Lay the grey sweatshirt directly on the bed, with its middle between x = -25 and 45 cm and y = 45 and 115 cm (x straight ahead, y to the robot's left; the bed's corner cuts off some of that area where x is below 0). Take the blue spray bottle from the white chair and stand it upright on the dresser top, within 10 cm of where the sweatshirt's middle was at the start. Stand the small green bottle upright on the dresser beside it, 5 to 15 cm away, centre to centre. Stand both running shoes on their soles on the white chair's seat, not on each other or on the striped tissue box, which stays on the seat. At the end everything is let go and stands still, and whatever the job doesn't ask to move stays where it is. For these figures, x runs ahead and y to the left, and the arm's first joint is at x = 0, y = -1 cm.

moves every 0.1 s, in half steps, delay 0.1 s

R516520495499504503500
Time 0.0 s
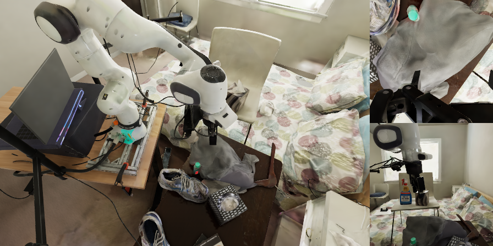C552 R530661357513599507507492599089e420552395

R533542492497508507500
R550564486496512509478
R567576483495514510478
R577580480493516511481
R579584481493516511470
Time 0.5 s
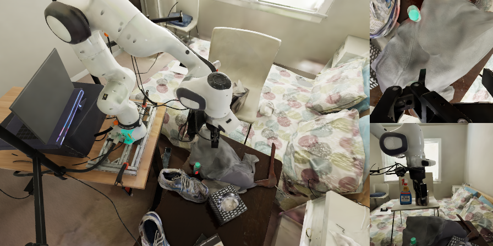C552 R534670355508600505512494599067e430553394

R579584481493516511479
R575580481495516510480
R561560485495512508489
R549554489497510507500
R540546492498510504500
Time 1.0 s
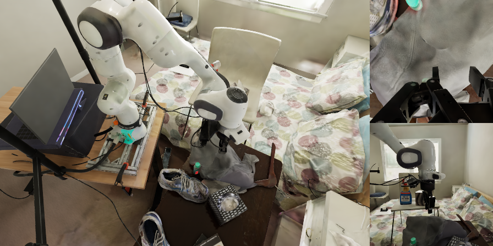C552 R543684353501600502520498598046e449556391

R534542494497510502500
R530538496498508501500
R527530498498506501500
R523524500
R522520501
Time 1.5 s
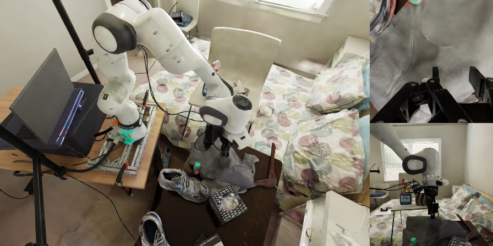C552 R546691351499600501522500598046e456559390

R518520503
R515520502
R516520504
R516518504
R515512505
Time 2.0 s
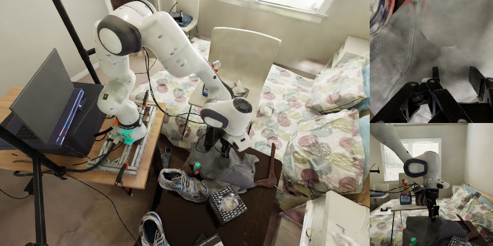C552 R546695351498600500522500598046e459560390

R514510503
R514508503
R514508503
R514508503
R514508503
R512508504
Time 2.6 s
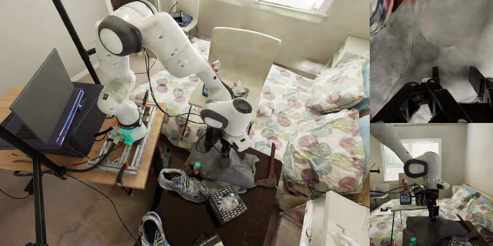C552 R547695351499600500523500597046e459560390

R510508501
R507506500
R503504501
hold
hold
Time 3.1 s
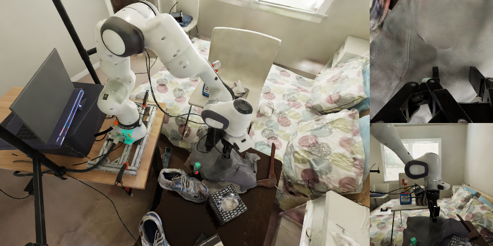C552 R548696352500600500524500597046e460561390

hold
hold
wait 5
R497500502500500500460
R497500502500500500460
R497500502500500500460
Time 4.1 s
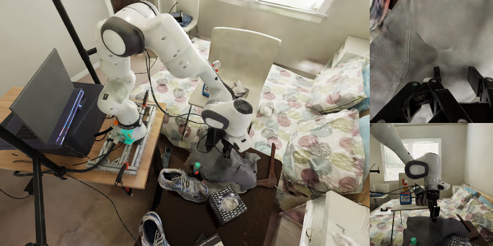C552 R548696352500600500524500597033e460561390

R497498499500500500467
R497498499500500500477
R497498499500500500487
R497498499500500500489
R497498499500500500489
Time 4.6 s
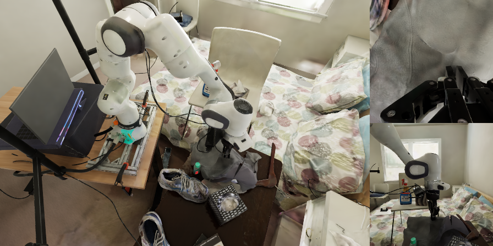C552 R548696352500600500524500597011e460561390

R497498499500500500489
hold
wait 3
R497470499
R497440499
R497394499
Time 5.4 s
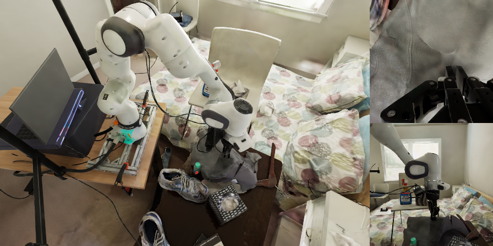C552 R548695352500600501524500597011e458560390

R497354499
R497324495
R499360491
R498356489
R497404488
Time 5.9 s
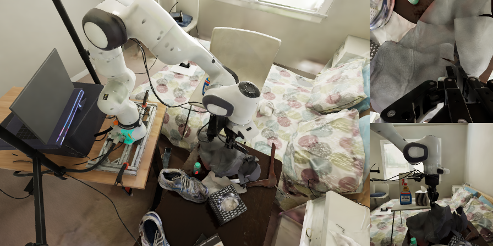C552 R548673353501600503524497597011e448556392

R499436487
R502462487
R503474486495500503490
R503478486
R503476486
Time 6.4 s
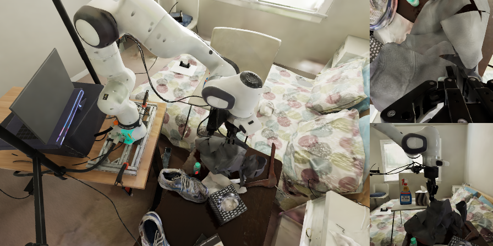C552 R547667353501600502524498597011e444555392

R504478488
R507482491
R504488495
R502496499
hold
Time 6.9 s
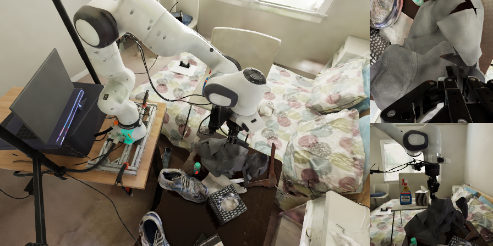C552 R548664352500600500524500597011e444555392

hold
hold
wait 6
R499464510500486500490
R497428518501470497490
R496396544501454497490
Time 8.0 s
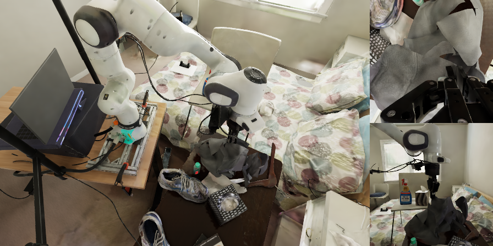C552 R548663353499600500520500598011e442554393

R494376564501446495490
R486376590501442495490
R479382608501440495490
R466394618501442495490
R456402624501444495490
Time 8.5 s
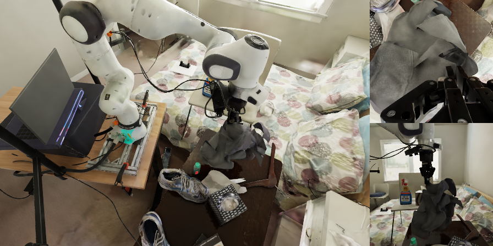C552 R546642369500600502488498599011e431552396

R449420610501452495490
R446434593501458495490
R445446580501464495490
R457462553501472495490
R455462550501474495490
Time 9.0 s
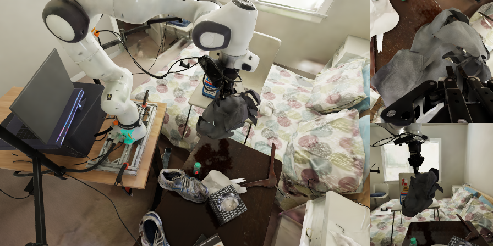C552 R537630387501600502466498594011e418552397

R450460553502472496490
R443454560502470496490
R455460553501476495490
R449458554503476493490
R443458557503474493490
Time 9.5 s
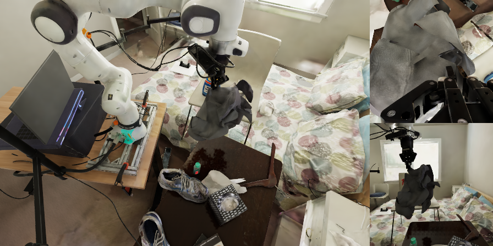C552 R529623395500600502455498589011e408553397

R436456561504472495490
R447464552504476495490
R444464554504476495490
R441464557506476494490
R433460563506474494490
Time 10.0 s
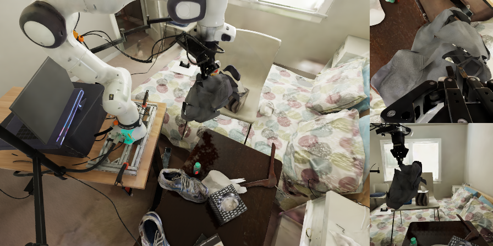C552 R518616403500600502445498583011e398556396

R446466553506478494490
R442466556506478494490
R440468559509476495490
R433466568509474495490
R445472561507476496490
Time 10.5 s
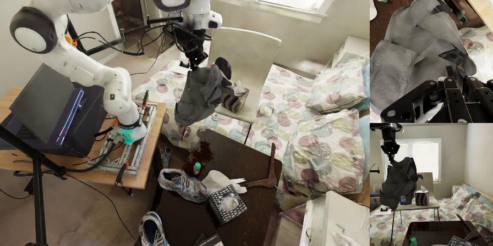C552 R506611411500600502436498577011e389560394

R442474563507476496490
R440476566507474496490
R434474572507472496490
R448478561507476496490
R447482564506476494490
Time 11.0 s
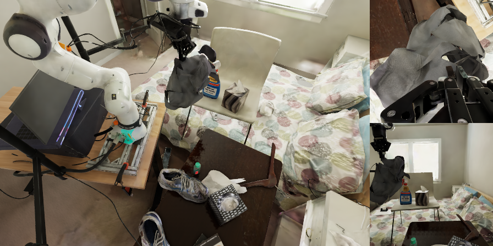C552 R494606421499600503427498569010e382564391

R447486571507474496490
R442488582507470496490
R453490570507474496490
R455496576507472496490
R457504584508472498490
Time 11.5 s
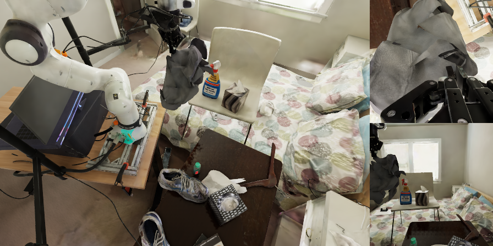C552 R485604431500600504420498559010e378567388

R453508593508468498490
R465506577506474499490
R471512580506474499490
R477518586508474498490
R477524598508470498490
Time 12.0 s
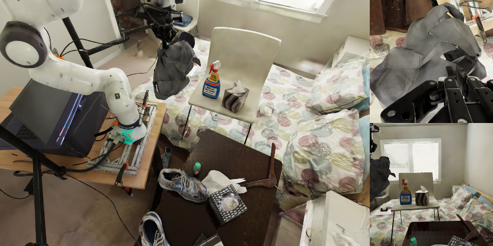C552 R476607444498600504412497548010e377569386

R486520585507474496490
R493526590507474496490
R498530597510474497490
R499538608511472498490
R502532592509476499490
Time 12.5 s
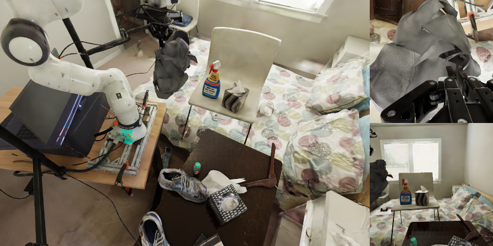C552 R472612457499600504407497536010e379567385

R503536591509476499490
R507540594509476499490
R508546603509474499490
R509538588509478499490
R509542588509480499490
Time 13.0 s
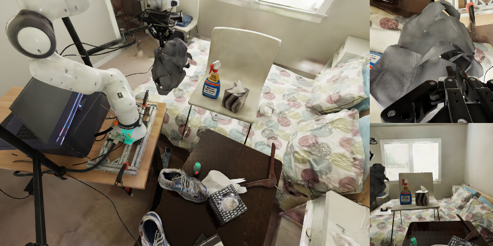C552 R471620470498600504403497524010e384564387

R511546592509478499490
R510554599512478500490
R509544585510480501490
R511548584510482501490
R512552586510480501490
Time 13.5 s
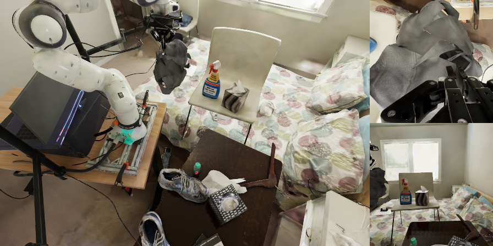C552 R472629481497600504401497515010e391560391

R514558594510480501490
R512550582510484501490
R515554580510484501490
R516556581511484503490
R517562587511484503490
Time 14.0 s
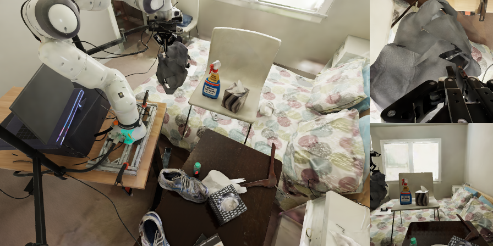C552 R473639492497600505400497508010e399556397

R515552575508486502490
R516556574508486502490
R520558577508486502490
R525562581509486499490
R525550569507488500490
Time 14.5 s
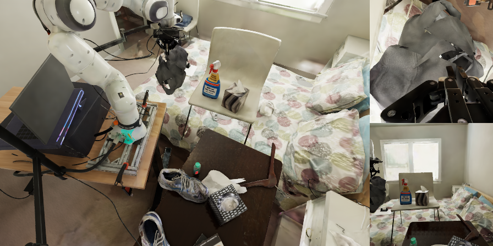C552 R474651502495600507400495502010e409553404

R529554569507488500490
R533556571506490499490
R535564577506490499490
R529552569507492500490
R526556571508494502490
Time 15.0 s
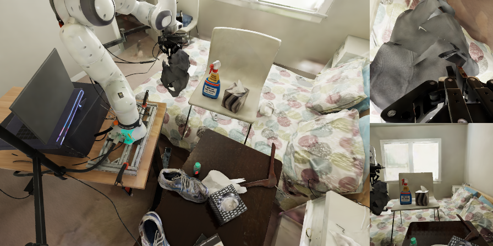C552 R476664511495600506400496495010e421553411

R527560572507496500490
R527568577507496500490
R522556568508498502491
R521560569508498502491
R522562571508498502491
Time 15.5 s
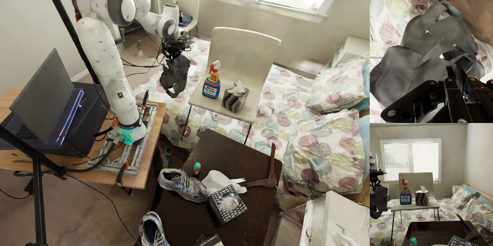C552 R479676518495600506400495492010e436555419

R522570575508498502491
R518556569508498502491
R514560571509498504491
R515564572508498502491
R515572575508498502491
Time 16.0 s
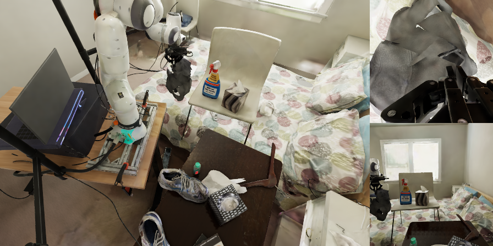C552 R481689525494600507401495489010e449560427

R512560567508498502491
R511564568508498502491
R512568570508498502491
R512574574510498501491
R511560566510498501491
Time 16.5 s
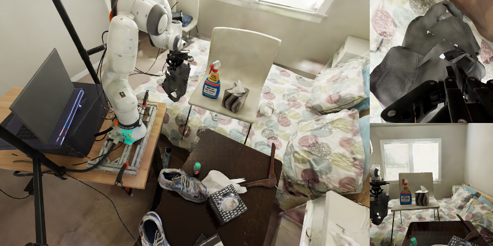C552 R481702533493600507401495486010e459569436

R510564567508498502491
R510568567507498500491
R508574572509496499491
R507562566509498499491
R504566565508498502491
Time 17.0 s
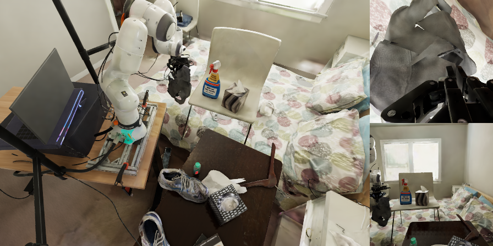C552 R481716540493599507402494482010e465578445

R504570565507496500491
R503578568509496499491
R504566561509496499491
R504570561510496501491
R505574560509496499491
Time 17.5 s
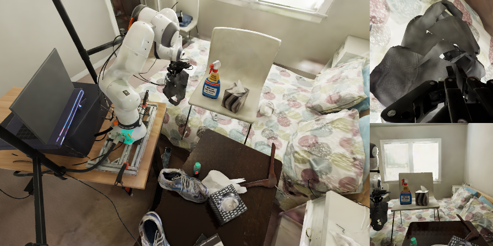C552 R479729547492599507403494478010e468589453

R508582560509494499491
R507568554509496499491
R506574552508494502491
R505578551510492501491
R506588550510488501491
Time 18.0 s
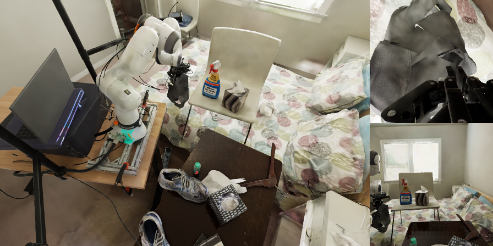C552 R478743552491599507403493475010e470601460

R505574544510490501491
R505576536509492499491
R509572530509494499491
R512568528509494499491
R511560526509494499491
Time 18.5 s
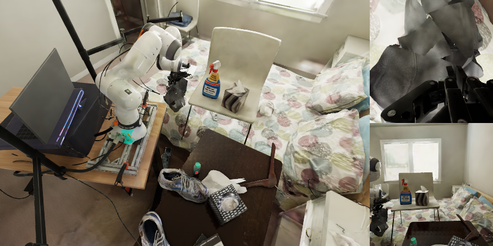C552 R478756554491599508404493472010e471612464

R509550523507496500491
R507544519507496500491
R508540516507496500491
R508536516507496500491
R509534515507496500491
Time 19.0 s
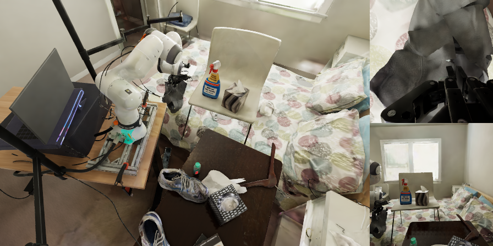C552 R478762555490599508405493471010e471618466

R508534514506498499491
R508534514506498499491
R507534512506498499491
R505528513507498500491
R506522510507498500491
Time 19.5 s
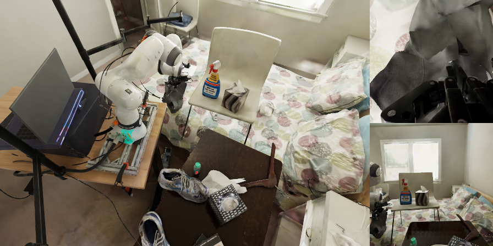C552 R478765556491599509405494470010e471621467

R503522510505498501491
R503520510505498501491
R502520511505498501491
R501520509505498501491
R500520507
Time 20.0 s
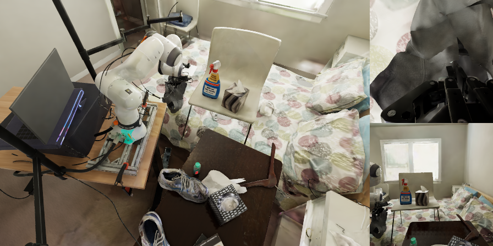C552 R479765557491599510405494470010e471622467

R498516504
R497512499
R496506498
hold
R498498497
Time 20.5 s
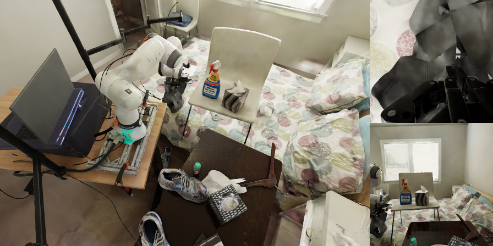C552 R479768557491599511405494469010e471624467

R499494498
R501490502
R504488502
R504488502
R504488502
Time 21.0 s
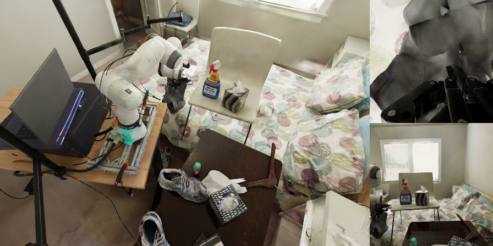C552 R479769557490599511405494469010e471625467

R503488501
R500490500
R499492498
R498494497
R497496495
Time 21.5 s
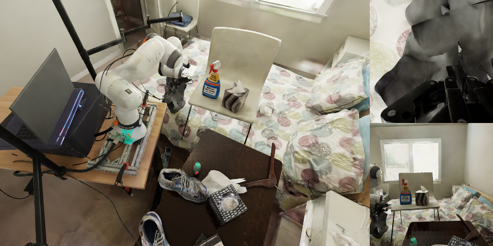C552 R479768558490599512405494470010e471625467

R496498493
R496500493
R496500493
R496500493
R497498495
R498498497
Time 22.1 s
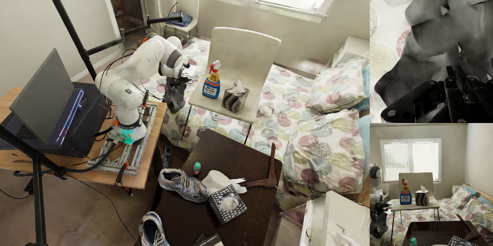C552 R479768557490599511405494470010e471624467

hold
hold
hold
hold
hold
R500502500500500500540
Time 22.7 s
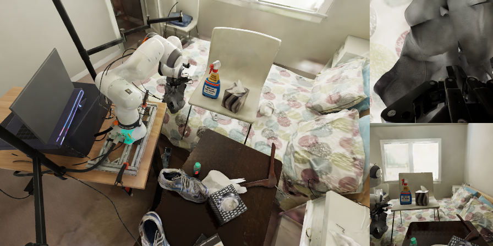C552 R479767557490599511405494469010e471624467

R500502500500500500540
R500502500500500500540
R500502500500500500540
R500502500500500500539
R500502500500500500530
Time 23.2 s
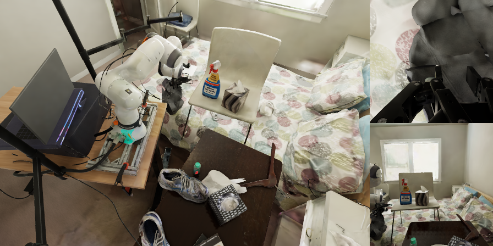C552 R479767557490599511405494469048e471624467

R500502500500500500520
R500502500500500500511
hold
hold
hold
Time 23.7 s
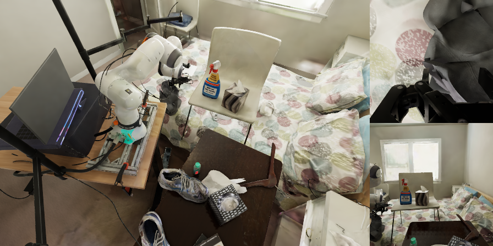C552 R479767557490599511405494469069e471623467

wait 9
R503474498
R506446494
R515404486499508498500
R523368477496514498500
R533344462493522497500
R538334451491526496500
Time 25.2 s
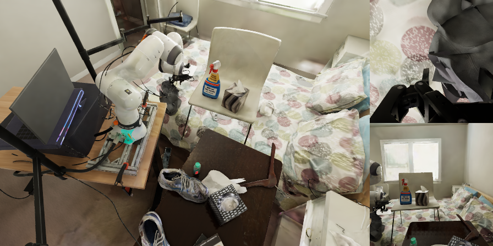C552 R483755558491599512404495473069e472614464

R543336439489528497500
R547342435489530497500
R551348430489532497500
R553352429492532498500
R550356428493534497500
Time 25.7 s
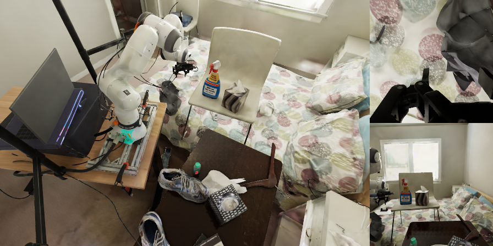C552 R494727549494600508401495490069e470592454

R550356428493534497500
R547358427493534497500
R546358428495534499500
R545358427496534498500
R546358426496534498500
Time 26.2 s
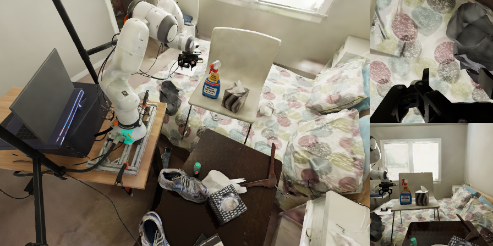C552 R506703538497600505400496509069e465576442

R545360424496534498500
R545362424496534498500
R544364422499534498500
R544366422499534498500
R545368419499534498500
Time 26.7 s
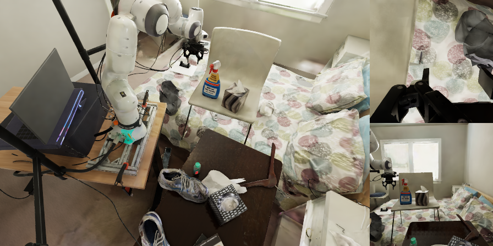C552 R517678524498600503404497527069e457565430

R544368418498534497500
R546370417500534496500
R546370417501536497500
R546374414501536497500
R550376412501536497500
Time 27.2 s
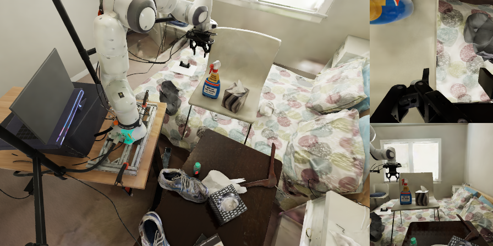C552 R526656507499600501411499545069e449558421

R553382410501536497500
R557388408503536498500
R556408415502532499500
R550430428502528499500
R542448445503524501500
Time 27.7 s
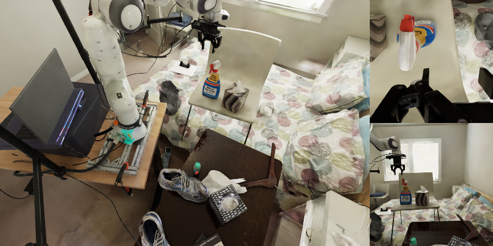C552 R536638488501600500421501561069e443555414

R535460461503522501500
R524470478503516501500
R521484485503514501500
R518492487503514501500
R518498487502514499500
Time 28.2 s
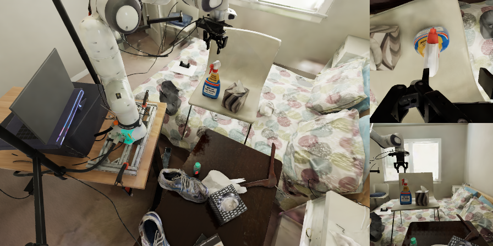C552 R540635481500600500425500567069e442555412

R519500489502514499500
R517502490502514499500
R515504491502512499500
R515506491502512499500
R518506491502512499500
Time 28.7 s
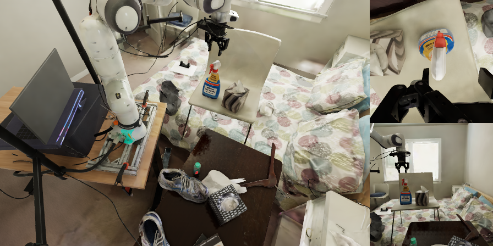C552 R542636478499600499429500570069e443555412

R517504494502510499500
R516502500503508498500
R512500504503508498500
R511498507503506498500
R511496507503506498500
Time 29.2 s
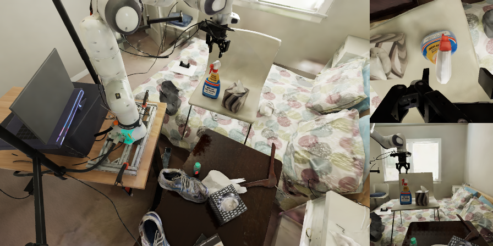C552 R543637476499600499430500571069e443555412

R511496507503506498500
R510496508503506498500
R510496508
R510498508
R507498508
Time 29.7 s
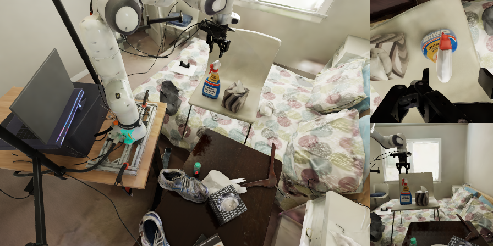C552 R544637476499600500432499573069e443555412

R504498507
R503498505
R502500503
hold
hold
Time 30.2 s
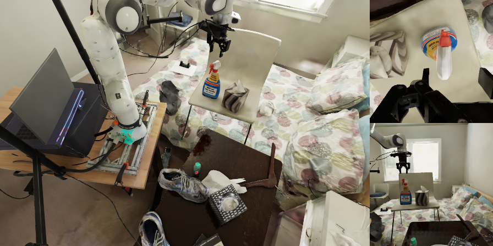C552 R544637477500600501432499573069e444555412

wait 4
R504526500
R509552499
R509552499
R505564497497498499500
R501562495
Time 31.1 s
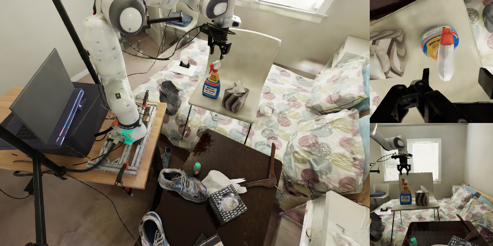C552 R546643478499600501432498574069e446556413

R498556492
R497550490
R496538489
R496532489
R495526487
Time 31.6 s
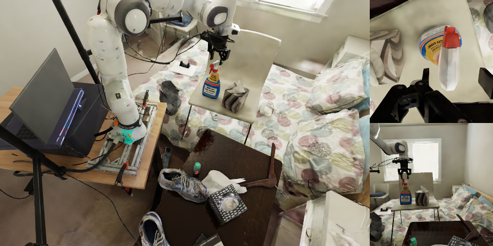C552 R546651479498600501432497573069e449557414

R496526486
R496526486
R496526486
R496524486
R496518486
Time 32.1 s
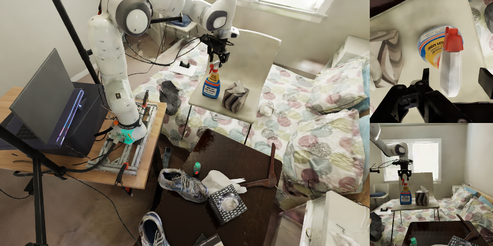C552 R546655479498600502432497573069e450557414

R496512486
R496508486
R496506486
R497506488
R496502489
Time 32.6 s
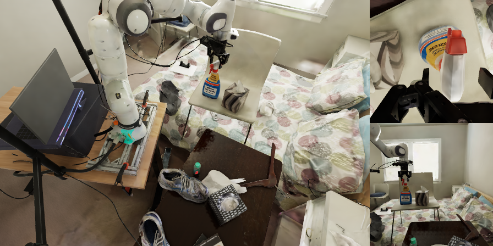C552 R546657478499600501432499573069e450557414

R496498493
R495494496
R496494498
R497496499
hold
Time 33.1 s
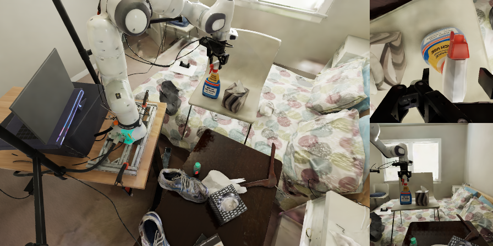C552 R546656477500600500432500573069e449557414

hold
hold
hold
R501502502501500502460
R501500502501500502460
R501500502501500502460
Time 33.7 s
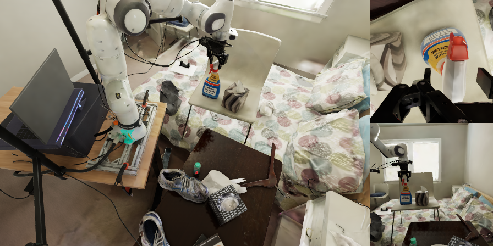C552 R545656477500600500432500573055e449557414

R501500502501500502460
R501500502501500502460
R501500502501500502465
R501500502501500502472
R501500502501500502472
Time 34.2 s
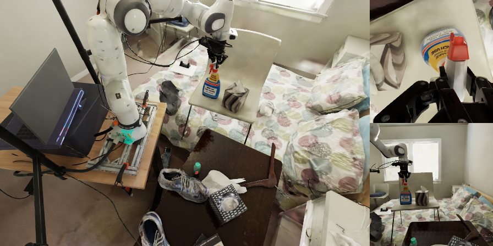C552 R545656477500600500432500573028e449557414

R501500502501500502472
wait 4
R501472502
R501444502
R490406487
R479370473
R466376451504498495490
R452394428504496495490
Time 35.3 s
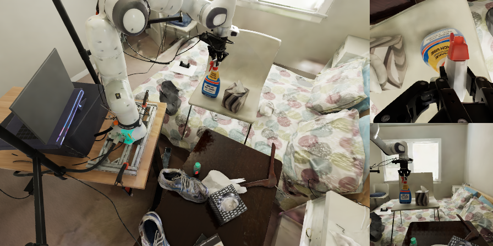C552 R544647475497600500433499574028e446556412

R443420413504496495490
R449448426502496496490
R457466421502496496490
R465476414504496495490
R470478404504496495490
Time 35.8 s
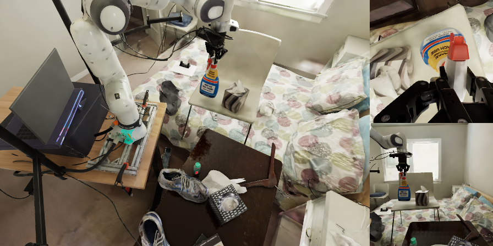C552 R539640462497600500433498574028e435553407

R476476421503496493490
R488474421505496492490
R498474422505496490490
R509474413505496490490
R509476429505496490490
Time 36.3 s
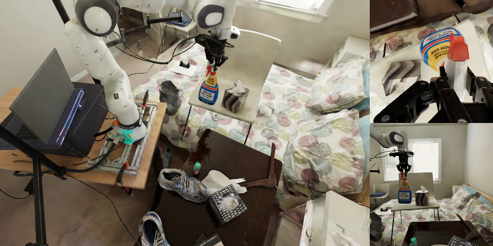C552 R538640446497600501433497574028e430552403

R515478428505496490490
R519480426505496490490
R523480418505496490490
R519478435504496491490
R522480431504496491490
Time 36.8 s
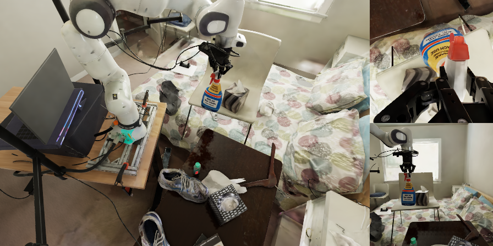C552 R542641431497600503433496574028e429552401

R522482428503496489490
R526486419503496489490
R524486435503496489490
R525488429501496490490
R529492427501494490490
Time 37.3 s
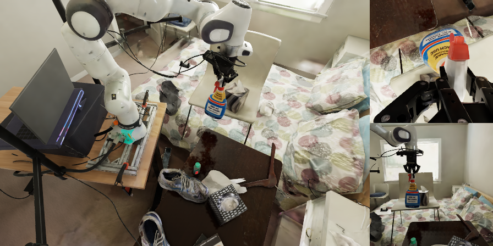C552 R545642418498600504434495575028e430552400

R532494418501494490490
R530492433501496490490
R530494429500496493490
R531494428500496493490
R535494418499496491490
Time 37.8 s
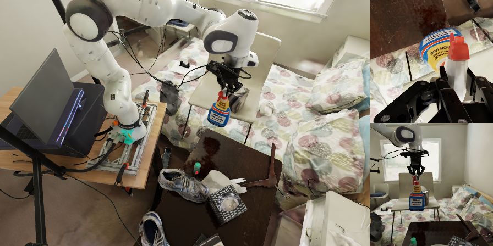C552 R548646404498600505434495575028e432552398

R535488435501496490490
R538488431501496490490
R540488427501496490490
R542490419501496490490
R538488435502496492490
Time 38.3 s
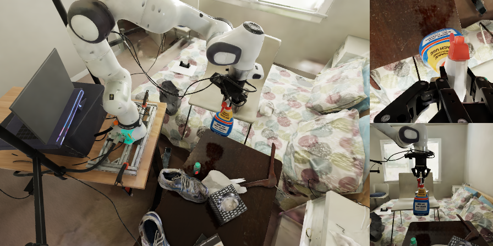C552 R551649390499600505434495575028e436553397

R538488431502496492490
R540490430502494492490
R542490419502494492490
R538486435502496492490
R539496432502496492490
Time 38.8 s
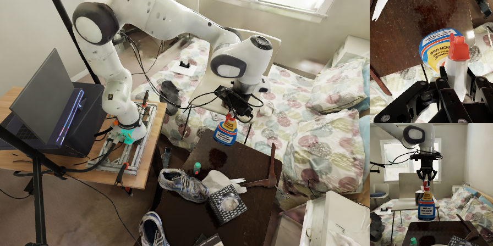C552 R554652375499600507434494575028e442554396

R539504432501494490490
R539514425501494490490
R534506440499494491490
R532520453500494493490
R530526468500494493490
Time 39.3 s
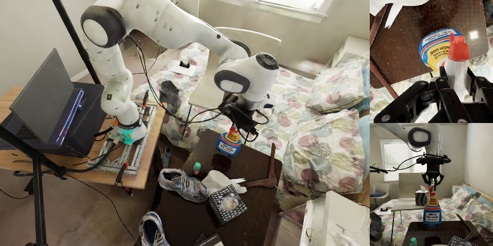C552 R557659364499600507433494574028e448556394

R530532475500494493490
R525524480499494491490
R522518487499496491490
R520510490499496491490
R516504495501496490490
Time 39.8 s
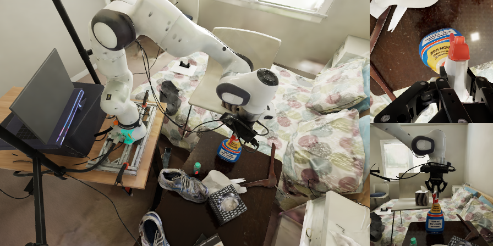C552 R559669361499600507433494574028e454558393

R512498497501496490490
R510496497501496490490
R508494498499496491490
R506496499499496491490
R507496500499496491490
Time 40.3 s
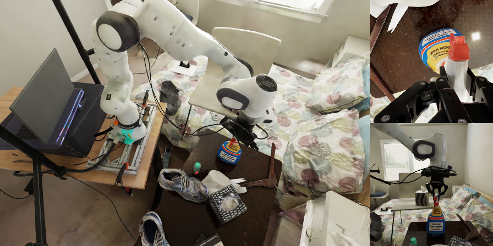C552 R560672360499600508433494574028e456559393

R507498500500496493490
R507498500500496493490
R507496500500496493490
R507496500500496493490
R507496500500496493490
R505496501500498493490
R503496501
R498496501
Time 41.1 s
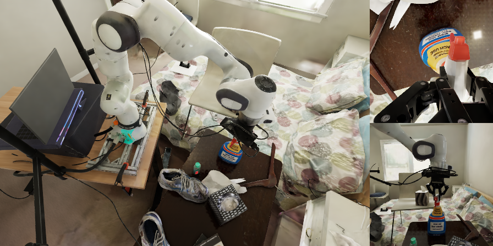C552 R561672360502600508432495573028e456559393

R497496502
R496496500
R496496500
R497496502
R498496501
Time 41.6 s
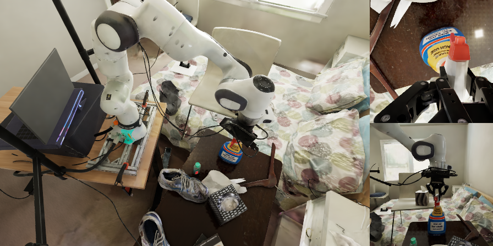C552 R561672360503600508432496573027e456559393

R498496501
R498496501
R498496501
R498496501500500500538
R498496501500500500538
R498496501498500501537
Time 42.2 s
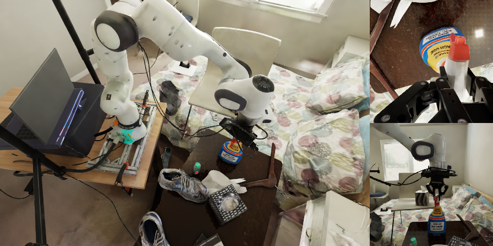C552 R561672360504600508432497573036e455558393

R498502501499500503529
R494510501500500504519
R494516501499500505510
R494514501
R497510499
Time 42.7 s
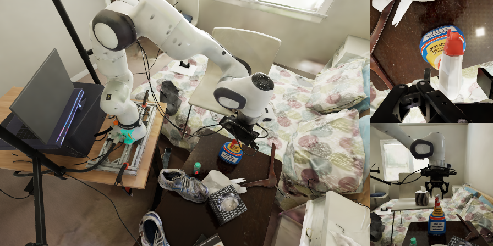C552 R561671360504600508432497573065e454558393

R501508497
R502504496
R501502495
R504498495
R504496495
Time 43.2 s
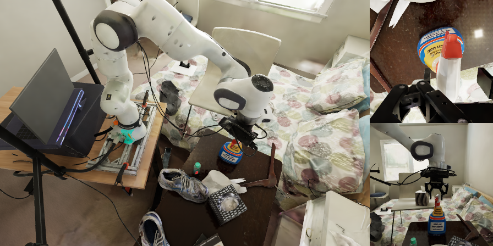C552 R560672361503600508431496572065e455558393

R504496495
R505498497
R503498498
hold
hold
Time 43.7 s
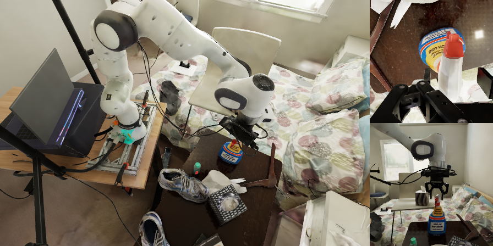C552 R561672360503600507432496573065e455558393

hold
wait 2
R499472498
R498444497
R487408487502496496500
R475380478505494492500
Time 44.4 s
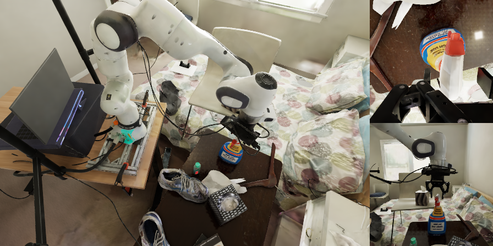C552 R561667359502600507432496573065e453558393

R451402462508492490500
R432438450509490488500
R418474442509488488500
R431498462508490490500
R430522477508488490500
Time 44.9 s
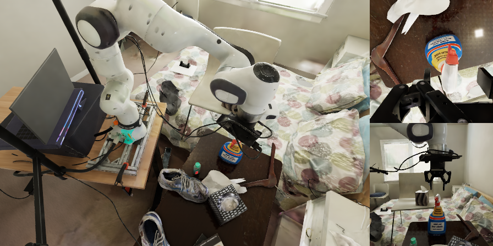C552 R552655348505599509430497572065e445555391

R432536485510488489500
R429546482511486487500
R446536488510490485500
R446542492509490483493
R448550499508490481493
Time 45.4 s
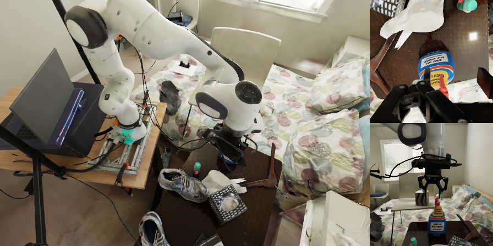C552 R541662342505599513427494568063e441554390

R442560500508490481500
R453548503507492484500
R452552505507492484500
R452556505506492483500
R448566506508492481500
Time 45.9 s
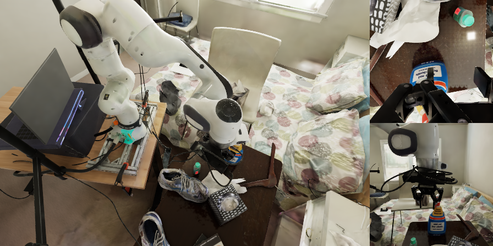C552 R532673340507598517424495565058e439554389

R456550505506492483500
R451550504505494485495
R448548503504494484495
R446548504502496485500
R448546503502496485500
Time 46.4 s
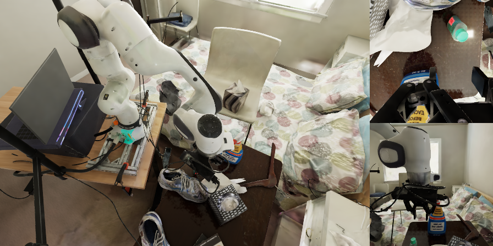C552 R523683339510597520422495563053e438554388

R456540505502496487500
R466532506502496487500
R475526505500498488500
R481522504500498488500
R483520503500498488500
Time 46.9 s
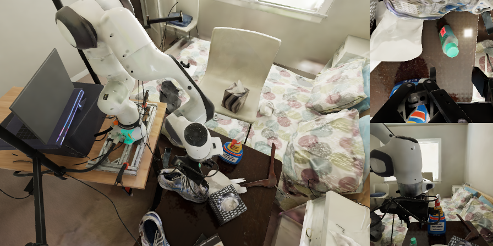C552 R516689340511597522421495561053e438554387

R485520502498498489500
R484520500498500489500
R484520500498500489500
R486518499498500489500
R489514497498498489500
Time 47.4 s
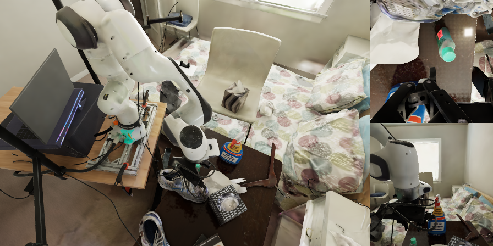C552 R514692341512597523421496561053e438554387

R492508498499498491500
R495506499498500492500
R495504499498500492500
R495504499498500492500
R496502500498500492500
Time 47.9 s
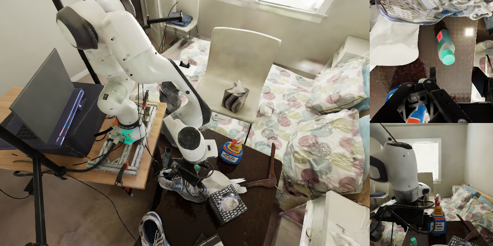C552 R514693340513597522421497561053e438554387

R497500502499500494500
R500496504
R501494506
R504492507
R503494505
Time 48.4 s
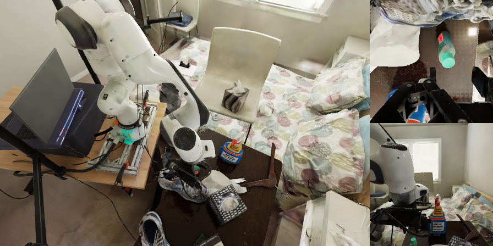C552 R513694340516596521421499561053e437554387

R501496502
hold
hold
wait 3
R504524507
R507542512501498502500
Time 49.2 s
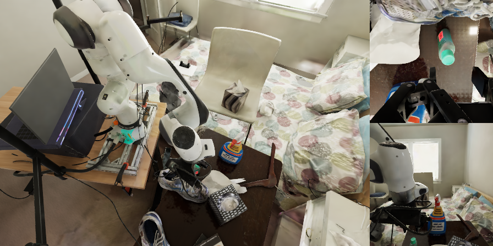C552 R513693341517596522421500562053e437554387

R508544509
R508554505
R508554502
R509552499
R511546498
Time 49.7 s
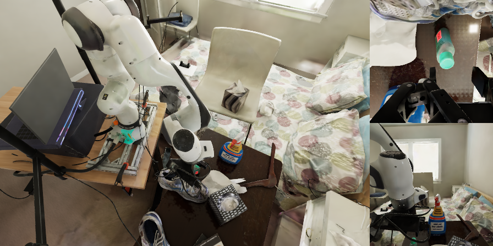C552 R513700343517596523421499561053e442555387

R511536496
R513530495
R516526495
R517524494
R517526494
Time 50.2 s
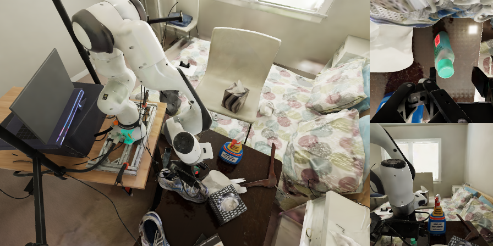C552 R513705344516596523421499561053e448557387

R517526494
R516522492
R515516491
R515512491
R515508491
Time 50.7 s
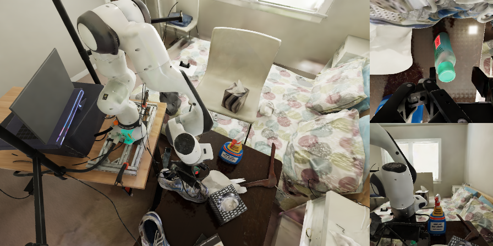C552 R514707345516596523421499561053e450557386

R515508491
R514508492
R512508493
R507508496
R503504498
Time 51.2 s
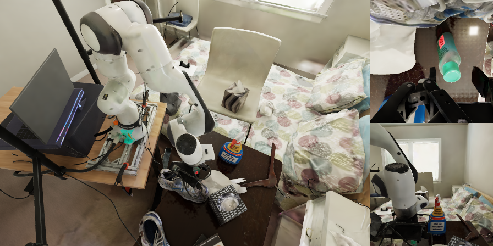C552 R515708344516596522420499561053e452558386

R501502497
hold
R497496499
R497496499
R497496499
R497496499
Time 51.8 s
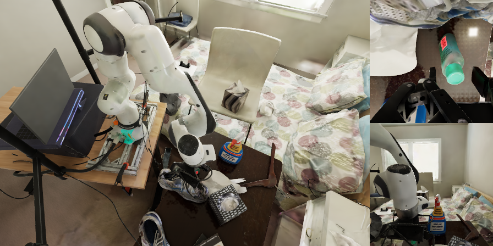C552 R516709343515596522420499560053e453559386

R498496501
R499496503
R500496504
R500496504
R499496503501500497460
R499496503501500497460
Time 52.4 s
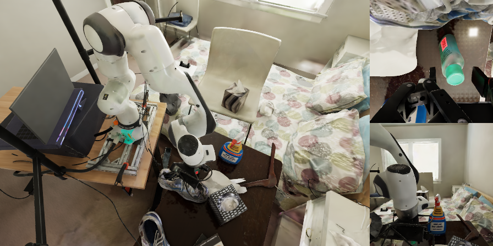C552 R516709343515596522420499560050e453559386

R498496504501502497460
R497498502500502500461
R495500503500500500471
R495500503500500500478
R495500503500500500478
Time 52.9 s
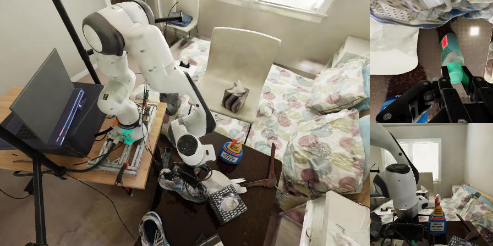C552 R516708343516596522421499561023e453558386

R497500502500500500478
hold
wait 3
R501478497
R501454497
R513438506
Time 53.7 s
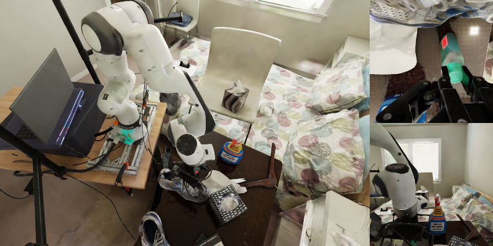C552 R516707343516596522420500560023e451558387

R525428518
R545452541
R558482554
R558506554504502507490
R558524549502502508490
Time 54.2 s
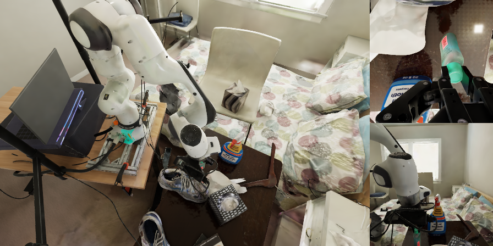C552 R523699348519596521420502559023e446556388

R558530535501504506490
R556534523501506506490
R547532512501506506490
R534536503499506505490
R527536498499506505490
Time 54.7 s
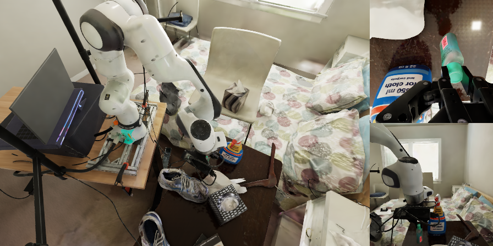C552 R529702354518596523419501559023e451557390

R521536497500504504490
R520536498
R520530495
R520530495
R519530493
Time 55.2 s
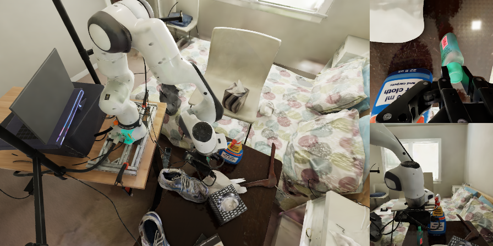C552 R529705355517596523421500561023e455559390

R517532494
R517528494
R517522494
R517518494
R517514494
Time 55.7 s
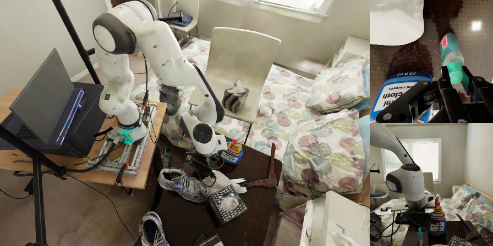C552 R530707355517596523421499561023e457560390

R517514494
R516514495
R513514495
R509512495
R505508497
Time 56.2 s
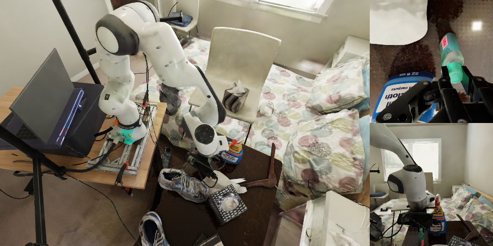C552 R532708354517596522421500561023e459560389

R497506499
R494506501
R492506502
R492506502
R492506502
R492506502
R492506502
R492506502
R492506502
R492506502501500502530
R492506502501500502530
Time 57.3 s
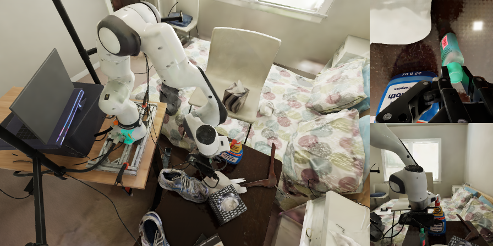C552 R532708354517596522421500561023e460561389

R492506502499500503530
R498500504500500500521
R504490502499500498512
R508484502
R508484502
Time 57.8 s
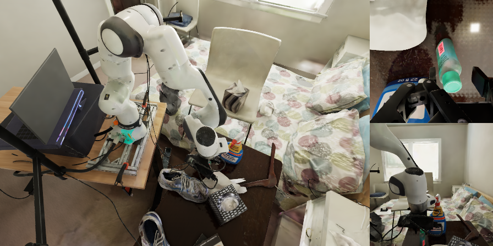C552 R531711354515596522421498561053e461562389

R508484502
R504488502
R501492502
R498496504
R495500503
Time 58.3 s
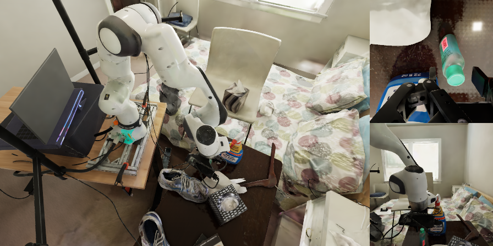C552 R532709354517596522420500561053e460561389

R495504503
R492504502
R493504500
R495502499
hold
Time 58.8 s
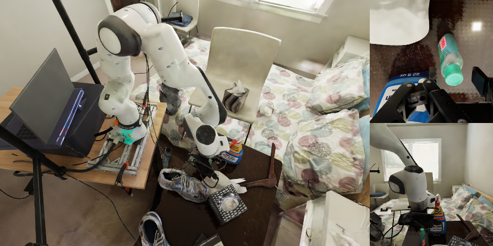C552 R532709354516596522420499560053e460561389

hold
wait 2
R496472493
R490446487
R469426479501518502500
R446418476502534503500
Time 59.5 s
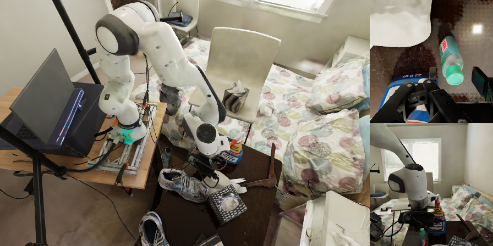C552 R531705351516597519422500562053e455559389

R422432479505544504500
R406450484503550505500
R404464483503552505493
R406472479501552506493
R432478485500536504500
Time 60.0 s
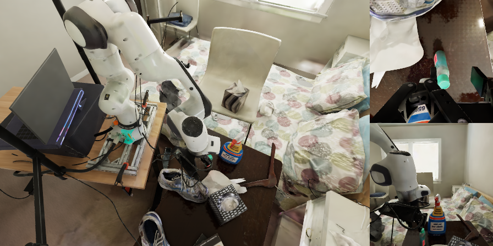C552 R517696346516598514445497583046e439554389

R440482482499534503500
R447486481499532503500
R447490478499532503500
R458492481499524503500
R465492484499522503500
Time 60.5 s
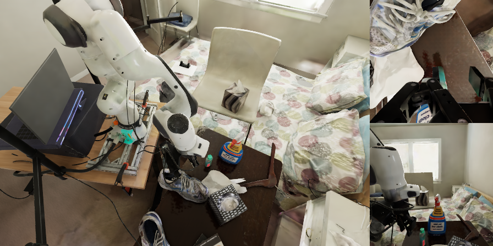C552 R507694343516598511463496593046e428553390

R470494485499520503500
R473496486499518503500
R475498485499516503500
R476498487499514503500
R477498486499514503500
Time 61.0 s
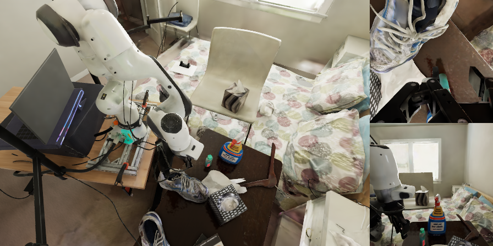C552 R502694342516598509473495596046e424552390

R477498486499514503500
R482498485499512503500
R487496489498508501500
R492496491
R495496491
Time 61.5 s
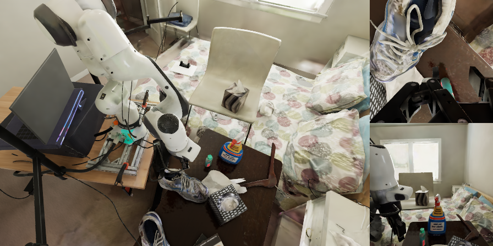C552 R500694342516598509479495598046e423552391

R495498491
R494498490
R495498491
R496498493
hold
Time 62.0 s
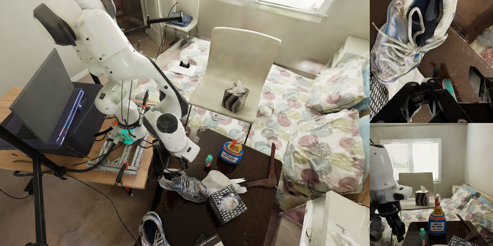C552 R499694341515598508480495598046e422552391

hold
hold
hold
R478506494500514504500
R453510488501528509500
R431516486502542511500
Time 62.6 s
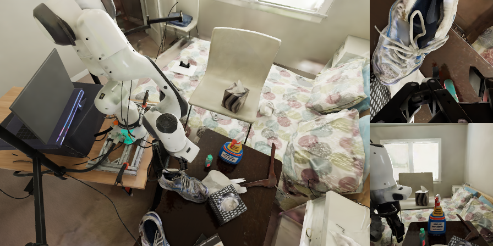C552 R497695339514599507485495599046e422552392

R419518486502548511500
R430538493502546508500
R448556499501540506500
R470550504500526504500
R488558503500514504500
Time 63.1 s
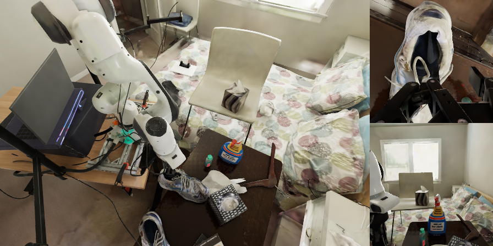C552 R485700338510599504512495599046e422552392

R499560498501508502500
R506562499
R504560495
R499552491
R499544487
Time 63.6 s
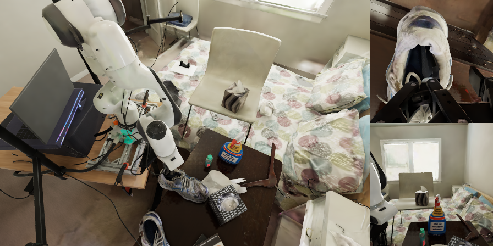C552 R485709340511599505517494598046e431553388

R501536483
R505532481
R505530481
R506530483
R507530484
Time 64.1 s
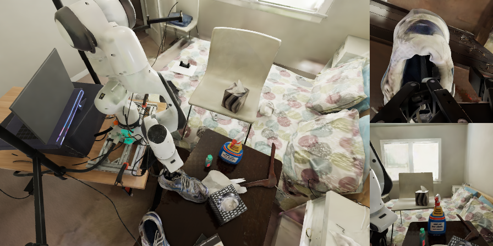C552 R484713340511599505517493598046e439554386

R508524486498496504500
R506520487498494504500
R506514487
R506510487
R506510487
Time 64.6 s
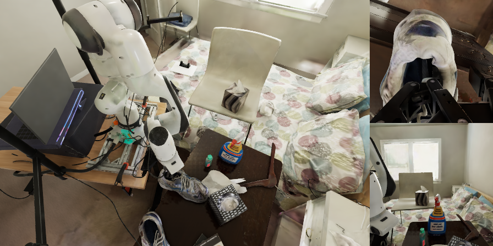C552 R485715340510599505517493598046e443555385

R506508487
R505508490
R502508492
R499506494
R498502497
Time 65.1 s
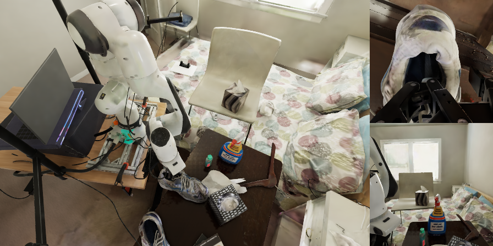C552 R486716338509600504514494599046e445556385

hold
hold
R498496501
R499496503
R501496502
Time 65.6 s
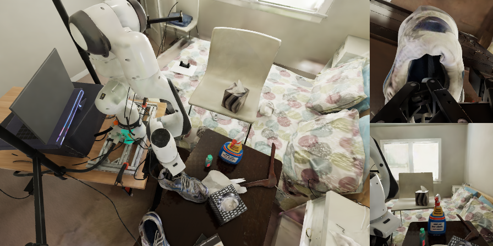C552 R485716338509600504515495599046e446556385

R502496503
R502496503
R502496503
R501496502
R499496503502502499460
R499498503502502499460
R498498504502502499460
R498500504502500499468
R498500504500500500478
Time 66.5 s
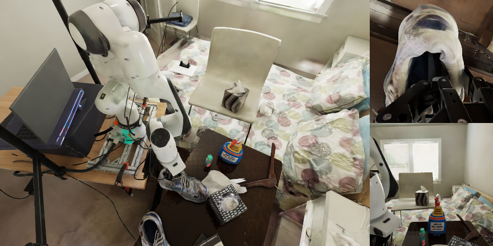C552 R486716338509599504515494599018e445556385

R498500501500500500482
R498500501500500500482
R498500501500500500482
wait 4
R498474501
R498446501503498501490
R499402514505488501490
R503366528512480500490
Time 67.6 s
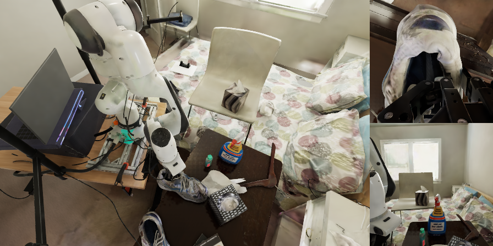C552 R484713338505600505511494599018e438555386

R504384526510486497490
R502416515504494495490
R499456505
R495484503
R495498499
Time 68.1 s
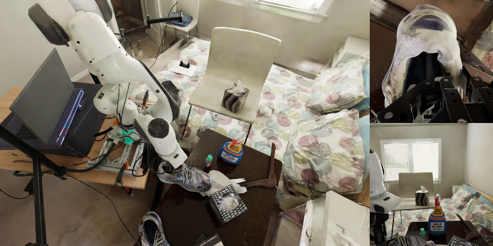C552 R485698342509599511503489599018e419552392

R497500495
R500498493
R500496493
R502496492
R503496493
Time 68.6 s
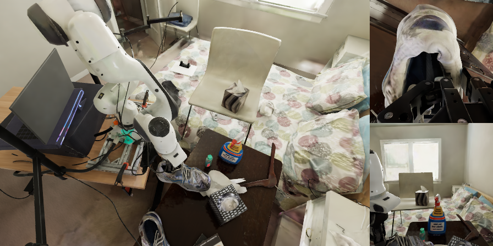C552 R485699342507599510504490599018e418552392

R503496493
R503498493
hold
hold
hold
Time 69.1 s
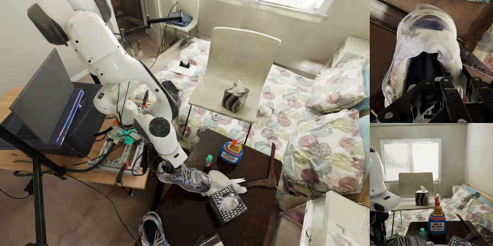C552 R485698341507599510505490599018e418552392

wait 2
R506482517501492502490
R511460533501486502490
R520428560504476502490
R527402580503472501490
R530388601504466500490
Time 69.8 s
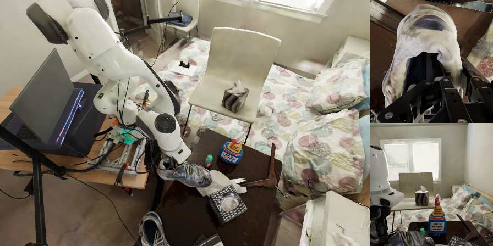C552 R487692347500599512495488599018e413553395

R532388616503464498490
R529410618501464497490
R524432614501468497490
R521452609502470499490
R512472582502480499490
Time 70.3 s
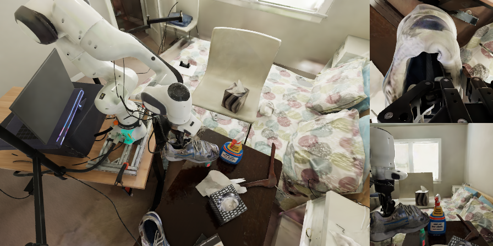C552 R492676365495599512473487595018e399556402

R511484584503480498490
R513490592503478498490
R515492607505476497490
R513494592505482497490
R513496595505482497490
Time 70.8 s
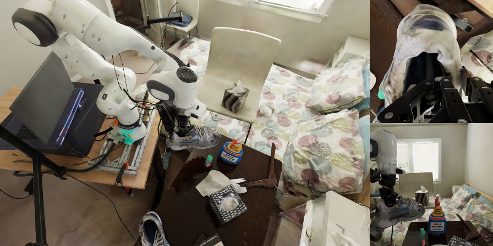C552 R495674378492599509460488591018e396557401

R510498599507480496490
R513500611507478496490
R508500591507484496490
R507502594506482499490
R506504596506480499490
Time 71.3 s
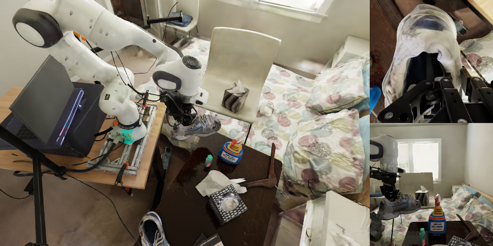C552 R498673392491599508448489585018e396557399

R509504609506478499490
R507506589506484499490
R508508591504484500490
R513508595504482500490
R518508608506478499490
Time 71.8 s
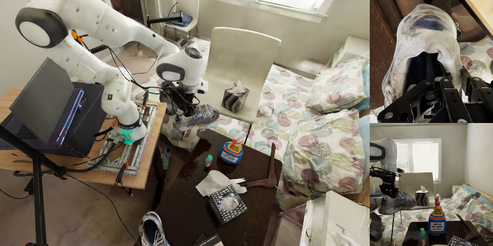C552 R498674406489599505438489577018e397556398

R518506589506484499490
R522508592506484499490
R524508595506484499490
R527510607505480497490
R523508589506486499490
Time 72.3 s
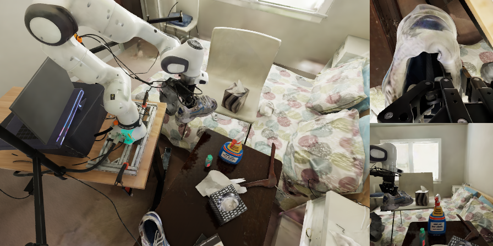C552 R500674421488599503428489568018e403555398

R525510592506486499490
R527512596506486499490
R530514608506484499490
R526514590506490499490
R527516591506490499490
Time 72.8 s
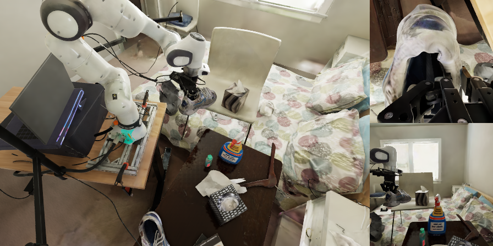C552 R503676435488599501421490560018e412553399

R530518594506490499490
R535518605506490499490
R527516589507494500490
R531518591507494500490
R537520592508494498490
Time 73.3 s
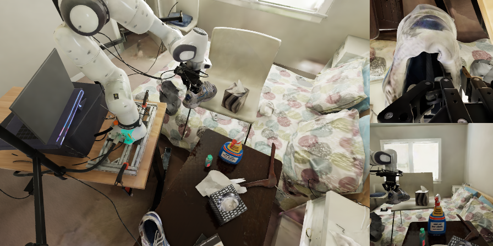C552 R507678448488599499417490554018e422552403

R543520603508494498490
R534518584506496499490
R539520584
R548520583503498498490
R556522590503496498490
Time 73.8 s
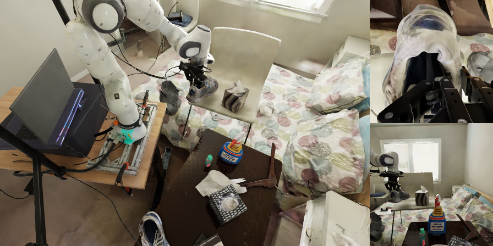C552 R513680461488599500415490551018e433553408

R546518573
R553520573
R562520572502500496490
R572518578
R557516564
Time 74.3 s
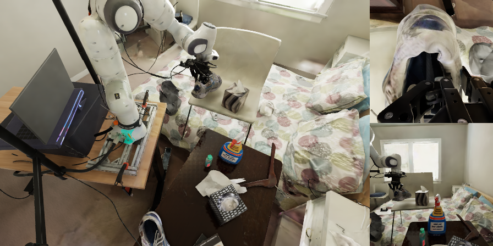C552 R522681473489599501414491550018e444555413

R562516561502500496490
R570514558
R583510560500500496490
R564510548
R568512543497502499490
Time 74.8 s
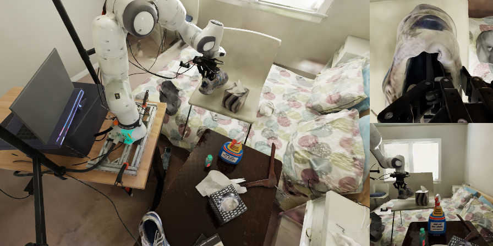C552 R535682482493600501414493550018e455560417

R574516537498504501490
R587516536497506499490
R569516529
R568534524497506499490
R564548522496506500490
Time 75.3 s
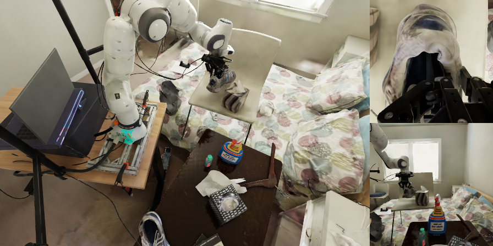C552 R548683486493600501415494553018e465566421

R564556522496506500490
R549548520496506500490
R534552517
R520550514
R512548512497502499490
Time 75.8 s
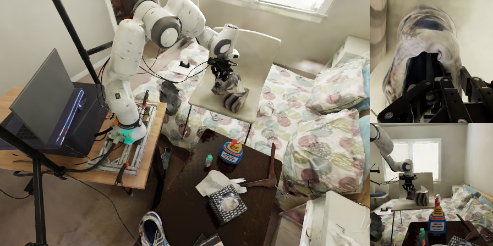C552 R556692488493600500417494556018e473572424

R509544511
R511536510
R511532510
R508530509
R508530509499502494490
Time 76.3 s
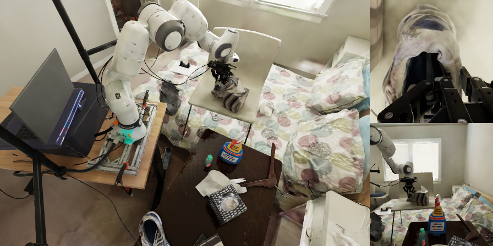C552 R556697488491600500418493556018e476575425

R506530510499502494490
R506530510
R505524509
R505520509
R506514506
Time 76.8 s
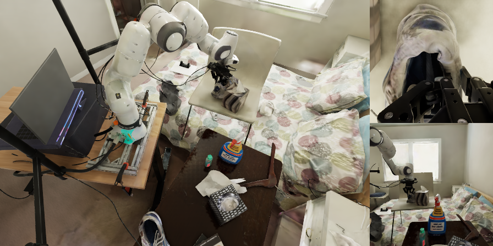C552 R556700488492600499418494557018e477577426

R506512506
R506512506
R506512506
R503512505
R500510504
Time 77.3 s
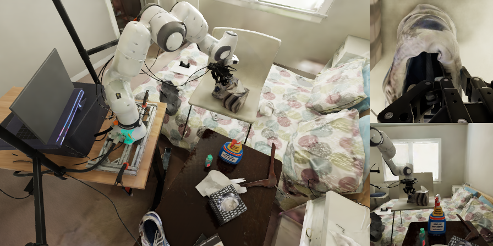C552 R557700488493600499418495557018e477577427

R499508503
R498506501
R497506499
R497504499
R497504499
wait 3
R497502499501498502518
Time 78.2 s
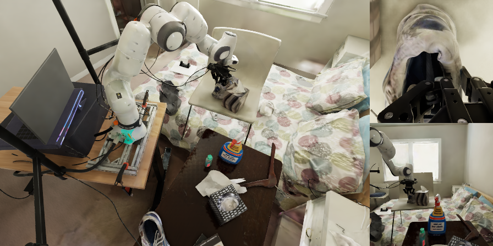C552 R557701489494600499418496557018e477577427

R497502499501498502518
R497500499501498502518
R496500498501498502510
R496498498
R497496499
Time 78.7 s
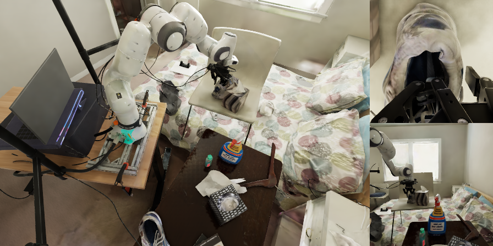C552 R557702489494600499418496557037e477577428

R497496499
R497496499
R497496499
R497496499
R497496499
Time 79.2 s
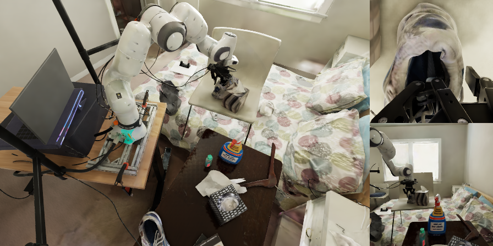C552 R558702489494600499417496556037e477577427

R496496500
R496496500
R496498500
R497498499
R496498498
R496498498
R496498498
R497498499
R497498499
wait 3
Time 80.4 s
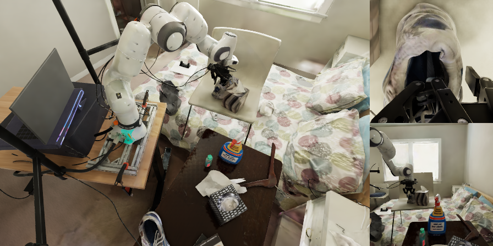C552 R557701489494600500418495557037e476576427

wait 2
R502472499
R503444501
R505402492504504500500
R506370487509508499500
R502366452515512498500
R494376420517514497500
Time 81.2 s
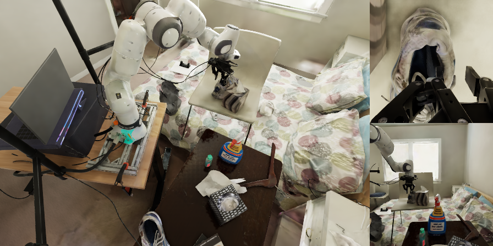C552 R558685488494600504420493559037e471571423

R484414400515514498500
R474446394512514497500
R471468401510512497500
R478484432507508496500
R483490433508510493500
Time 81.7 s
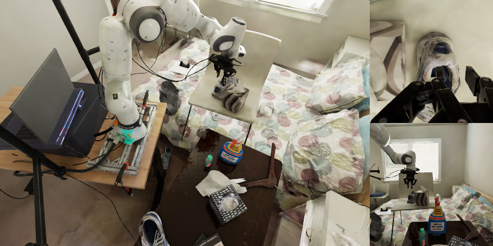C552 R554672469493599512425487565037e459561413

R487492431509510492500
R489494416509512492500
R496494430507510491500
R495494426507512491500
R493496425507514491500
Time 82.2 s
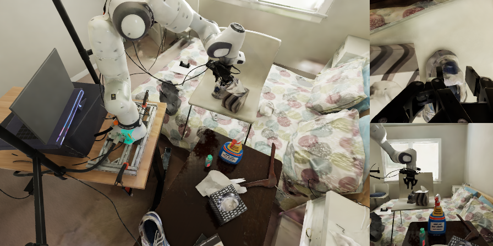C552 R551671456495598517429484568037e451557408

R491498415507516491500
R496498430507514491500
R495498429505514490500
R493500425505516490500
R491502415505518490500
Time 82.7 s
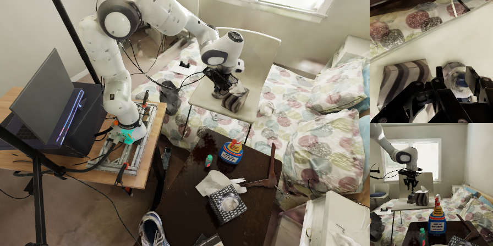C552 R547672442498598521435482574037e444554405

R496500430504514491500
R494502427504516491500
R493502425504518491500
R489504416504520491500
R496502430502516492500
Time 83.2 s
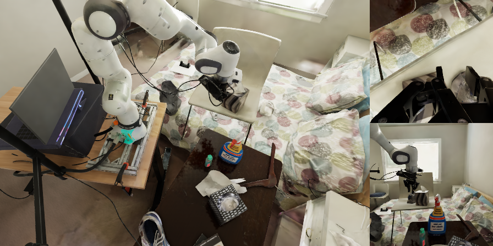C552 R543673427501597525443480580037e438553402

R495502429501518490500
R493504425501520490500
R489506416503522489500
R493502430502516492500
R491502426501518490500
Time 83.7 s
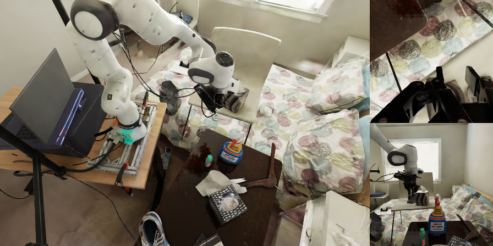C552 R539675413505596527452479585037e433552400

R491500424501520490500
R485504413501524490500
R490500429499518491500
R488500426499520491500
R489500423498522489500
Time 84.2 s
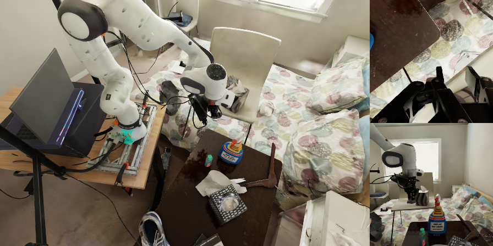C552 R534677400510596527463478590037e428552398

R484500411498526489500
R489498427499520491500
R485498425499520491505
R485498420498522489505
R482498411498526489500
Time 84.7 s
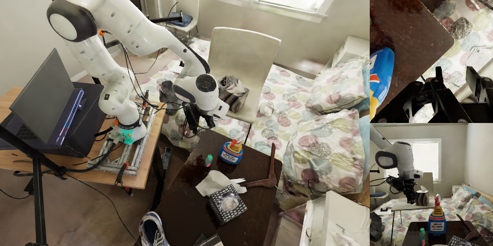C552 R529679387516595527475478594042e423552397

R486498427497522490500
R484496423497522490500
R482496420497524490500
R476496409497528490500
R483496424497522490500
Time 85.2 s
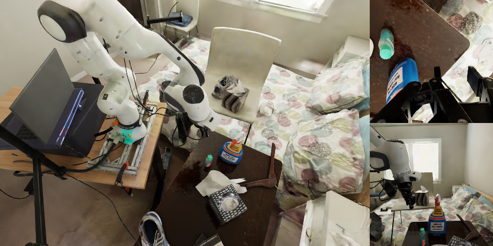C552 R523680374522594525489477597042e419552397

R481494421495522491500
R478494417495526491500
R474494406495528491500
R482494422495524491500
R478494420495524491500
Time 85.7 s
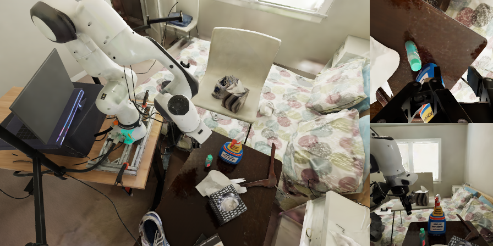C552 R516681361527594521503477597042e416552397

R475494415495526491500
R469494405493530492500
R476492421494524494500
R472492419494526494500
R470492415493528492500
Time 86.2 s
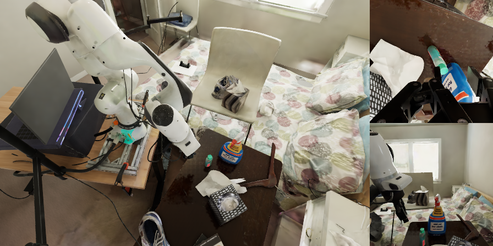C552 R509682349532593517517477596042e413553397

R463492403493532492500
R472492419494526494500
R470490418492528495505
R466490413492530495505
R460490403492534495500
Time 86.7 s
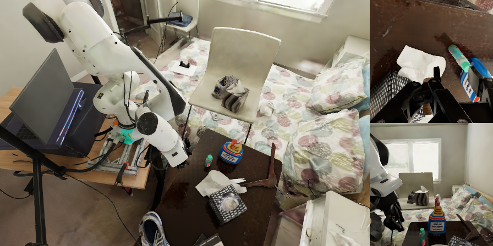C552 R502682337536593511531477592047e412553397

R468490419492530495500
R467488417493532497500
R462488413493534497500
R456488403493538497500
R464488417493532497500
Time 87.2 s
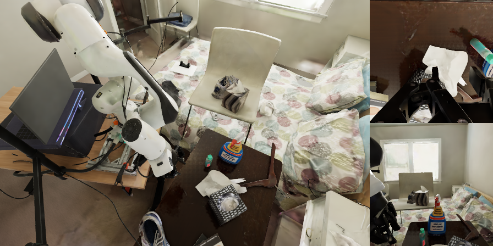C552 R493682325540592503546477586047e410553397

R462486413495532499500
R459486408495536499500
R453484398493540500500
R463484410494532501500
R461486407494534501500
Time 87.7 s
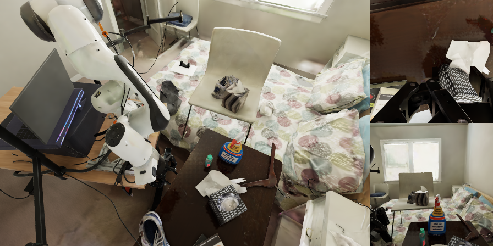C552 R484681314541591495560477576047e410553397

R457488400495536503500
R450490393495540503500
R445494384496544505500
R442500381494548506500
R452502393494542506500
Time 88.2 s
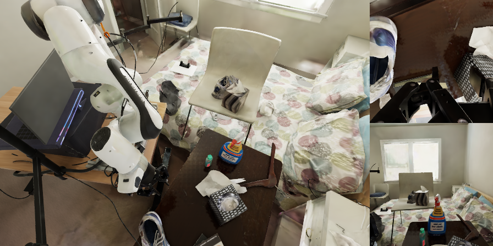C552 R475680302540591486575476562047e412553396

R462514397494544506500
R470522404495544508500
R475526408495542508500
R487518424495530508500
R497520432495524508500
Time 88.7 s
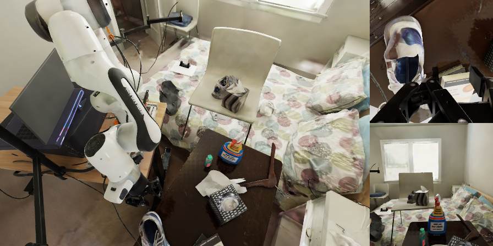C552 R469684292535591478587477543047e418553391

R502518438494522506500
R505518441494520506500
R504518444492516507500
R501516443492514507500
R499512444491512508500
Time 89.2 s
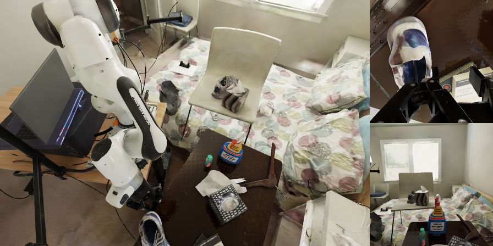C552 R469688290532591476591476533047e425553386

R499510444491510508500
R499510444491510508500
R500506449491508508500
R499500452491504508500
R498496454491502508500
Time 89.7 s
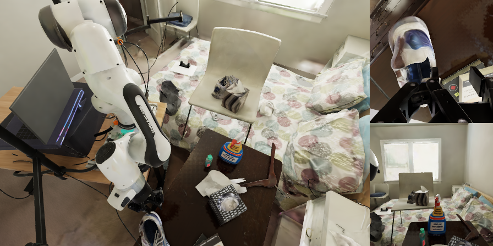C552 R469691288530592475593477528047e431554383

R499492456490502506500
R499490459491502505500
R500490461491500505500
R501492467493500504500
R500498477496500505500
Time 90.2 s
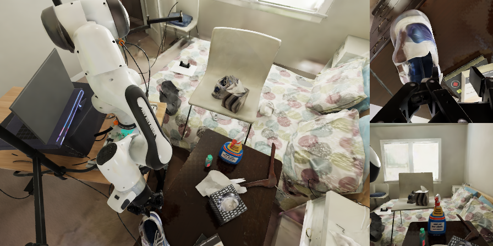C552 R470690284529591472594479528047e433555382

R497502488
R498502497
hold
hold
R500498504
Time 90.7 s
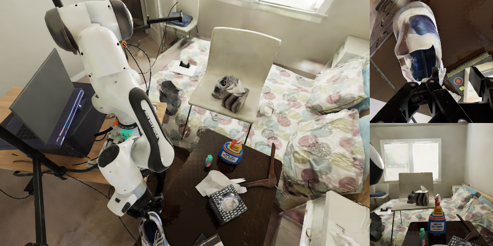C552 R469691282527592471594481528047e435555380

R500496504
R500496504
R500498504
R502498503
R502498503
R502498503
R508518498
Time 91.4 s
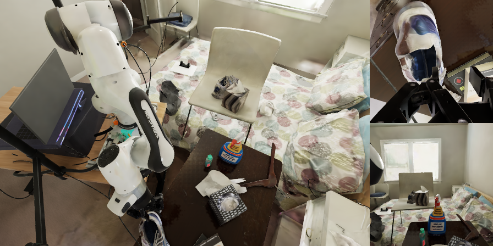C552 R469691282527592471594481528047e436555380

R515540491
R513556471
R512566451
R511576437499494503500
R510580436499492503500
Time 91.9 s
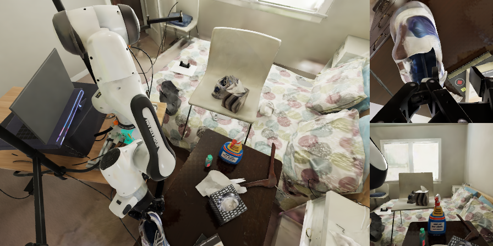C552 R470696279528591470594479527047e442558376

R509568448499494503500
R513566460499494503500
R518560468
R522556475
R521552476
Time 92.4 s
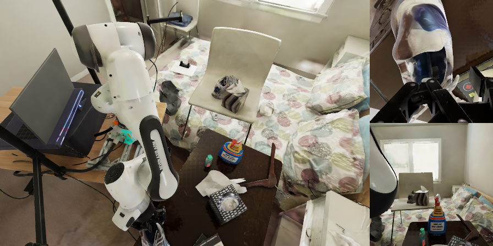C552 R471705273527592470594482528047e453564369

R516544481
R515540482
R514536485
R515536486
R513536487
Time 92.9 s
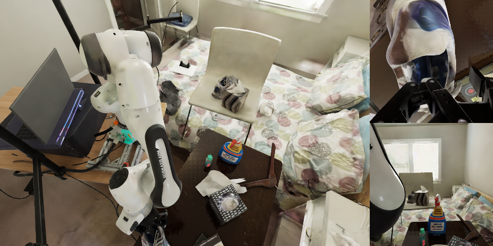C552 R473709271526592470594482528047e457567366

R513538487
R513536487
R513530490
R511526491
R510522494
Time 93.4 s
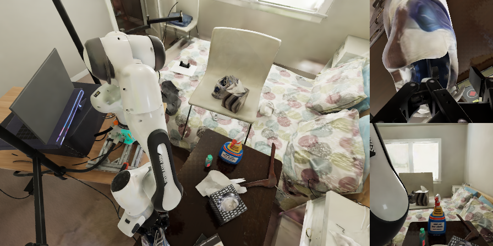C552 R473711270526592470594482528047e459569364

R510520494
R510520497
R507518496
R502514496
R502508496
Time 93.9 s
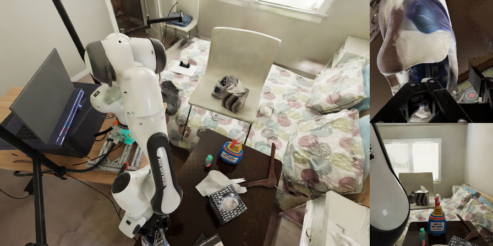C552 R474714270528591471594481529047e459571363

hold
hold
R501496502
R499496503
R499496503
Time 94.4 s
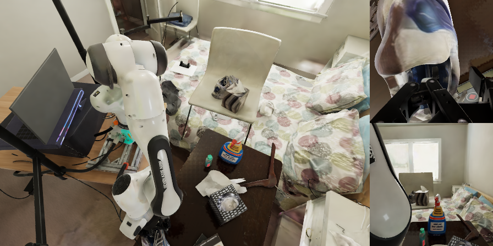C552 R475714269528591471594481530047e460572362

R499496503
R499496503
R499496503
R499496503
R499496503
R499496503502500499460
R499496503502500499460
R499496503502500499460
R498498504502500499467
R498498504502500499477
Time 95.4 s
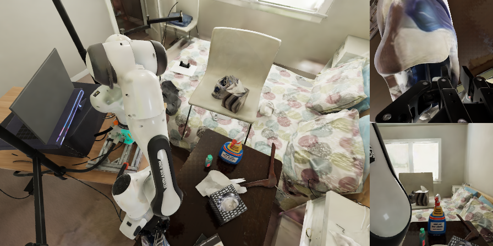C552 R475714269528591471593481530014e460571362

R498500504502500499487
R495500503501500502491
R495500503501500502491
R495500503501500502491
R496500505
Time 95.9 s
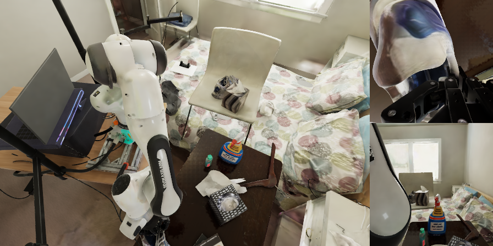C552 R475714269529591471593480530009e460571362

R498500504
R498500504
hold
R501474506500498500491
R504446511500494500491
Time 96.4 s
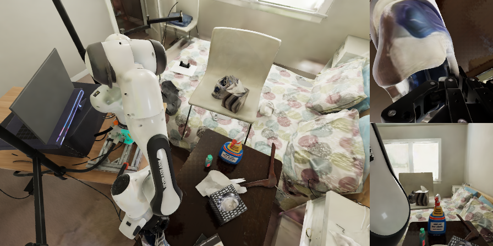C552 R474714270528592472593481530009e458570363

R514418524499478498491
R525394534499464494491
R527412530498470492491
R521436523499484491491
R514464512499494494491
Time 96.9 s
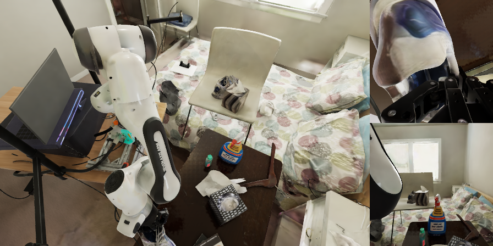C552 R475702274532592477588481544009e452564369

R511482503
R511490496
R512492493
R510490489
R507492489
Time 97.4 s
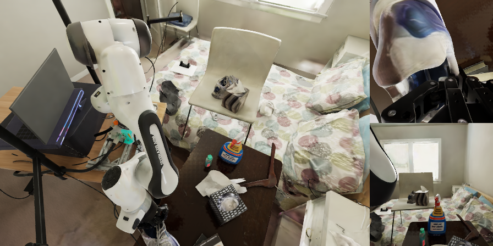C552 R476701276533592478587480545009e449562371

R504492488
R503492489
R502496492
R501498495
hold
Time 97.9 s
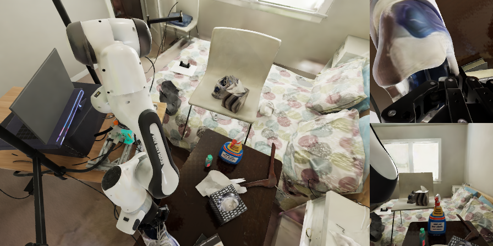C552 R477699275533591477587480545009e448561371

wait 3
R507488524501486497491
R513474548501474497491
R518460573501462497491
R518450592502454496491
R516452589501460495491
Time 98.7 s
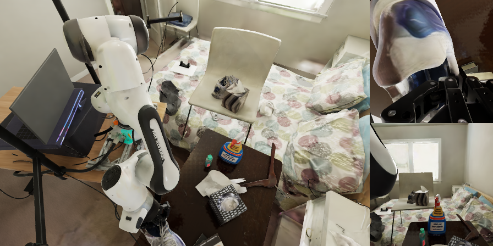C552 R479696280535592482580480556009e444559374

R514450594503460493491
R515450598503458493491
R512458591502462496491
R514458594502462496491
R516458597504460495491
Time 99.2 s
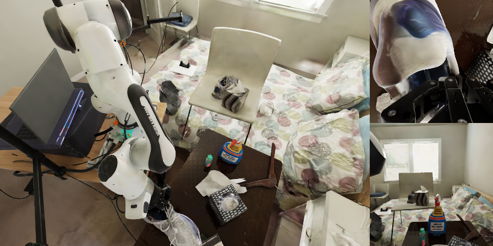C552 R482689293540592493564477573009e432554382

R516462589504464495491
R518460592504464495491
R520460595503462498491
R518464589503466498491
R519466594502464499491
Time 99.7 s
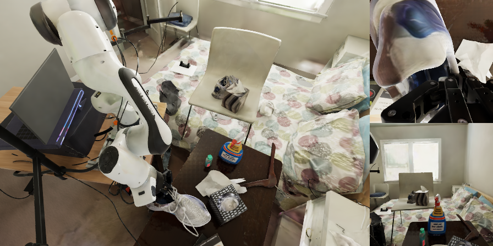C552 R486683308540591506544474586009e421553389

R516466597502462499491
R514470590503466501491
R513470592503466501491
R513472595503464501491
R511474592501466502491
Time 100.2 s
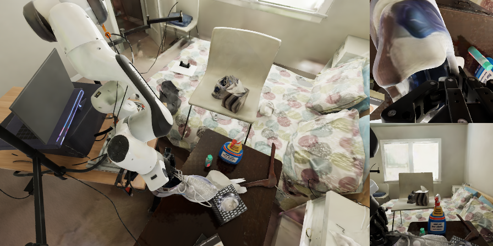C552 R490678324537591518524472593009e413553396

R513476595501464502491
R515478598502464503491
R515480598502464503491
R516480600500462504491
R517482602500462504491
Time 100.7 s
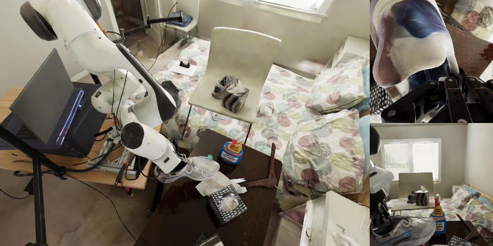C552 R493675340530592527504471595009e407554400

R518484604500462504491
R511488577499474503491
R511490577499474503491
R512490582498474504491
R514490594499470505491
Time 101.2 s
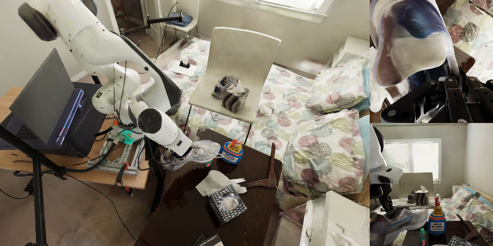C552 R497673355522592533486470594009e403554403

R511490577498476504491
R512492579498476504491
R513492583498476504491
R514494594499474505491
R511494577499480505491
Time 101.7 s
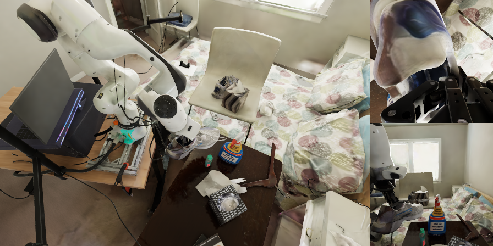C552 R500672370514593535471470591009e401555404

R512496579499482505491
R514496585498482504491
R516496597499480503491
R513496581499484503491
R514496585501484502491
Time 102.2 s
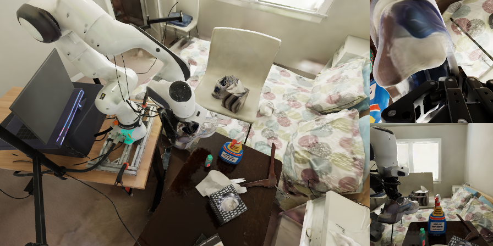C552 R503672384506594534460471587009e401555403

R513498588501484502491
R514498601502484503491
R511500584504488502491
R507502586504488502491
R507504589503486501491
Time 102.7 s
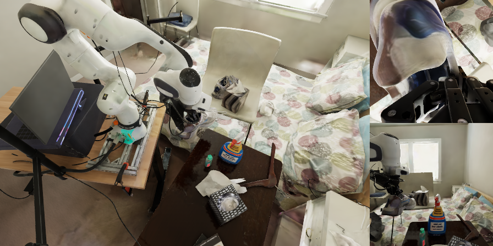C552 R506671398501594534452471583009e401555402

R507506601501484502491
R505506583501488502491
R505510583501488502491
R505512586501488502491e519494508
R506514596501488502491e524494509
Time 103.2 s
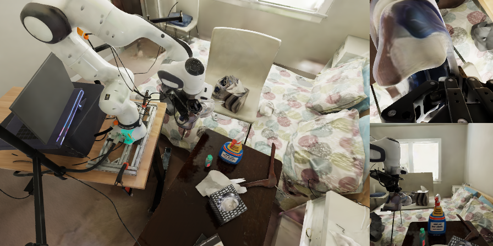C552 R506672413497594534444470577009e401555401

R508512579500490500491
R507512582502490499491
R507510586502490499491
R506512599502488499491
R507510582502492499491
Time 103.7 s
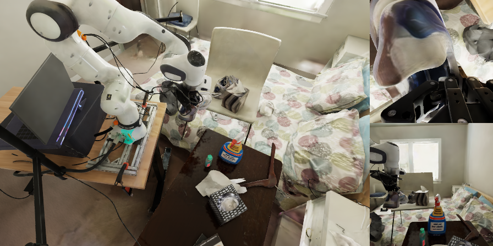C552 R504673427493594533438470572009e403554402

R507510586502490499491
R510510590503490498491
R510510602503488498491
R508510584502492499491
R510510587502492499491
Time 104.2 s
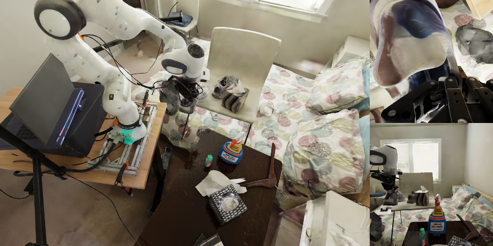C552 R503674442491594533432471567009e406554402

R511512592503492498491
R512512605503490498491
R510512587504492500491
R515512591504494500491
R520512595504494500491
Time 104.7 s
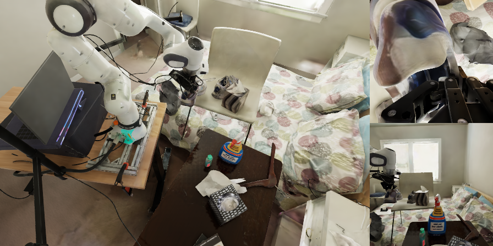C552 R503675456491594532427471562009e412553403

R524514607503494498491
R521512590504494500491
R529514592504496500491
R539514593506498499491
R547514602505498497491
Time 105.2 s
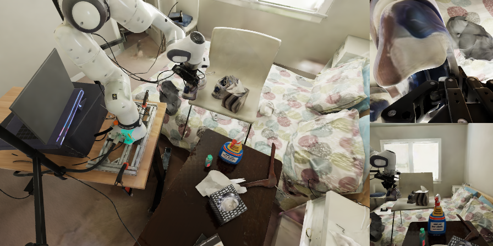C552 R507676469491594532424473558009e421552406

R538514587
R545520583503500498491
R555524581502502496491
R566528584
R554526570502502496491
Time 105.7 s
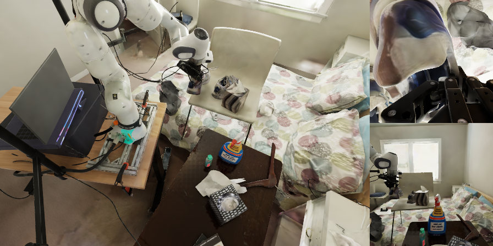C552 R515677482494594534423475558009e432553410

R553542566502504496491
R555558560501506495491
R556564558501506495491
R543556549502504496491
R531556540502504496491
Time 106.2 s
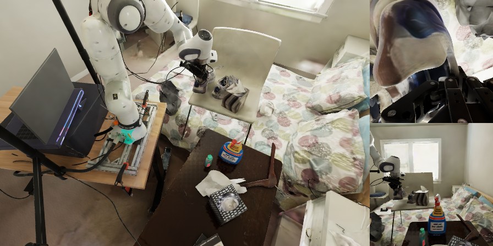C552 R524684490499594534424477560009e445556414

R520554530
R513552525501504497491
R507546524
R506540522
R504534519
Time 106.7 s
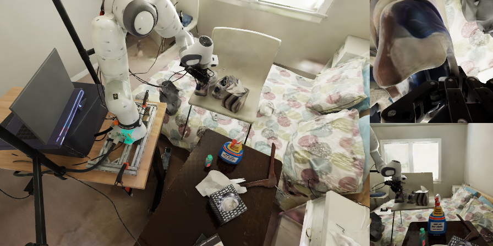C552 R527692492501594534425478562009e453559416

R503530517
R503528517
R501528518
R500528516
R500524516
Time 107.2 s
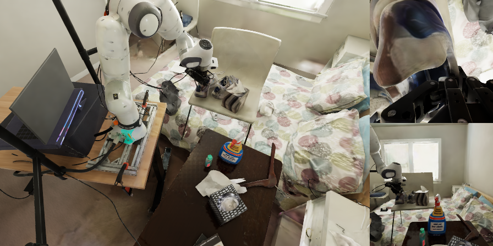C552 R527696492501594534425478563009e456560417

R500518516
R500514516
R500510516
R500510516
R498508513
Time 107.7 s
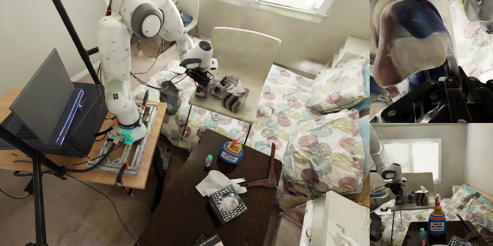C552 R527697493501594535425478562009e457561418

R501508509
R500504504
hold
hold
hold
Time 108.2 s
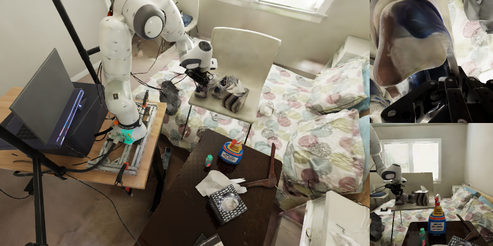C552 R527698494501594535425478562009e459561418

R501500497501502497532
R499500498499502498532
R498500497500500500530
R492504495499500503521
R492504495499500503512
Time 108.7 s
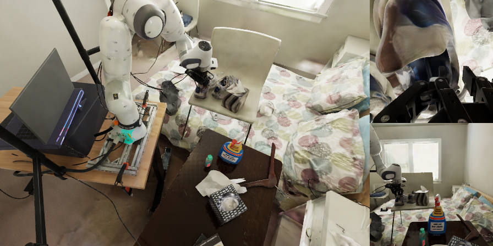C552 R528698495502594535425479562038e459562418

R492504495
R492504495
R492504495
R492504495
R495502496
R495502496
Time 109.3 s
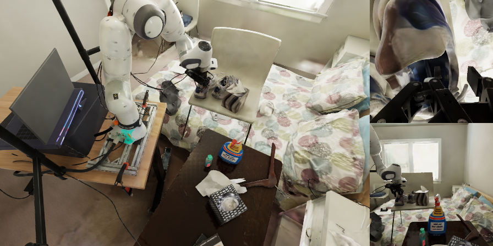C552 R527698494502594535425478562041e459562418

hold
hold
R501476490
R501454483
R500418472
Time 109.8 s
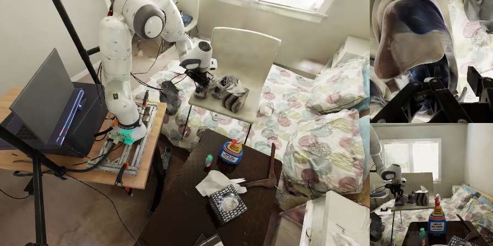C552 R527698494501594535425478562041e456560417

R500388465
R498364469
R494354474
R491364477
R491376482
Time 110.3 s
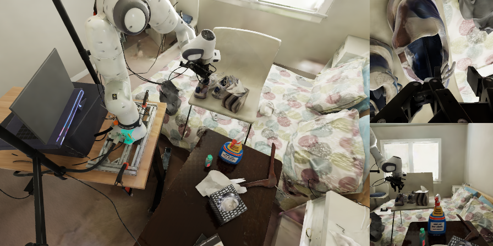C552 R528677490500594535424477561041e444555413

R493418485
R498452489
R500480493
R503494493
R504498495
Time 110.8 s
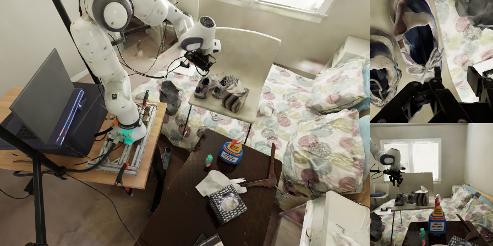C552 R526667489501594535424478561041e435553411

R504498495
R503498498
hold
hold
hold
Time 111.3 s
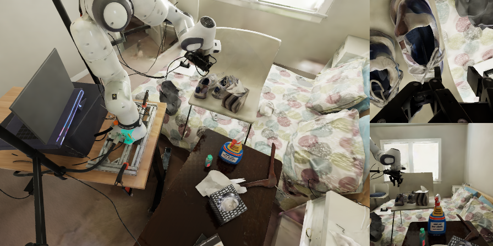C552 R527667488501594535425477562041e435553411

hold
hold
hold
hold
hold
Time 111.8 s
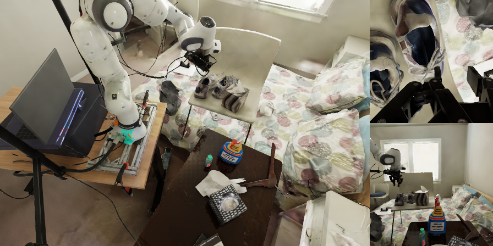C552 R527667488501594535425478562041e435553410

hold
hold
hold
hold
hold
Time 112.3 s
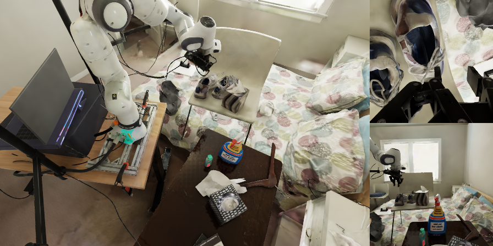C552 R527667488501594535425478562041e435553411

done
